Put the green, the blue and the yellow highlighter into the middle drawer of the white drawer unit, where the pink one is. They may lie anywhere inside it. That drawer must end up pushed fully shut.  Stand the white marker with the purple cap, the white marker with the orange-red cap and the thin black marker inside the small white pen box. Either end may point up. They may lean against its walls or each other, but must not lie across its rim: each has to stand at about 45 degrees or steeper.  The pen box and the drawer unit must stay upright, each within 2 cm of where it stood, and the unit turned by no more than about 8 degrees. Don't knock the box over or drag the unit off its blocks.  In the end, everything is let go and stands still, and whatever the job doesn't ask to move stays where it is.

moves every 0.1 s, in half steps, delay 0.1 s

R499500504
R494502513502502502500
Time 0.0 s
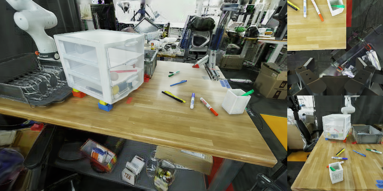C532 R597515335500600497597500475085

R487506529507504503500
R479508547509506504500
R466512568514508508500
R456518586516510511500
R445520604521512514500
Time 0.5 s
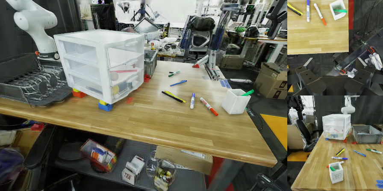C532 R594516341497600502596503472085

R432524621523514516500
R422526633528516519500
R410530642529516523500
R399532648532516526500
R387534651532516530500
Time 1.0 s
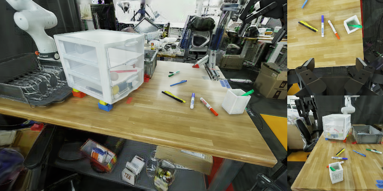C532 R584519358490598514593515467085

R376538649533516532500
R367540644532516537500
R359542636530516539500
R354542626531514543500
R347542613529512545500
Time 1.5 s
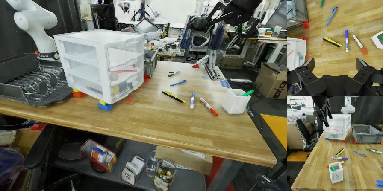C532 R564525383474590534585539463085

R344542600528510548500
R343544582526508548500
R342544566524506550500
R344546549522504551500
R349546530520500551500
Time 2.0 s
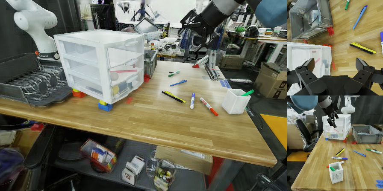C532 R543530396457577547572561466085

R356546514518498549500
R363544496515496548500
R372544482513494546500
R382544470511492545500
R393542462508490543500
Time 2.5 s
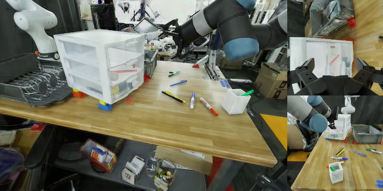C532 R522536399439558554554580474085

R406540455508490539500
R417538451505490536500
R429534449504490532500
R439532451503490528500
R450528455503492524500
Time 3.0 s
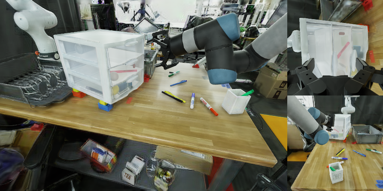C532 R507542392425541552536591480085

R462522461501492518500
R472518471500494512500
R482512481500496508500
R489510488
R495506493
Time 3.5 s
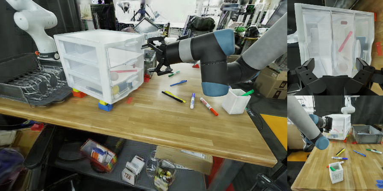C532 R502544388421535550529594482085

R497506494
R497504496
R499504496
R500504498
hold
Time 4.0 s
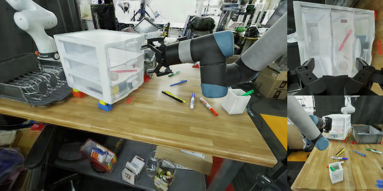C532 R502545387420534550529594482085

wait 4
R496504501500500500460
R491508504500500500460
R482512510500500500460
R476512515
R471512518502502500460
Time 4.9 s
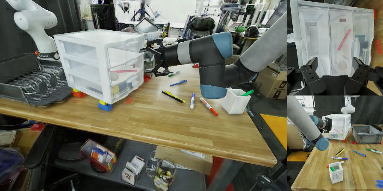C532 R501546387420534549529594481065

R467512521502502500468
R466512523502502500481
R466512523500500500481
R466512525500500500491
R466512525
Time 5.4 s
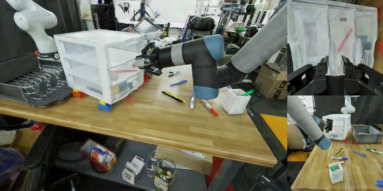C532 R496548390420534550529594482026

R468512523
R469510520
R477508517
R482506512
R489502508500500500474
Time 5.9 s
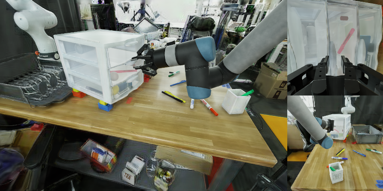C532 R491550393420534550529594482026

R493502507500500500474
R495500505500500500474
R497500505
R500498502500502500486
R502494500500502498487
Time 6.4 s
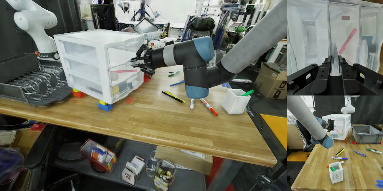C532 R491550394420534550529594482013

R502494500500502500487
R502494500500500500487
R507494497
R511494494
R520494488
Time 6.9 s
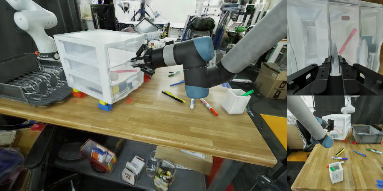C532 R491550393420534550529594482013

R525494483
R533494479
R538494476
R542494474
R540494476
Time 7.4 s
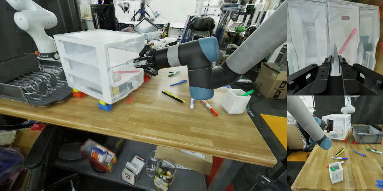C532 R494550391420534550529594482013

R540494476
R540494476
R542494474
R540494474
R542494475
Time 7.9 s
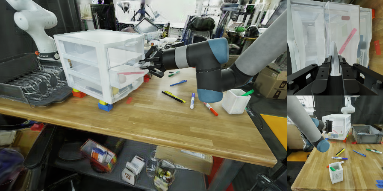C532 R501550387420534550529594482013

R540494476
R542494475
R542494475
R542494475
R542494475
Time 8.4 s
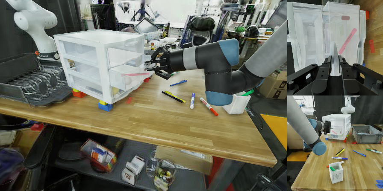C532 R506550384420534550529594482013

R542494475
R542494475
R542494475
R542494475
R542494475
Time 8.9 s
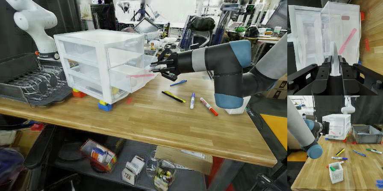C532 R512550380420534550529594482013

R542494475
R542494475
R542494475
R542494475
R540494476
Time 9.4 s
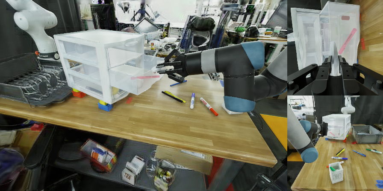C532 R519550376420534550529594482013

R537494479
R533494481
R528494484
R522494488
R517494491500502500517
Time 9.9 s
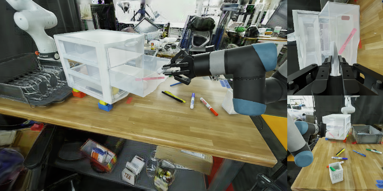C532 R523549373420534550529594482013

R513494493500502500517
R509494496500502500517
R506494499500500500517
R509492496502500500511
R515488493
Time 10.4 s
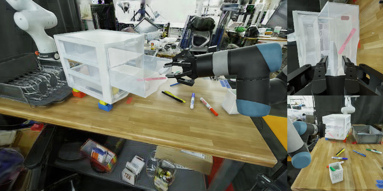C532 R525549372420535550529594481030

R522484488
R529482484
R531478482497506496500
R533476481495512495500
R531470484490520490500
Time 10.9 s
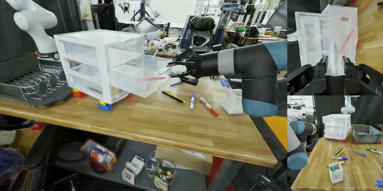C532 R528548370421535550529594481030

R530468486487528484500
R528466486484532481500
R528464484484536479500
R526462485483538477500
R528462484481538477500
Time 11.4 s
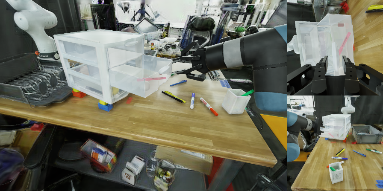C532 R532543368432545558533589470030

R526462485481540477500
R526460485481540477500
R524462485484536479500
R522464488486534480500
R518468490489526486500
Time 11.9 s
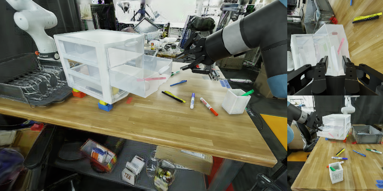C532 R536539366451558564536581454030

R513474493492520489500
R509480494495514493500
R504486497497508496500
R502490500
R500492500
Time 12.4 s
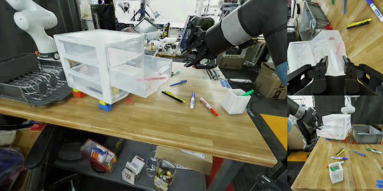C532 R538536365461564566535577446030

R500492500
R498494500
R498494500
hold
hold
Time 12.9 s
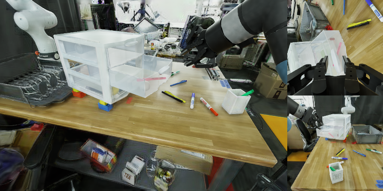C532 R538535365461564566535577446030

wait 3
R516512507497506496500
R558538527488522490500
R624574549475546478500
R698610563461570465500
R675596553466562470500
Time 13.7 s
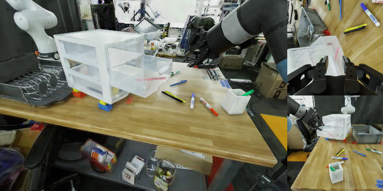C532 R544538368469568566533573441030

R725610544460576461500
R762610524454586452500
R716588513464570460500
R741584494460576453500
R742570475462574450500
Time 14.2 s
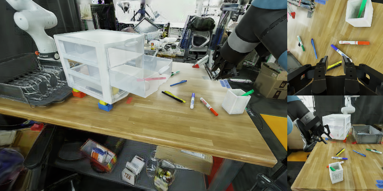C532 R577554374509583555518553417030

R732558465462570452500
R692542462470558459500
R633526470478540472500
R580516480486524482500
R542510488492512489500
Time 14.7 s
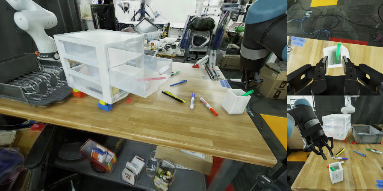C532 R609562370543585531498536407030

R521506494495506495500
R512506498
R506504499
R504504499
hold
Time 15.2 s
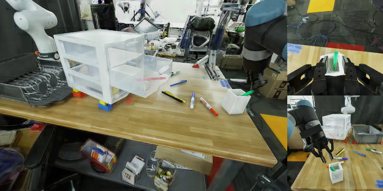C532 R611562369546584528496534406030

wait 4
R501506504
R501512506500502500500
R506520509
R508528511498504500500
R513532514
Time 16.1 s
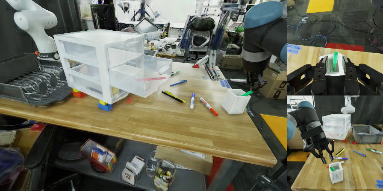C532 R612564369546584528495533406030

R515534513
R517534513
R517536513
R516534511
R516532507
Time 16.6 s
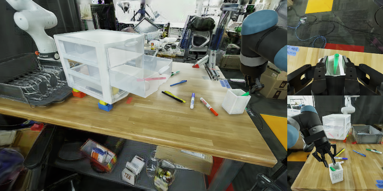C532 R614569372546585527494533406030

R513524506
R509518502
R506512501
R504508499
R502506498
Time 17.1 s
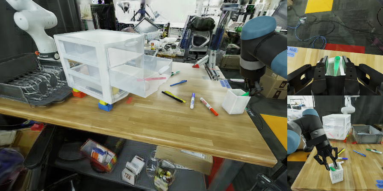C532 R616572373546585527494533406030

R502504498
R500504498500500500470
R500504498500500500470
R500504498500500500470
hold
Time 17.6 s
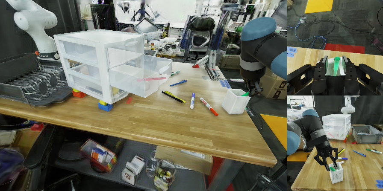C532 R616572373546585527494533406024

R502494498500500500482
R505484495500500500489
R507474495500500500489
R511464492500500500489
R511456492
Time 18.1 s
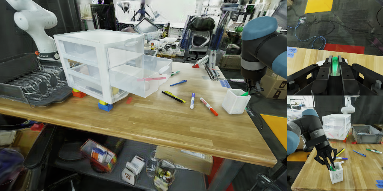C532 R616572372546585526494533406011

R513452491
R513450491
R513450491
R513448491
R513448491
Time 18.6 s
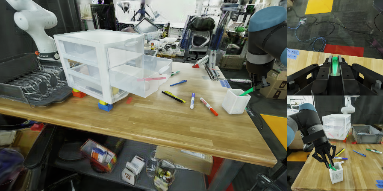C532 R618566371546585526494532406011

R513446491
R513446493
R513446493
R513446493
R511446494
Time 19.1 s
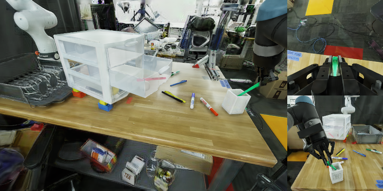C532 R620559369546585526494532406011

R511446494500498502490
R504446497498492509490
R498446500494486513490
R491446504490478520490
R485448507487472525490
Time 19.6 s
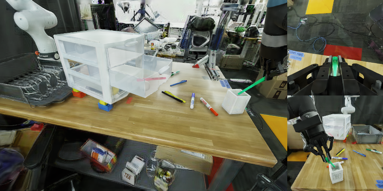C532 R621552368543586526496531405011

R479448508485468529490
R477448509484464532490
R475448509484464532490
R475448509484462534490
R475448509484462534490
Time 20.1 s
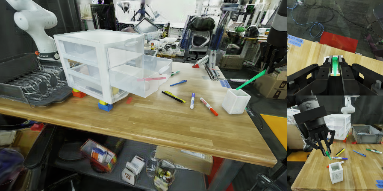C532 R618546369526594524508522403011

R475448509484462534490
R475448509484462534490
R475448509484462534490
R475450509484466532490
R477452509485468529490
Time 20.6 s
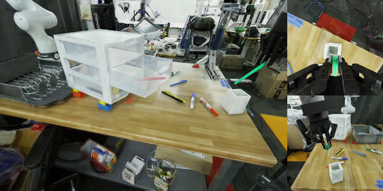C532 R614539370504598517524516404011

R483460505488474523490
R487468505491480518490
R493478503494486511490
R494484503497492507490
R498488502
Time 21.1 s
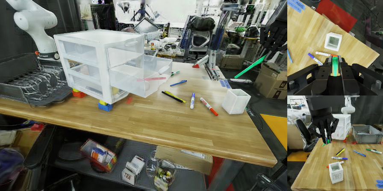C532 R611535370491599511534513407011

R498492502
R500494502
R500494502
R500494502
R500496502
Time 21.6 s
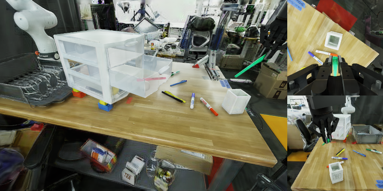C532 R611534370490599510535513407011

hold
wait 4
R491498508500498502490
R463492532499492506490
R419486567496484513490
R363480604492474522490
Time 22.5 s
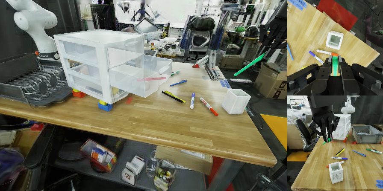C532 R610533372489599510536514408011

R302482634487466529490
R328488611490472524490
R283498620487466529490
R238512619484462532490
R282514592485470527490
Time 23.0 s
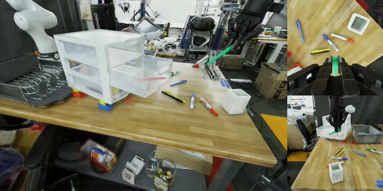C532 R586530389475597503548515413011

R238528586481466530490
R303526557486476521490
R265540550482472524490
R238552537480468524490
R285546524483474520490
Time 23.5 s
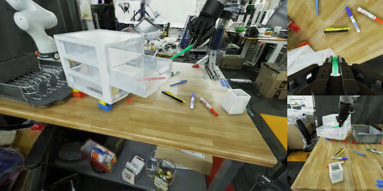C532 R547534403461592489560516421011

R276554511483474520490
R296554497483478518490
R329548493486482513490
R378538491490486510490
R425526492493492505490
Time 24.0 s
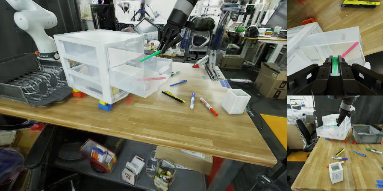C532 R517541404455586477568516428011

R460516494496496503490
R479510496
R489506496
R493506497
R496504499
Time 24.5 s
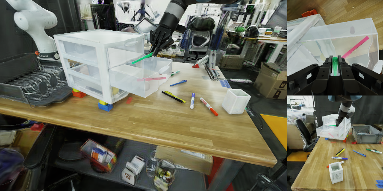C532 R512542403455586475568516429011

hold
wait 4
R500506498
R498514498
R495524497
R495534495
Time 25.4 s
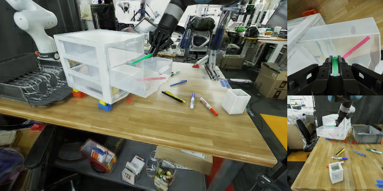C532 R511544403455586475569516429011

R493540493
R492544491
R490546492
R490546490
R490546490
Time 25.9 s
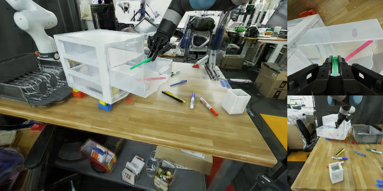C532 R510549403454586475569516429011

R490548490
R492544491
R492542491
R495532493
R495526495
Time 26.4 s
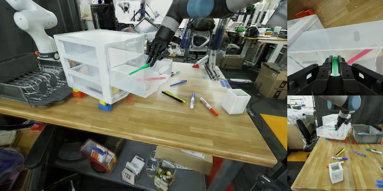C532 R508555402454586475569516429011

R497518494
R499512496
R499508496498500500514
R499506496498500500513
R499506496498500500513
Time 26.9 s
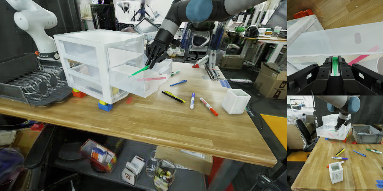C532 R508557402454585475569516429011

R501504496498498500513
R504496497500498500507
R506488499
R507476503
R509464506
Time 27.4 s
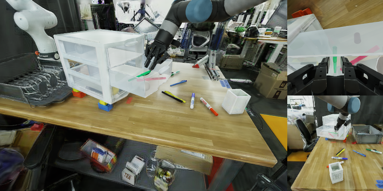C532 R508557401454585474569515429024

R512454508
R512446510
R513444512
R513442512
R515442513504502497500
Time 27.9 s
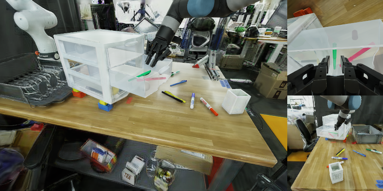C532 R509553401455585473569515429024

R515440513
R517442515505504493500
R520442517506506489500
R522444520509510484500
R525446522512512479500
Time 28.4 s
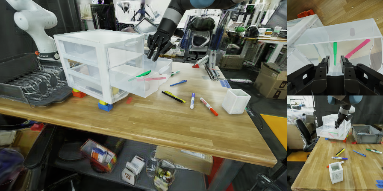C532 R511547403457587475569513429024

R525448526515514473500
R527452525516516468500
R530454527517518462506
R530456529519520460506
R532456530520522457506
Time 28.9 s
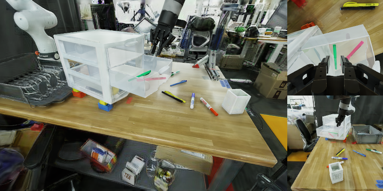C532 R515542406469593483565508424024

R532456530522522455506
R532458528520522457500
R530462527521520459500
R523470522516516468500
R518476519513512475500
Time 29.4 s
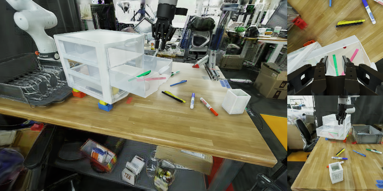C532 R520537410489599494557501418030

R511482512509508484500
R508488509506504491500
R503490506503502495500
R503494504
R501494504
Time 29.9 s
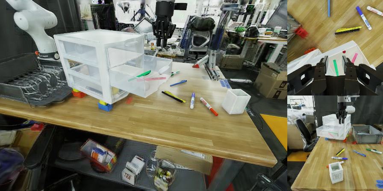C532 R522535411497600498554500416030

R501494504
R501494504
R500496502
hold
hold
hold
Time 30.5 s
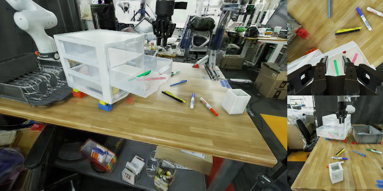C532 R522534412498600499554500416030

hold
R515532524
R559614582502502500500
R622720645502502498500
R616706632
R597664601
R634708610
R606662581
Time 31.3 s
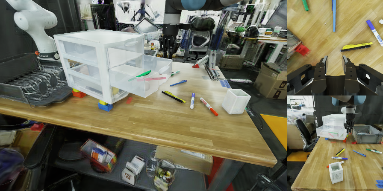C532 R534557428498600500553501415030

R645710594500502498500
R613664568
R609654558
R578606536
R551570521
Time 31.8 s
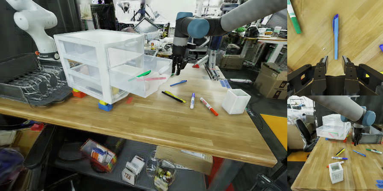C532 R553584441499600500553501415030

R531542510
R517524503
R510514500
R506508499
R502504500
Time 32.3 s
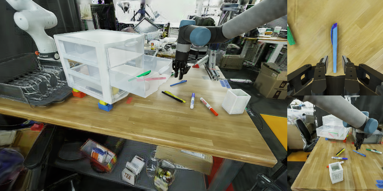C532 R557590442499600500553500415030

R500500498
hold
R498496498
R498496500
R498496500
R498496500
R498496500
R498496500
R498496500
R498502502
R499510504
R499520506
R499530506502502498500
R499540504
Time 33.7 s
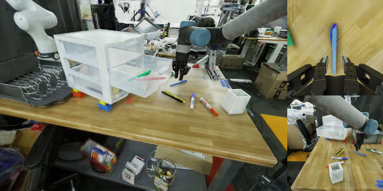C532 R557591442499600500553500415030

R499546504
R500538502
R500536502
R500534500
R502530500
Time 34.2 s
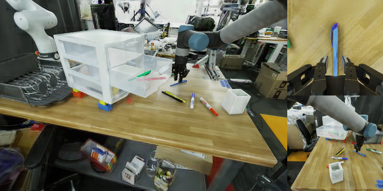C532 R557595443500600501552500415030

R502528500
R502522498
R502518498
R502516498
R502514498
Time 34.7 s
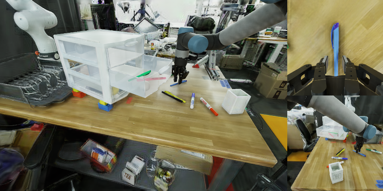C532 R556597443500600501552500415030

R502512498
R502510498
R502508498498500500470
R502504498498500500470
R500502498498500500470
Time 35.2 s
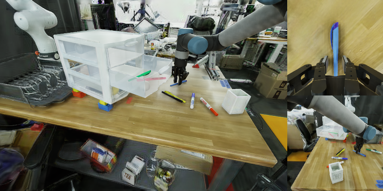C532 R557599443500600500552500415030

hold
R500490500500500502483
R500484502500500502491
R500474502500500502491
R500464502500500500491
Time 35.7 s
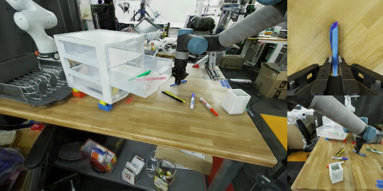C532 R557599442500600499552499415009

R500454502
R499448504
R499448504
R499450504
R499456504
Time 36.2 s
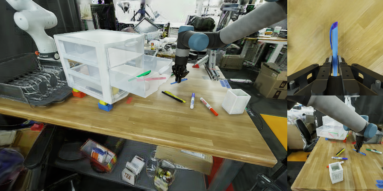C532 R557595442500600498552498415009

R499462506
R499470506
R497474507
R497478507
R497480507
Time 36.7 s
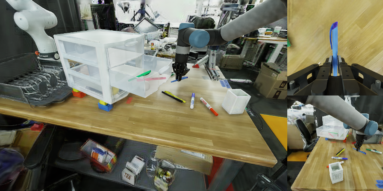C532 R557592442500600498552498415009

R499482506
R499484504
R498488502
R498492502
hold
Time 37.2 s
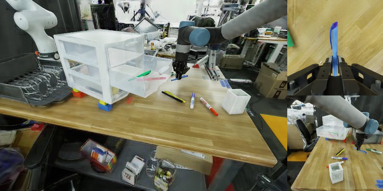C532 R557590442500600499552499415009

hold
hold
R500504498
R500504498
R500504498
R500504498
R502504498
R502504498
R502504498
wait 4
R485470495504504499491
R447394480514512497491
R403294452526524497491
R410306455524522497491
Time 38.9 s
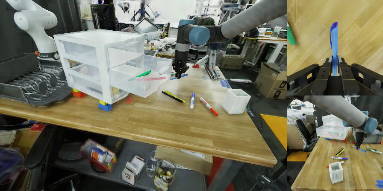C532 R554586442501600501550501414009

R386246427533530500491
R415304439525524501491
R409280420527526503491
R424306423525524503491
R443352440519518502491
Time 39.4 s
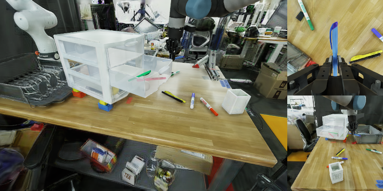C532 R538551432502599516537514408009

R463400458513512502491
R481442475507506503491
R489468486
R495482493
R497488494
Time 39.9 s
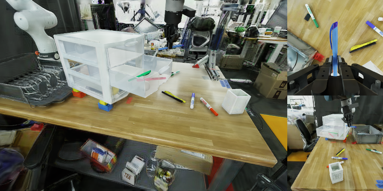C532 R534540427502598521532519407009

R497492496
R500496498
hold
hold
hold
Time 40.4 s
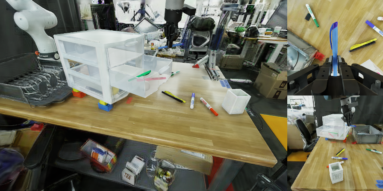C532 R534539426502598521532520407009

hold
R480504483502502500491
R432512432505504503491
R371522360510508508491
R319532285513512514491
R347528312511510512491
R340530277511512514491
R388522334508508511491
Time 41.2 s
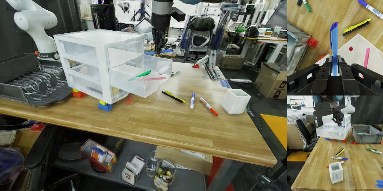C532 R516542406499597525528525407009

R394522321509510513491
R417520345508508511491
R440514383506506509491
R463508424503504506491
R480504459
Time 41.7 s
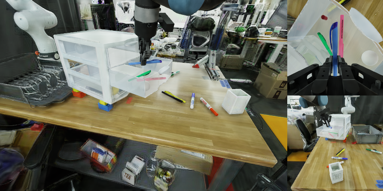C532 R500545380494595529522530407009

R490502482
R497500493
hold
hold
hold
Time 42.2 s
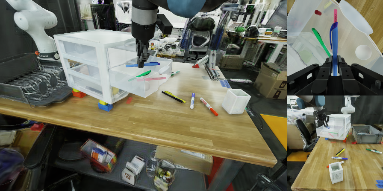C532 R499546377494595530521530407009

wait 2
R498508502
R498516502
R499526504
R499538506
R499548506
R500554508
R500556508
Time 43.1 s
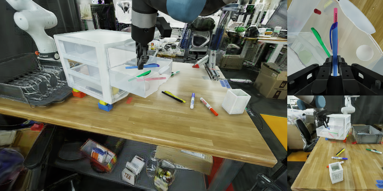C532 R498548378493595530521531407009

R500558508
R500554508
R500552508
R501544506
R501536506
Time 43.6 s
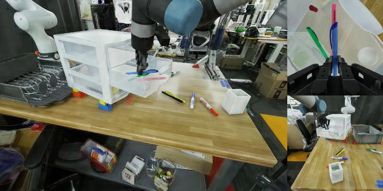C532 R498555379493595530521531407009

R503526504
R502520502
R502516502500500500515
R502514502500500500515
R502514502500500500515
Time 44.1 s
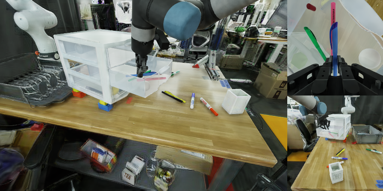C532 R498557379493595531521531407009

R502512502498500498515
R502500500498500498507
R502490498
R501474496
R499462496
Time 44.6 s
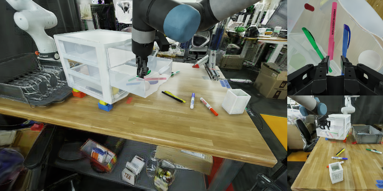C532 R499559379494595530521530407024

R499450494
R499444494
R499440494
R498438492
R497440493502500502494
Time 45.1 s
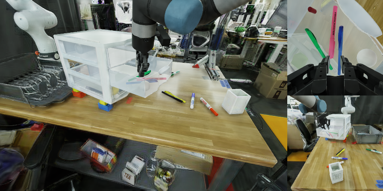C532 R499554378494596529521530407023

R497442493502500502494
R497450494502500502494
R497456494
R497466496
R497472496
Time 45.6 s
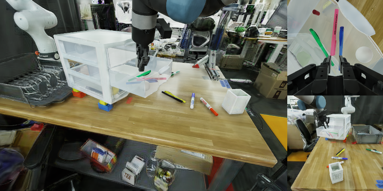C532 R499548378494595529521530407017

R496478499
R496480499
R496482499
R496484499
R498488498
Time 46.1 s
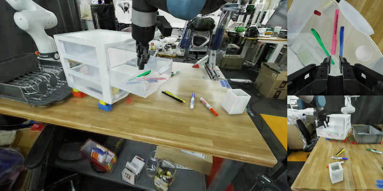C532 R499547377494595530521530407017

R498492498
hold
hold
hold
R502504502
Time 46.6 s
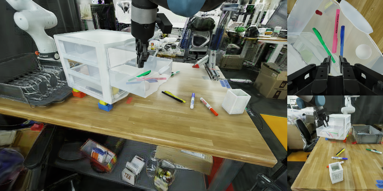C532 R499545377494595530521531407017

R502504502
R502504502
R502504500
R502504500
R502504500
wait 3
R523494504496508503500
R579476507491530504500
R648456508481558508500
R708438500473582509500
R732434487469592510500
R706442480473582509500
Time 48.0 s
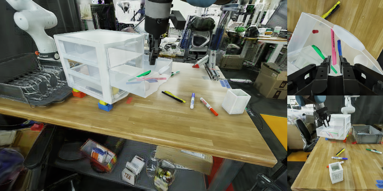C532 R517541378497597523496523403017

R647458479481560506500
R588474483489538504500
R547484489494520501500
R521492494498510500500
R509494496
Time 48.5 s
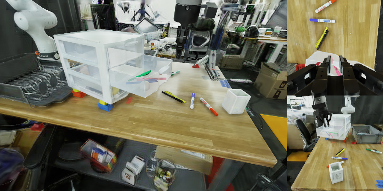C532 R535536376500599516472515405017

R504496497
R502496498
hold
hold
hold
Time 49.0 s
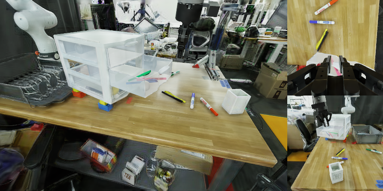C532 R536535376500599516470515406017

hold
R507534515498508500500
R534616548491530504500
R575720579483560505500
R571706574483556505500
R602768576477574507500
R581706551483556505500
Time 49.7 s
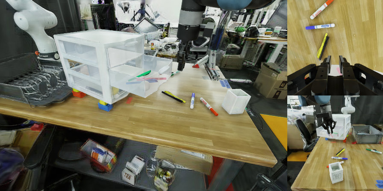C532 R542553383501599511454510412017

R600730542480564504500
R591702527482556503500
R571654517486542503500
R546604507490528502500
R527560503494516501500
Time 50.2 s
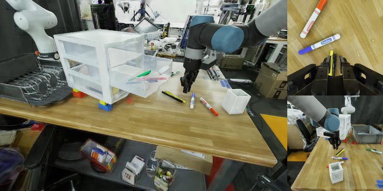C532 R556585390500600501429501430017

R512534500496508501500
R506520499
R502512500
R502508500
R500506500
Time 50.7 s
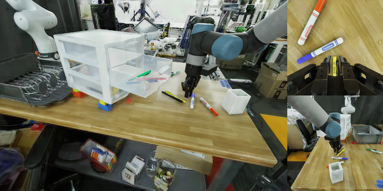C532 R557589390500600500426500432017

hold
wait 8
R498504502
R497510505
R497520507
R497530507
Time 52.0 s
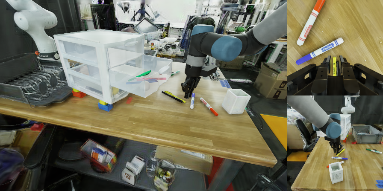C532 R557590390500600499426500432017

R497538505
R499544504
R498542502
R500540502
R500534500
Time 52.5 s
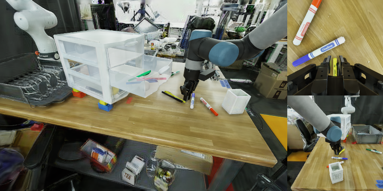C532 R557595391500600500426500432017

R502528498
R500520500
R496514501
R494510503
R493508505
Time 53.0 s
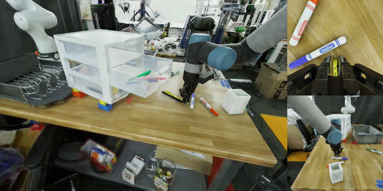C532 R557598391500600500426500432017

R491506508
R492506510
R492504510
R492504510
R493504505
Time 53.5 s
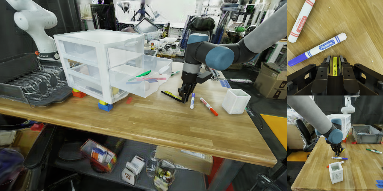C532 R555598392500600500426500432017

R494504503
R498504500500502500482
R500504498500502500482
R502504498500502500482
R502504498
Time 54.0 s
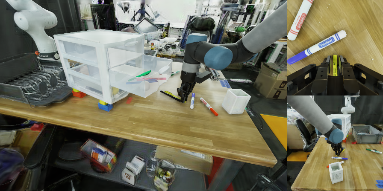C532 R555598393500600500426500433013

R504494497500500500491
R503486495500500500490
R503476495500500500490
R504468497
R502460498
R502456500
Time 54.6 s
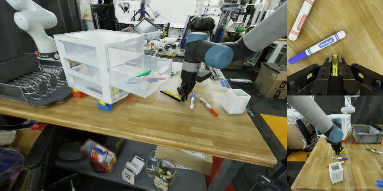C532 R555597393500600500426500433010

R502452500
R500450502
R500450502
R500450502
R500454502
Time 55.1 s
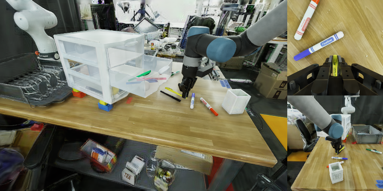C532 R555591392500600499426500433010

R500456502
R500464502
R500470502
R500478502
R500484502
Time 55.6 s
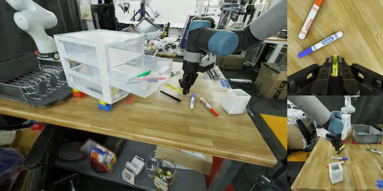C532 R555586392500600499426500433010

R500486502
R500488502
R500490502
R500494502
hold
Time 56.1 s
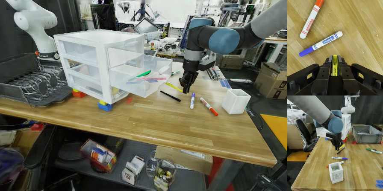C532 R555585393500600500426500433010

hold
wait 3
R499484504
R494436511
R489370516
R485302517
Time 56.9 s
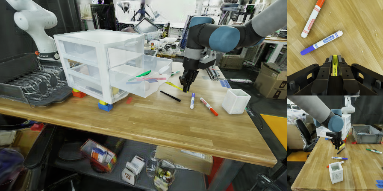C532 R554582393500600500426500433010

R485256509
R488298502
R492302489
R495342485
R495388487
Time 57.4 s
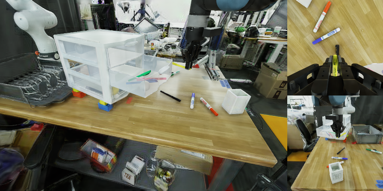C532 R553550395500600500426500433010

R496428489
R497462493
R497482496
R497492496
R500496498
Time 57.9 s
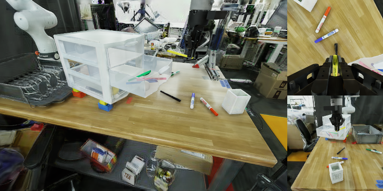C532 R552541394500600500426500433010

hold
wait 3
R494504501502494500490
R488504502502486500490
R477504507506474499490
R469506508506464499490
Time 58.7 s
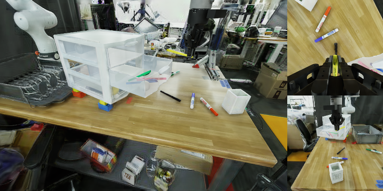C532 R552540394500600501427500431010

R461506510508458498490
R458508512510452498490
R454508513510450498490
R454508513510450500490
R452508514510448500490
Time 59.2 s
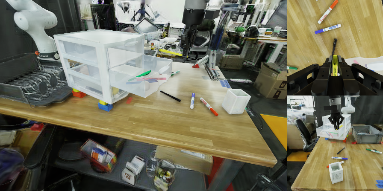C532 R546540395500600505444504417010

R452508514510448500490
R452508514512448500490
R452508514512448498490
R454508513512448498490
R454508513510448498490
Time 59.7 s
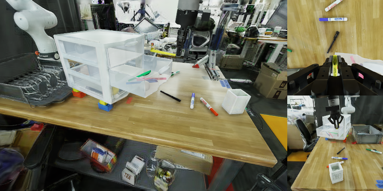C532 R538540397497599512471510405010

R454510513510448498490
R452510514510448500490
R452510514510450500490
R452508514510450500490
R452508514510448500490
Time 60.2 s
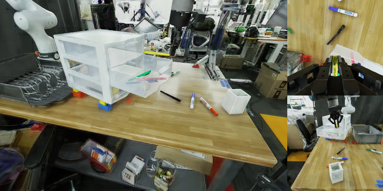C532 R532541399494598516497516401010

R451508512510448500490
R449510512512448500490
R449510512512448500490
R449510512512448498490
R451510512510448498490
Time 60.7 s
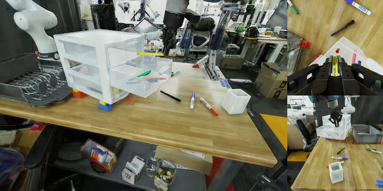C532 R525541400489597520521522405010

R452510514510448498490
R452512514510450498490
R452516514510450500490
R454518513510452500490
R456526513508456500490
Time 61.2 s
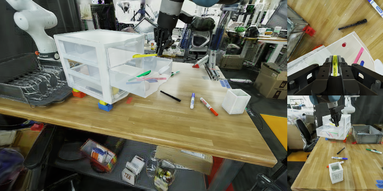C532 R518541402485596522545527415010

R460530512508460500490
R463538511506466499490
R469542510506472499490
R475548509504480499490
R481550508502486500490
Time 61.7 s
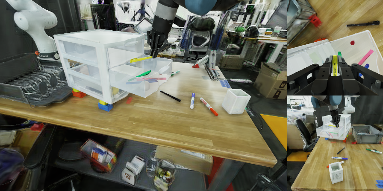C532 R512545404480595523561530427010

R485552507500490500490
R489556506
R491558504
R493560503
R494556503
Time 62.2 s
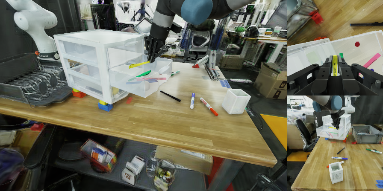C532 R510551405479595523564531430010

R496554503
R496544501
R498536500
R498528498
R500522498
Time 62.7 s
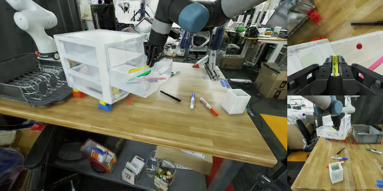C532 R509556406479595523565531430010

R500518498500500500514
R500518498500500500514
R500514498500500500514
R500510498500500498514
R502498498500500498508
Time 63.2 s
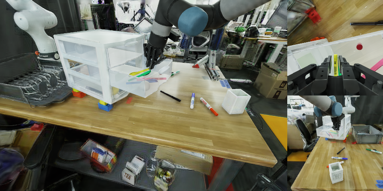C532 R509559406479595523565531430020

R504486497
R504472497
R506460497
R504448497
R504442499
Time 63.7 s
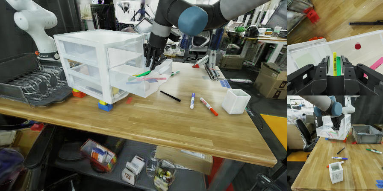C532 R510558405480595522565530430024

R506438497
R506436497503500504500
R507436495503500507500
R507436495506500509500
R510438490509500513500
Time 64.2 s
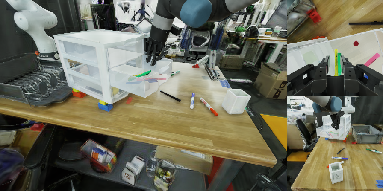C532 R510552404479595522565531430024

R512440487511498516500
R513444485512498520500
R513448483514498522500
R511456486512498520476
R510464490511498516476
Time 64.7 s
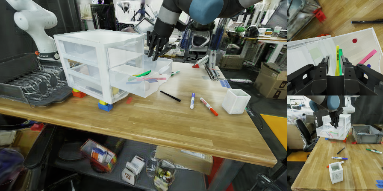C532 R512545402471592526562539432024

R507470495508500511476
R506476497505500507490
R504480499503500506488
R502484502
R502484502
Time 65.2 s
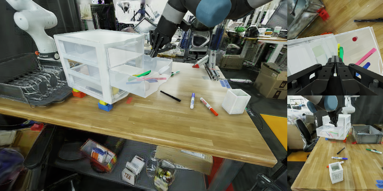C532 R512543400466589529560545434001

R502486502
R502490502
R502494502
hold
hold
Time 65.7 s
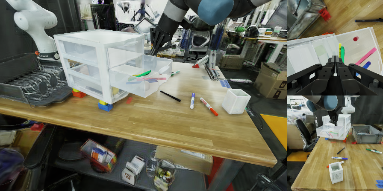C532 R513541400465589530560546434001

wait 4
R501502494502500502499
R504502489503500504499
R510502480506500509499
R515502471509498513499
R519500464509498517499
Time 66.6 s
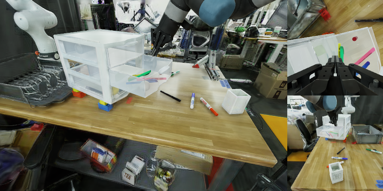C532 R513542399464588531559547435001

R519500462512498518499
R521498461512498520499
R523498459512498520499
R523498459512498520499
R523498459512498520499
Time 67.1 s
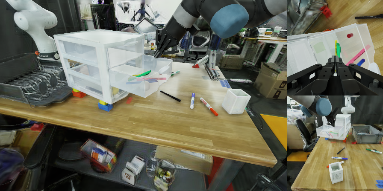C532 R517542393455582535555557439001

R523498459512498520499
R523498459512498520499
R523498459512498520499
R523498459512498520499
R523498459512498520499
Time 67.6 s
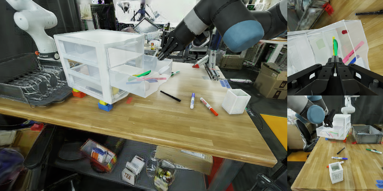C532 R520542387446575540549566443001

R523498459512498520499
R522498457512498520499
R523498459512498520499
R523498459512498520499
R523498459512498520499
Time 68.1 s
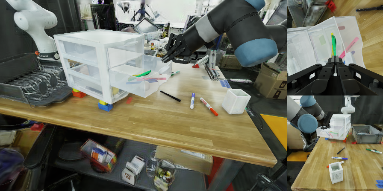C532 R523542381439566543543574448001

R523498459512498520499
R523498459512498520499
R522498457512498520499
R522500457512498522499
R521508459512498522499
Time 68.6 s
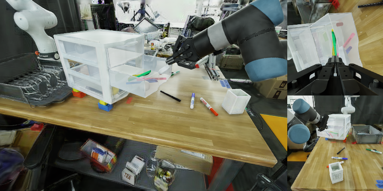C532 R527542375432556547535581453001

R521514461513496524499
R516524468513496524499
R513532473513496524499
R509538482513498524499
R504542487512498522499
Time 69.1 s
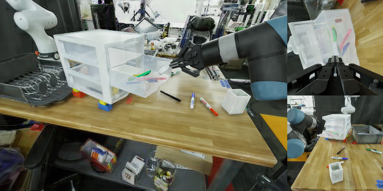C532 R529544371425545549526587459001

R493540497510498518499
R485536505507498517499
R476526513504498511499
R469518518503498507499
R463512521
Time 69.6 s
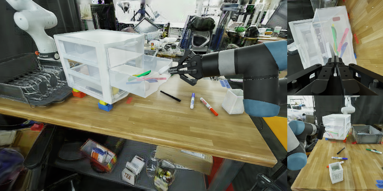C532 R527550371421535550518592464001

R460506522
R458504525
R458504525
R458504525
R458504525
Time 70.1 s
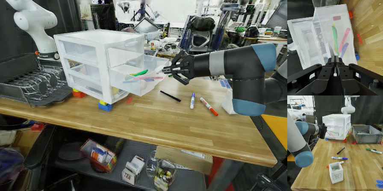C532 R522550374420534550517592465001

R458504525
R458504525
R458504525
R458504525
R458504525
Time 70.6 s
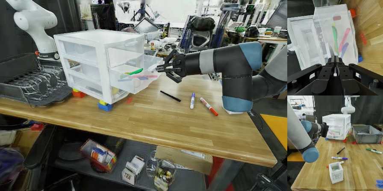C532 R516550378420534550517592465001

R458504525
R458504525
R458504525
R456504525
R456504525
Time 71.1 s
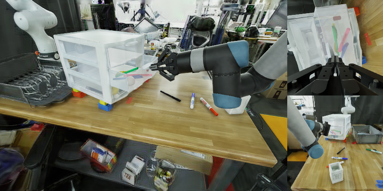C532 R510550382420534550517592465001

R456504525
R458504525
R458504525
R458504525
R458504525
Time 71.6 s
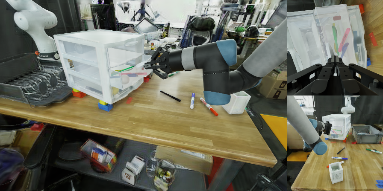C532 R504550386420534550517592465001

R458504525
R458504525
R458504525
R460504522
R461504522
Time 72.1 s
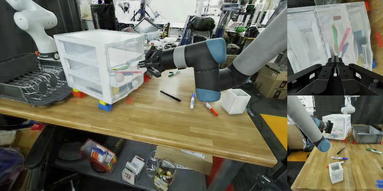C532 R498550389420534550517592465001

R465504519
R469504516
R474504513
R480504510
R485504507
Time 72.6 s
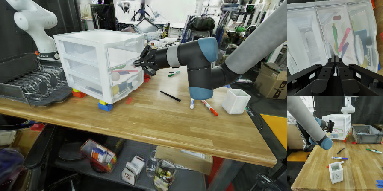C532 R493550392420534550517592465001

R489504504
R492504502
R494504501
R500500498
R505496495
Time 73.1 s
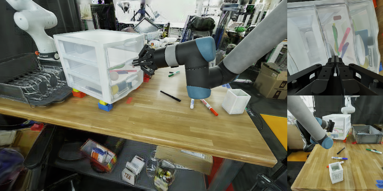C532 R492550393420534550517592465001

R512490489
R518484486
R524478485502498498499
R525472483503498495499
R527470482508492488529
R527468482511488484529
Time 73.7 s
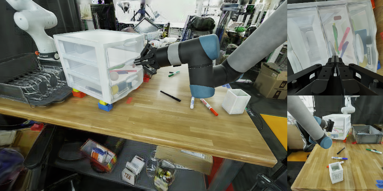C532 R494548391421535550519592465001

R526470485513486481529
R524472485514486479529
R518478488513488483517
R515482491511490486500
R509488494506492491500
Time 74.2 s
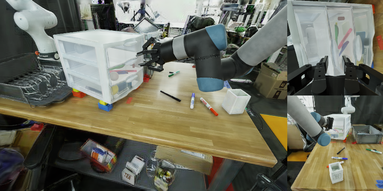C532 R498544389421540547529591472030

R507490497505496495500
R504492497
R504494497
R502494498
R502496500
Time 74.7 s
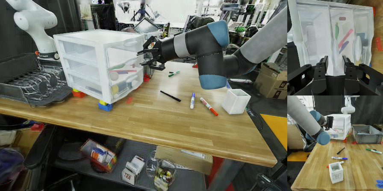C532 R499544388421541546533591475030

R502496500
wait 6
R500502502
R505506503503498495500
R512514508506498491500
R520524510511496484500
R530532517518494478500
R538542519523492471500
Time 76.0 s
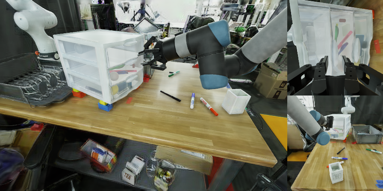C532 R500545389422542547537591479030

R547550523528488464500
R556560526531486459500
R564568526532482453500
R572576527535480448500
R578582525536478446500
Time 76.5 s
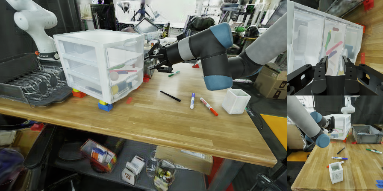C532 R507551393428549549553585494030

R582586523536474442500
R585590520535470440500
R589592517535468438500
R593594515532464437500
R594592510530462437500
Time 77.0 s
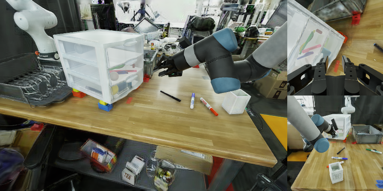C532 R520563396437559550575564518030

R595592506529460437500
R592590502527460438500
R589586499523460440500
R587582495519460443500
R582578492516460448500
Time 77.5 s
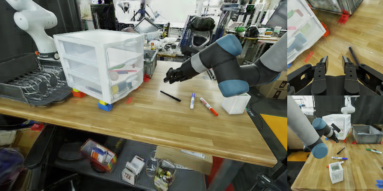C532 R533575398448570549584533542030

R576572491515460452500
R569564489512464457500
R561558488509466462500
R553550488506472468500
R541542490505478475500
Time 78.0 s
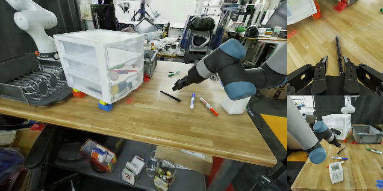C532 R544584397457578546579509560030

R531532492502484481500
R519524492502490487500
R511516494499494494500
R505512495
R503510495
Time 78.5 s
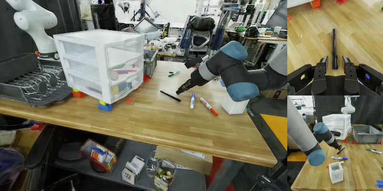C532 R549587396460580544575500567030

R502510498
R502508498
R500506498
R500504498
hold
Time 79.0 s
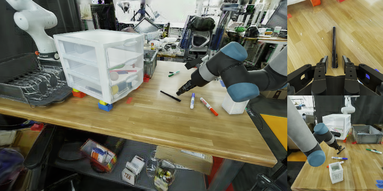C532 R549589396460581543574500567030

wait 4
R496504503
R493510503
R489520506
R485528509
R486534511
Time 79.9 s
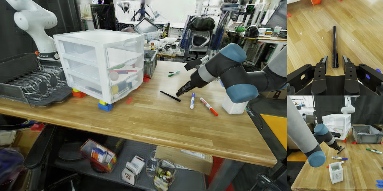C532 R548590396460581543574501567030

R486538513
R488536513
R490534512
R492526510
R495520507
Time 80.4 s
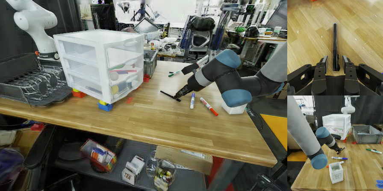C532 R547596397460581543574501567030

R497512505
R498508502
R498504502
hold
hold
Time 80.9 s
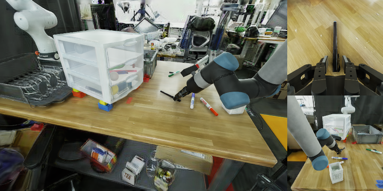C532 R546598397460581543574501567030

hold
R496498503502502498470
R496498503502502498470
R498498502502502500470
hold
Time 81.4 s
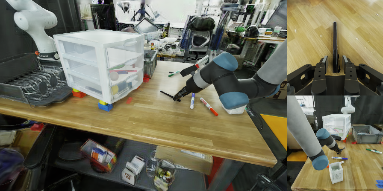C532 R546598398461581544575500567023

R500492500500500500482
R500486500500500500488
R500478500500498498488
R500468500499496494488
R502462500498490488490
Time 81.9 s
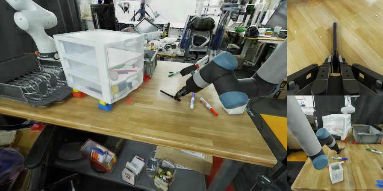C532 R546597398461581544575500566012

R502456500497486482490
R502454500495480474490
R502452500494478471490
R502452500493476467490
R502452500493474465490
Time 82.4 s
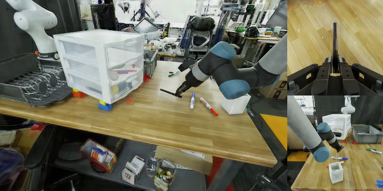C532 R546592398467586539569494572012

R502456498493476467490
R502458498494478471490
R502466498495482476490
R502472500497486482490
R502480500498490488490
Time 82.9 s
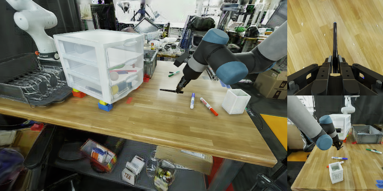C532 R546586398478592533558486580012

R500484500499494494490
R500488500
R500490500
R500492500
R500492502
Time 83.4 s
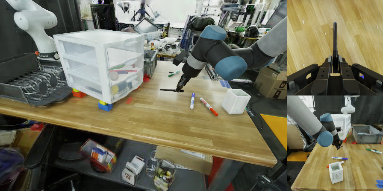C532 R546585398480593532556485581012

R500494502
R500494502
hold
hold
hold
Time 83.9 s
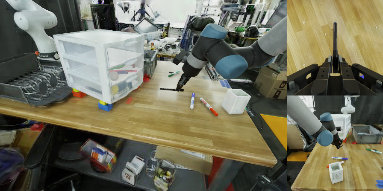C532 R546584398479593532555484582012

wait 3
R504500499502498498490
R516496497502494489490
R535488491504488479490
R559478487505480464490
R583468478506470450490
R604454471506460436490
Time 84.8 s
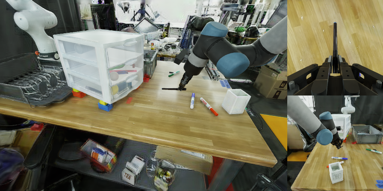C532 R550582397485593533551479584012

R625440461503452424490
R640426454499446413490
R653410448494440405490
R660396440487438401490
R661384436480436398490
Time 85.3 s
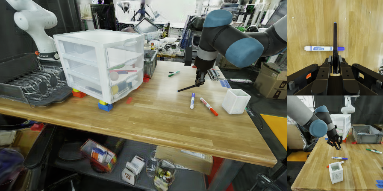C532 R571571392518592534512463592012

R656376435476436399490
R648370434473440401490
R636372437469444406490
R619376440469450414490
R602390447469458425490
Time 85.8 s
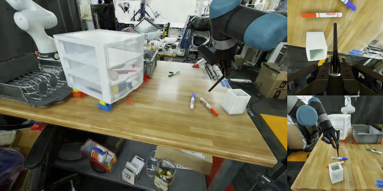C532 R592554384549580534471478593012

R579408456474466438490
R557432467479476455490
R536456477486484470490
R520476486491490483490
R510488490494494491490
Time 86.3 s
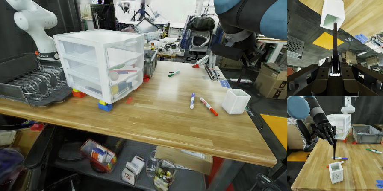C532 R604541378565567535452501588012

R505496493
R501500496
hold
hold
hold
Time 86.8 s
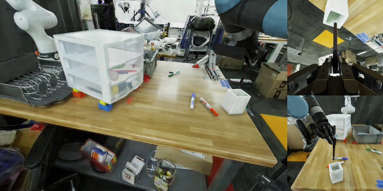C532 R604540377567566535451504587012

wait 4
R505504505
R512510508
R519516513
R524522518
R528526519
R529530521
R529534521
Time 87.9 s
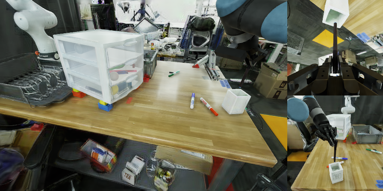C532 R607543379567566535451504587012

R526538519
R519544515
R514546511
R509550506
R507550505
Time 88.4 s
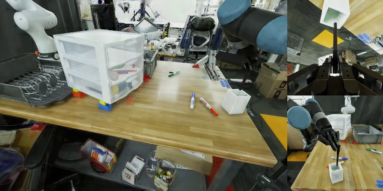C532 R610547381567566535451504587012

R505550503
R502552502
R502552502
R502552502
R502552500
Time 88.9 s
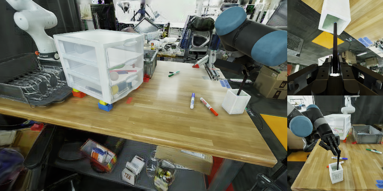C532 R611555381567566535451504587012

R502552500
R502552500
R502550500
R500548502
R500544502
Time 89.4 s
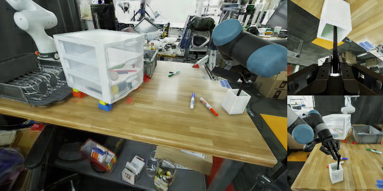C532 R611562381567566535451504587012

R500536502
R500528500
R502520500
R502512500
R502510500500502500514
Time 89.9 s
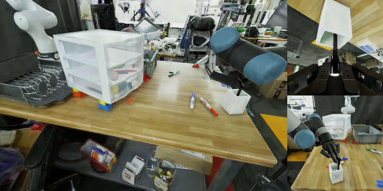C532 R611567381567566535451504587012

R502508502500502500514
R500506502500502500514
R500504502500500500514
R498496500500500500508
R494490499
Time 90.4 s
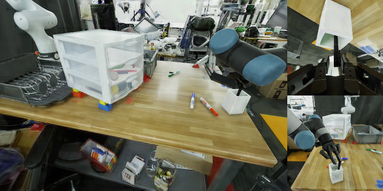C532 R611567381567566534451504587025

R491480496
R487472494
R482464493
R480460494
R478458494498498502500
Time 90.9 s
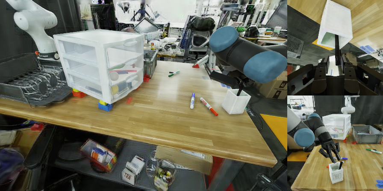C532 R609565380567566534451505587025

R478458492497498505500
R478458492492494510505
R478460492487492515505
R480462492483490518505
R480466494480490520505
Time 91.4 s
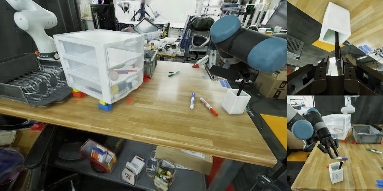C532 R606560379564570533449507586029

R485472495483492518500
R489476496487494515500
R492482500492496510500
R496486501495498507500
R498490502
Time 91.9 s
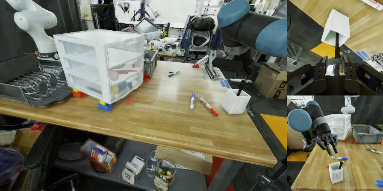C532 R604557378557577529445509583030

R498492502
R498494502
R498494502
R500494502
R500496502
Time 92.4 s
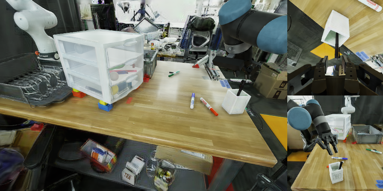C532 R604556378556578528445509583030

hold
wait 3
R497506505496498501500
R485520517484492503500
R470544536467486510500
R452572556447478519500
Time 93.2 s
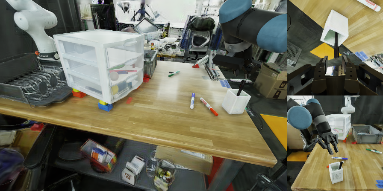C532 R603557379555579527444511582030

R435598572426470529500
R418616581412464540500
R407626585402462552500
R400626585399460565500
R396618582398462575500
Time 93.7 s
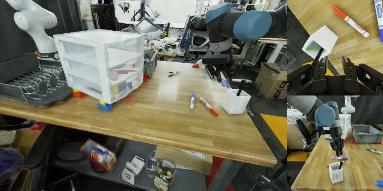C532 R593570390539592503429528565030

R397604577404466584500
R402588572413474588500
R409570567425480586500
R422554562438488579500
R437540553452494568500
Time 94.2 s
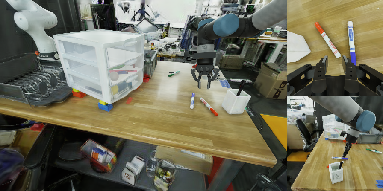C532 R577585403498590457408516537030

R455528539467498551500
R470520526480500534500
R484514513487500519500
R491510506494500509500
R496510501495500505500
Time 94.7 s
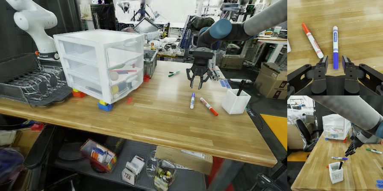C532 R572587408481582446406501535030

R498508498
R500508498
R499508496
R500506498
R500504498
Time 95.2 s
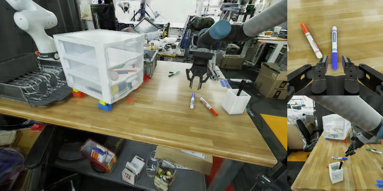C532 R571588408479581445406500535030

hold
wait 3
R500506498
R499512496
R498522492
R498530488
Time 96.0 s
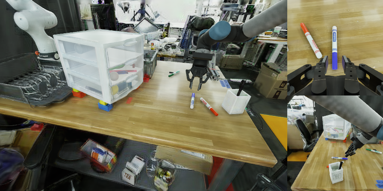C532 R571589408479581445406500535030

R495536487
R495540485
R495538487
R495536487
R496530489
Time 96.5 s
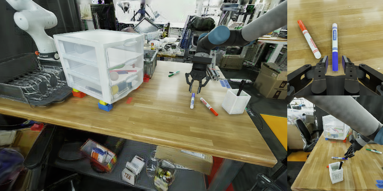C532 R571594406479581445406500535030

R497524493
R497516494
R497510494
R497506496
R497504496
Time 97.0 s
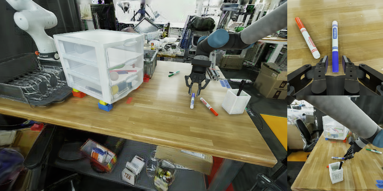C532 R571597406479581445406500535030

R497504496
hold
R500502498500498500470
R500500498500498500470
R500500498500500500470
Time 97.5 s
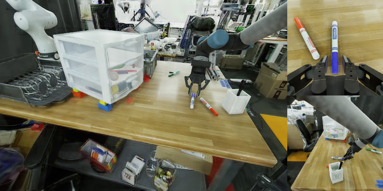C532 R570598405479581445406500535030

hold
R502492500500500500482
R502484500500500500487
R502474500504500497487
R502466502505502495487
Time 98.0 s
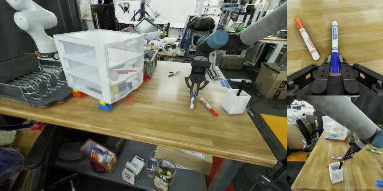C532 R570598405479580444406500535013

R501458504512504489490
R501454504517508484490
R501452506522510479490
R501450506528512474490
R503450506529512472490
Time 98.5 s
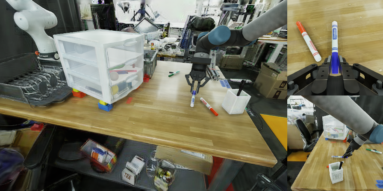C532 R570592405484585451408504538013

R503450506531514470490
R503452506529512472490
R503456506528512474490
R501462506522510479490
R501468506517508484490
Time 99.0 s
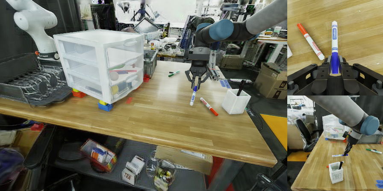C532 R571587405493593463411511544013

R501476506512504489490
R501482504509502494490
R501486504506502497490
R501488504
R501490504
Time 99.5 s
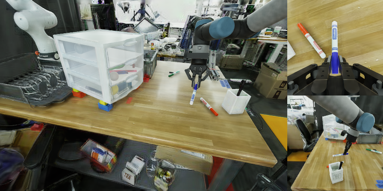C532 R571585405498595468413514547013

R501490504
R500492502
R500496502
hold
hold
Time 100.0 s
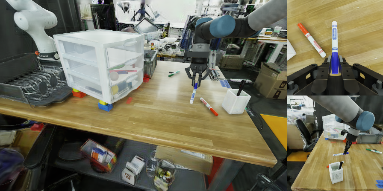C532 R571584406498595469413513547013

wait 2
R503500495500500498490
R509498486502502487490
R519490470507506474490
R532480453512510457490
R543468439521516441490
R555452428533520428490
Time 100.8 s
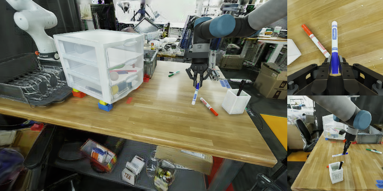C532 R573583403506596471416520550013

R566436422543524418490
R572416421556528414490
R574398422569528413490
R573382427580528417490
R568370432589524424490
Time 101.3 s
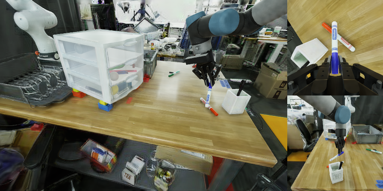C532 R583573391543590490436539566013

R559364437592520431490
R548366444590514442490
R537374450585510453490
R526392458572506463490
R518418468554504475490
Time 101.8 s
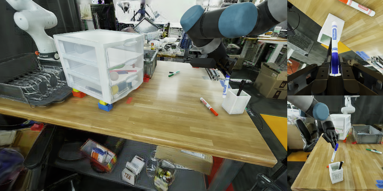C532 R592554382572567520455523586013

R510446478536502485490
R506470487521502492490
R503484493511500496490
R501494496
hold
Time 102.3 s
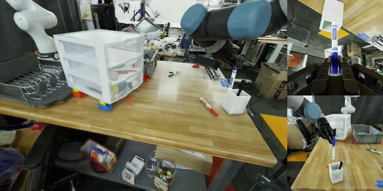C532 R593545379577555531458509590013

hold
hold
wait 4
R509500502
R515500503
R525502505
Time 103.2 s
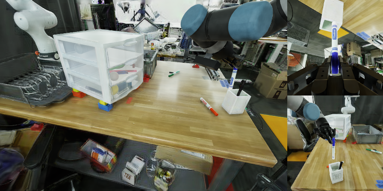C532 R593545379578555532457509590013

R536502505
R542504506
R544504508
R544512508
R540518506
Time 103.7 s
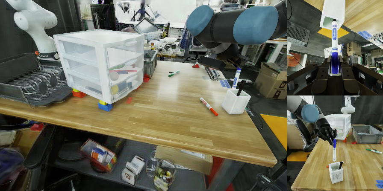C532 R598546380577555532457509590013

R532528506
R523536504
R515542503
R511548502
R506550501
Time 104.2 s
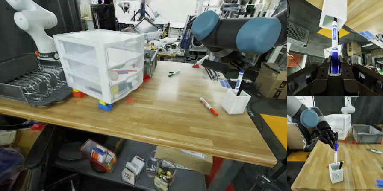C532 R602549380577555532457508590013

R504552501
R504552499
R504552499
R504552499
R502552500
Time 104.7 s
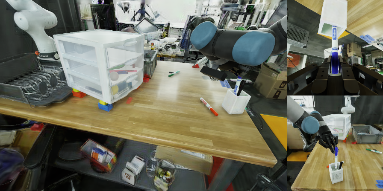C532 R603557380577555532457508590013

R502552500
R502552500
R502550500
R502548500
R502538500
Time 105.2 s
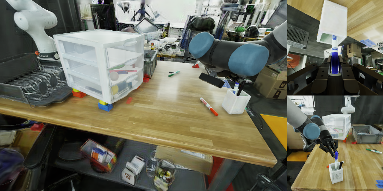C532 R603564380577555532457508590013

R502530500
R502520500
R502514500
R502512500498500500516
R502510500498500500516
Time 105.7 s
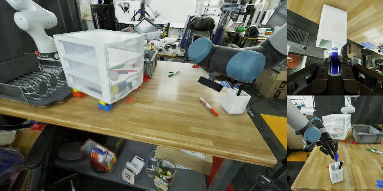C532 R603566380577555532457508590013

R502508500498500500516
R502506500498500500516
R498498498498500500510
R493490497
R487482496
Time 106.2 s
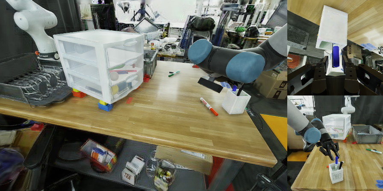C532 R603568380577555531457509590029

R483472495
R478464494
R476460492
R474458493500498502500
R472456493496498503500
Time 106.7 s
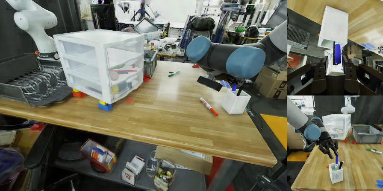C532 R601565379578555531457510590029

R472458493491494506500
R472458493486490511500
R474460493482486512500
R476462494480484514500
R479468496482486512500
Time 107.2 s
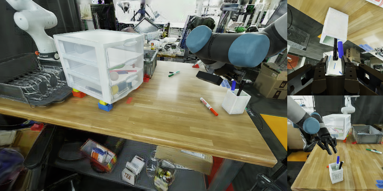C532 R598560378575560530454514588029

R483474497486490511500
R490480500491494508500
R492484502495496505500
R496486503
R496488503
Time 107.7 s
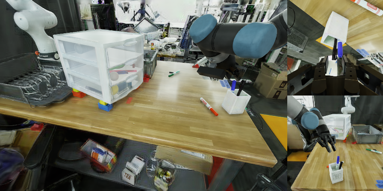C532 R596558377570565528449519584029

R498488502
R498490502
R498492502
R498496500
R500498500
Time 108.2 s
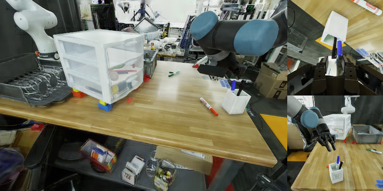C532 R595557377570566529448518584029

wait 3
R498504500498500500500
R497512505490498500500
R494522511478494500500
R490538520464488503500
R485552527450482504500
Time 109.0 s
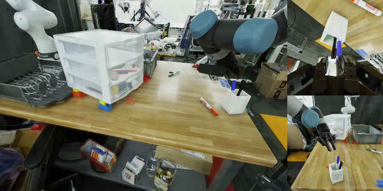C532 R595557378569567527447521583029

R482564534436478508500
R479574539423472513500
R477582541414468517500
R474586542407464524500
R471588540402460529500
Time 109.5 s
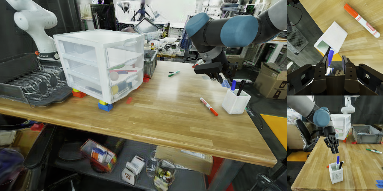C532 R592566383563577511437543565029

R471588538401458538500
R468584537403458544500
R468580535404458551500
R468572533409460556500
R467564531416462561500
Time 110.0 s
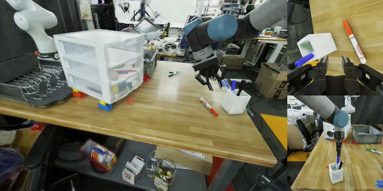C532 R587578389548586481418551523029

R469556530423464564500
R469548528433468564500
R473540528441472563500
R474534525450476559500
R478526523459482553500
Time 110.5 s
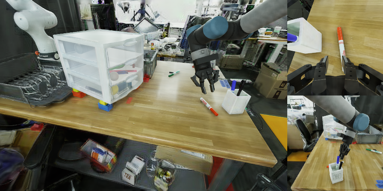C532 R583585394526585455404525491029

R483522520470486545500
R489516514478490533500
R494512509486494521500
R497510505492496512500
R498508500495498507500
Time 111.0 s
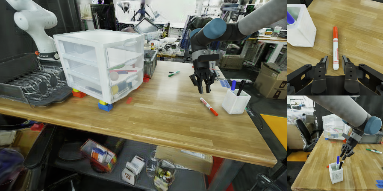C532 R580588396512582443402502482029

R500508500
R500508498
R500508498
R500506500
hold
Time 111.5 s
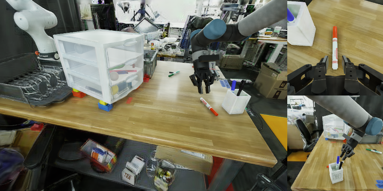C532 R580588397511581442402499481029

hold
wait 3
R502504498
R501512496
R502520491
R502530489
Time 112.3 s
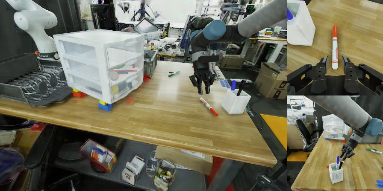C532 R580589397511581442402499481029

R504536487
R503540485
R503538485
R503536485
R504530487
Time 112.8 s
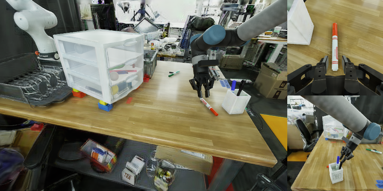C532 R580595395511581442402499481029

R502524489
R502516491
R503510493
R501506494
R501504496
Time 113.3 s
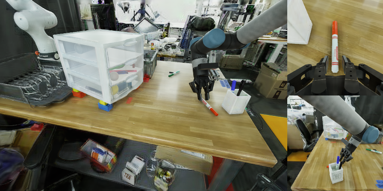C532 R580597394511581442402499481029

R501504496
R501502496
R502502498500500498470
R500500500500500498470
R500500502500500500470
hold
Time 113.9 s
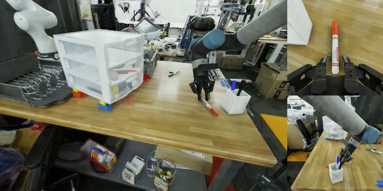C532 R581598393511581442402500481016

R498492502500500500483
R498486502500500500487
R498476502504502499487
R498468502506504499487
R499460504514508497490
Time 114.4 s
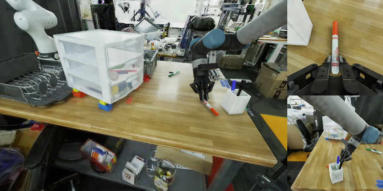C532 R581597393511581442402500481013

R499454504522512496490
R499452504527516493490
R499452504533518492490
R499452504537520491490
R499452504539520490490
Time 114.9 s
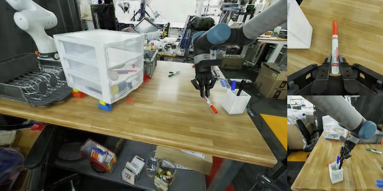C532 R581592394510586450401505488013

R499454504537518491490
R499458504535518491490
R498464502527514493490
R498470502522510496490
R498478502514506497490
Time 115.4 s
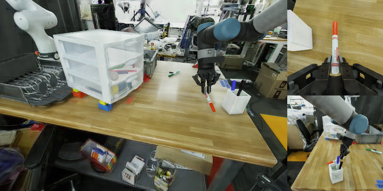C532 R581586394511593466401511500013

R498484502510504498490
R498488502
R498490500
R498492500
R498492500
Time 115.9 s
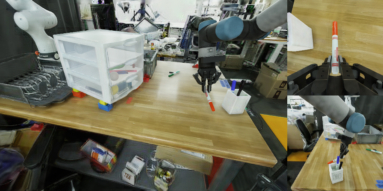C532 R581585394511594469401512502013

R498494500
hold
hold
hold
hold
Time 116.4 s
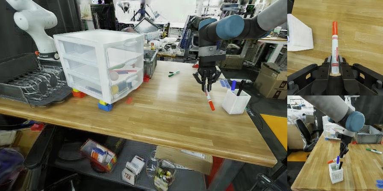C532 R580584394511595470401512502013

hold
R502500500502500498490
R506498497509504492490
R511492494521508482490
R516482489535514473490
R521468484552520463490
R526450477567528456490
R531430470583534455490
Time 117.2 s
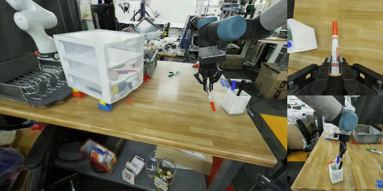C532 R583581393522596484403524511013

R535410461595542457490
R539390450607546463490
R543374439614550470490
R547364426616552479490
R551360415616550488490
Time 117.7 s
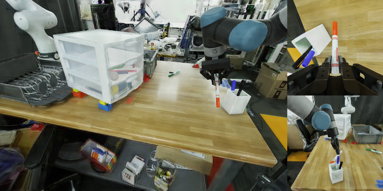C532 R587569387541588521414530542013

R551364408609548495490
R549376409598542501490
R543394418582534504490
R534420436560524507490
R524448457540516504490
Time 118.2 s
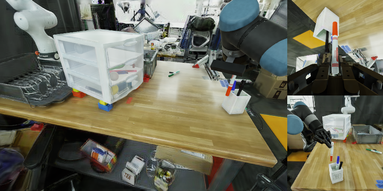C532 R595549375553566553429501570013

R513470473523508504490
R508486486511504502490
R503494493
R502498498
hold
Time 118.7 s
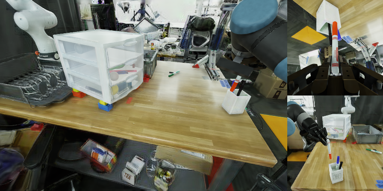C532 R597544370555560558432491573013

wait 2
R508500500
R515500503
R525500505
R534500510500500498490
R541500510
R545500512497500496490
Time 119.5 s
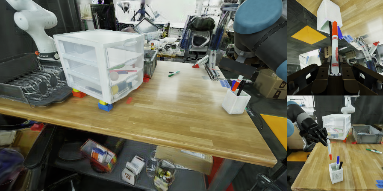C532 R600544371555560559432491573013

R545502512
R547502511
R545506512497500496490
R545508512
R539516511
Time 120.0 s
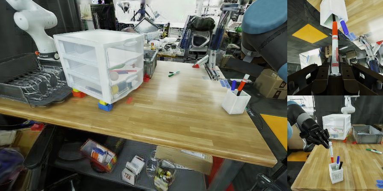C532 R607544373556559558432492573013

R534526510
R526536507
R517544505
R511548502
R506550501
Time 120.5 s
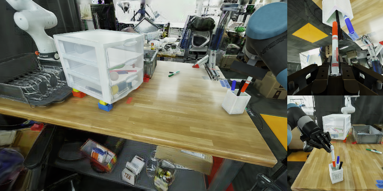C532 R611547374556559558432493573013

R504552501
R502552502
R502552500
R500552500
R500554500
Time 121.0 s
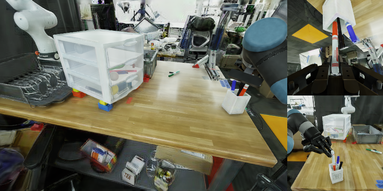C532 R611554374556559558432493573013

R500554500
R500554500
R500552500
R500550500
R500546500
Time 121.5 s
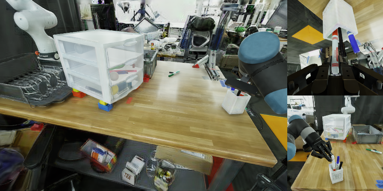C532 R611562374556559558432493573013

R500538500
R502530500
R502520500
R500514500
R500510500496500499516
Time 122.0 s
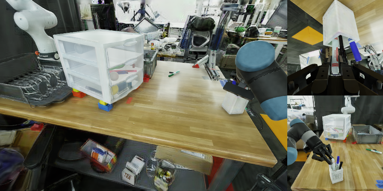C532 R611566374556559558432493573013

R500510500496500499516
R500508500496500499516
R500506502498500500516
R498498498500500500510
R493488495
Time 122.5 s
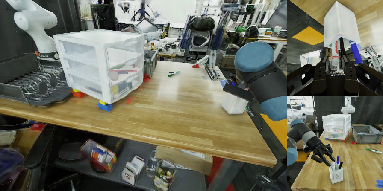C532 R611567373557559557432494573029

R490478490
R485468487
R483462485
R482458483
R482454483
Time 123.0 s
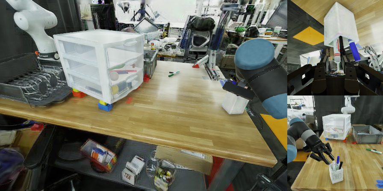C532 R610565372557560557432494573029

R484452483
R485450485500500500540
R487450486502500500540
R487452488502500500540
R490454490502500500540
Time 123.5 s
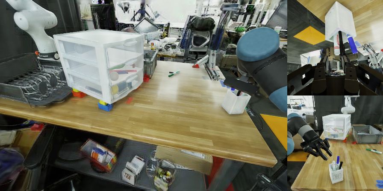C532 R607558370557560557432495573041

R493460493502500500540
R493468495502500502529
R495476497502500502516
R498482498502500502516
R498488500502500500506
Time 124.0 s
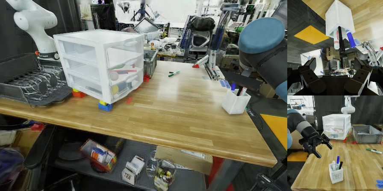C532 R606554369557560557432495573084

R498490500
R498492500
R498492500
R500494500
hold
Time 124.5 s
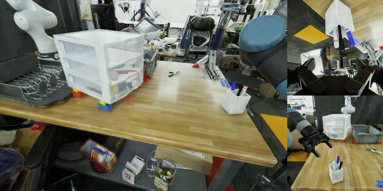C532 R606553369557559557432495573085

hold
hold
hold
hold
hold
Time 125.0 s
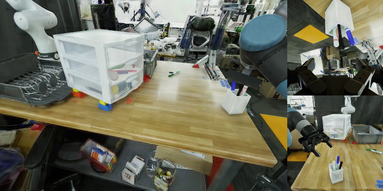C532 R606552369557559557432494573085

hold
hold
hold
hold
hold
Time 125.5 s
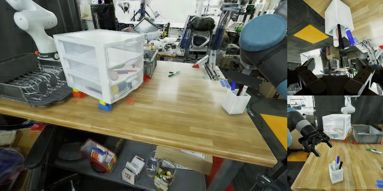C532 R606552369557559557432494573085

hold
hold
hold
hold
hold
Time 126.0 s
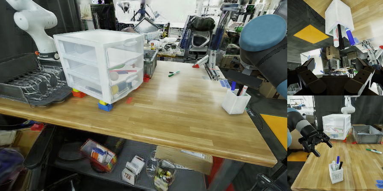C532 R606552369557559557432494573085

done
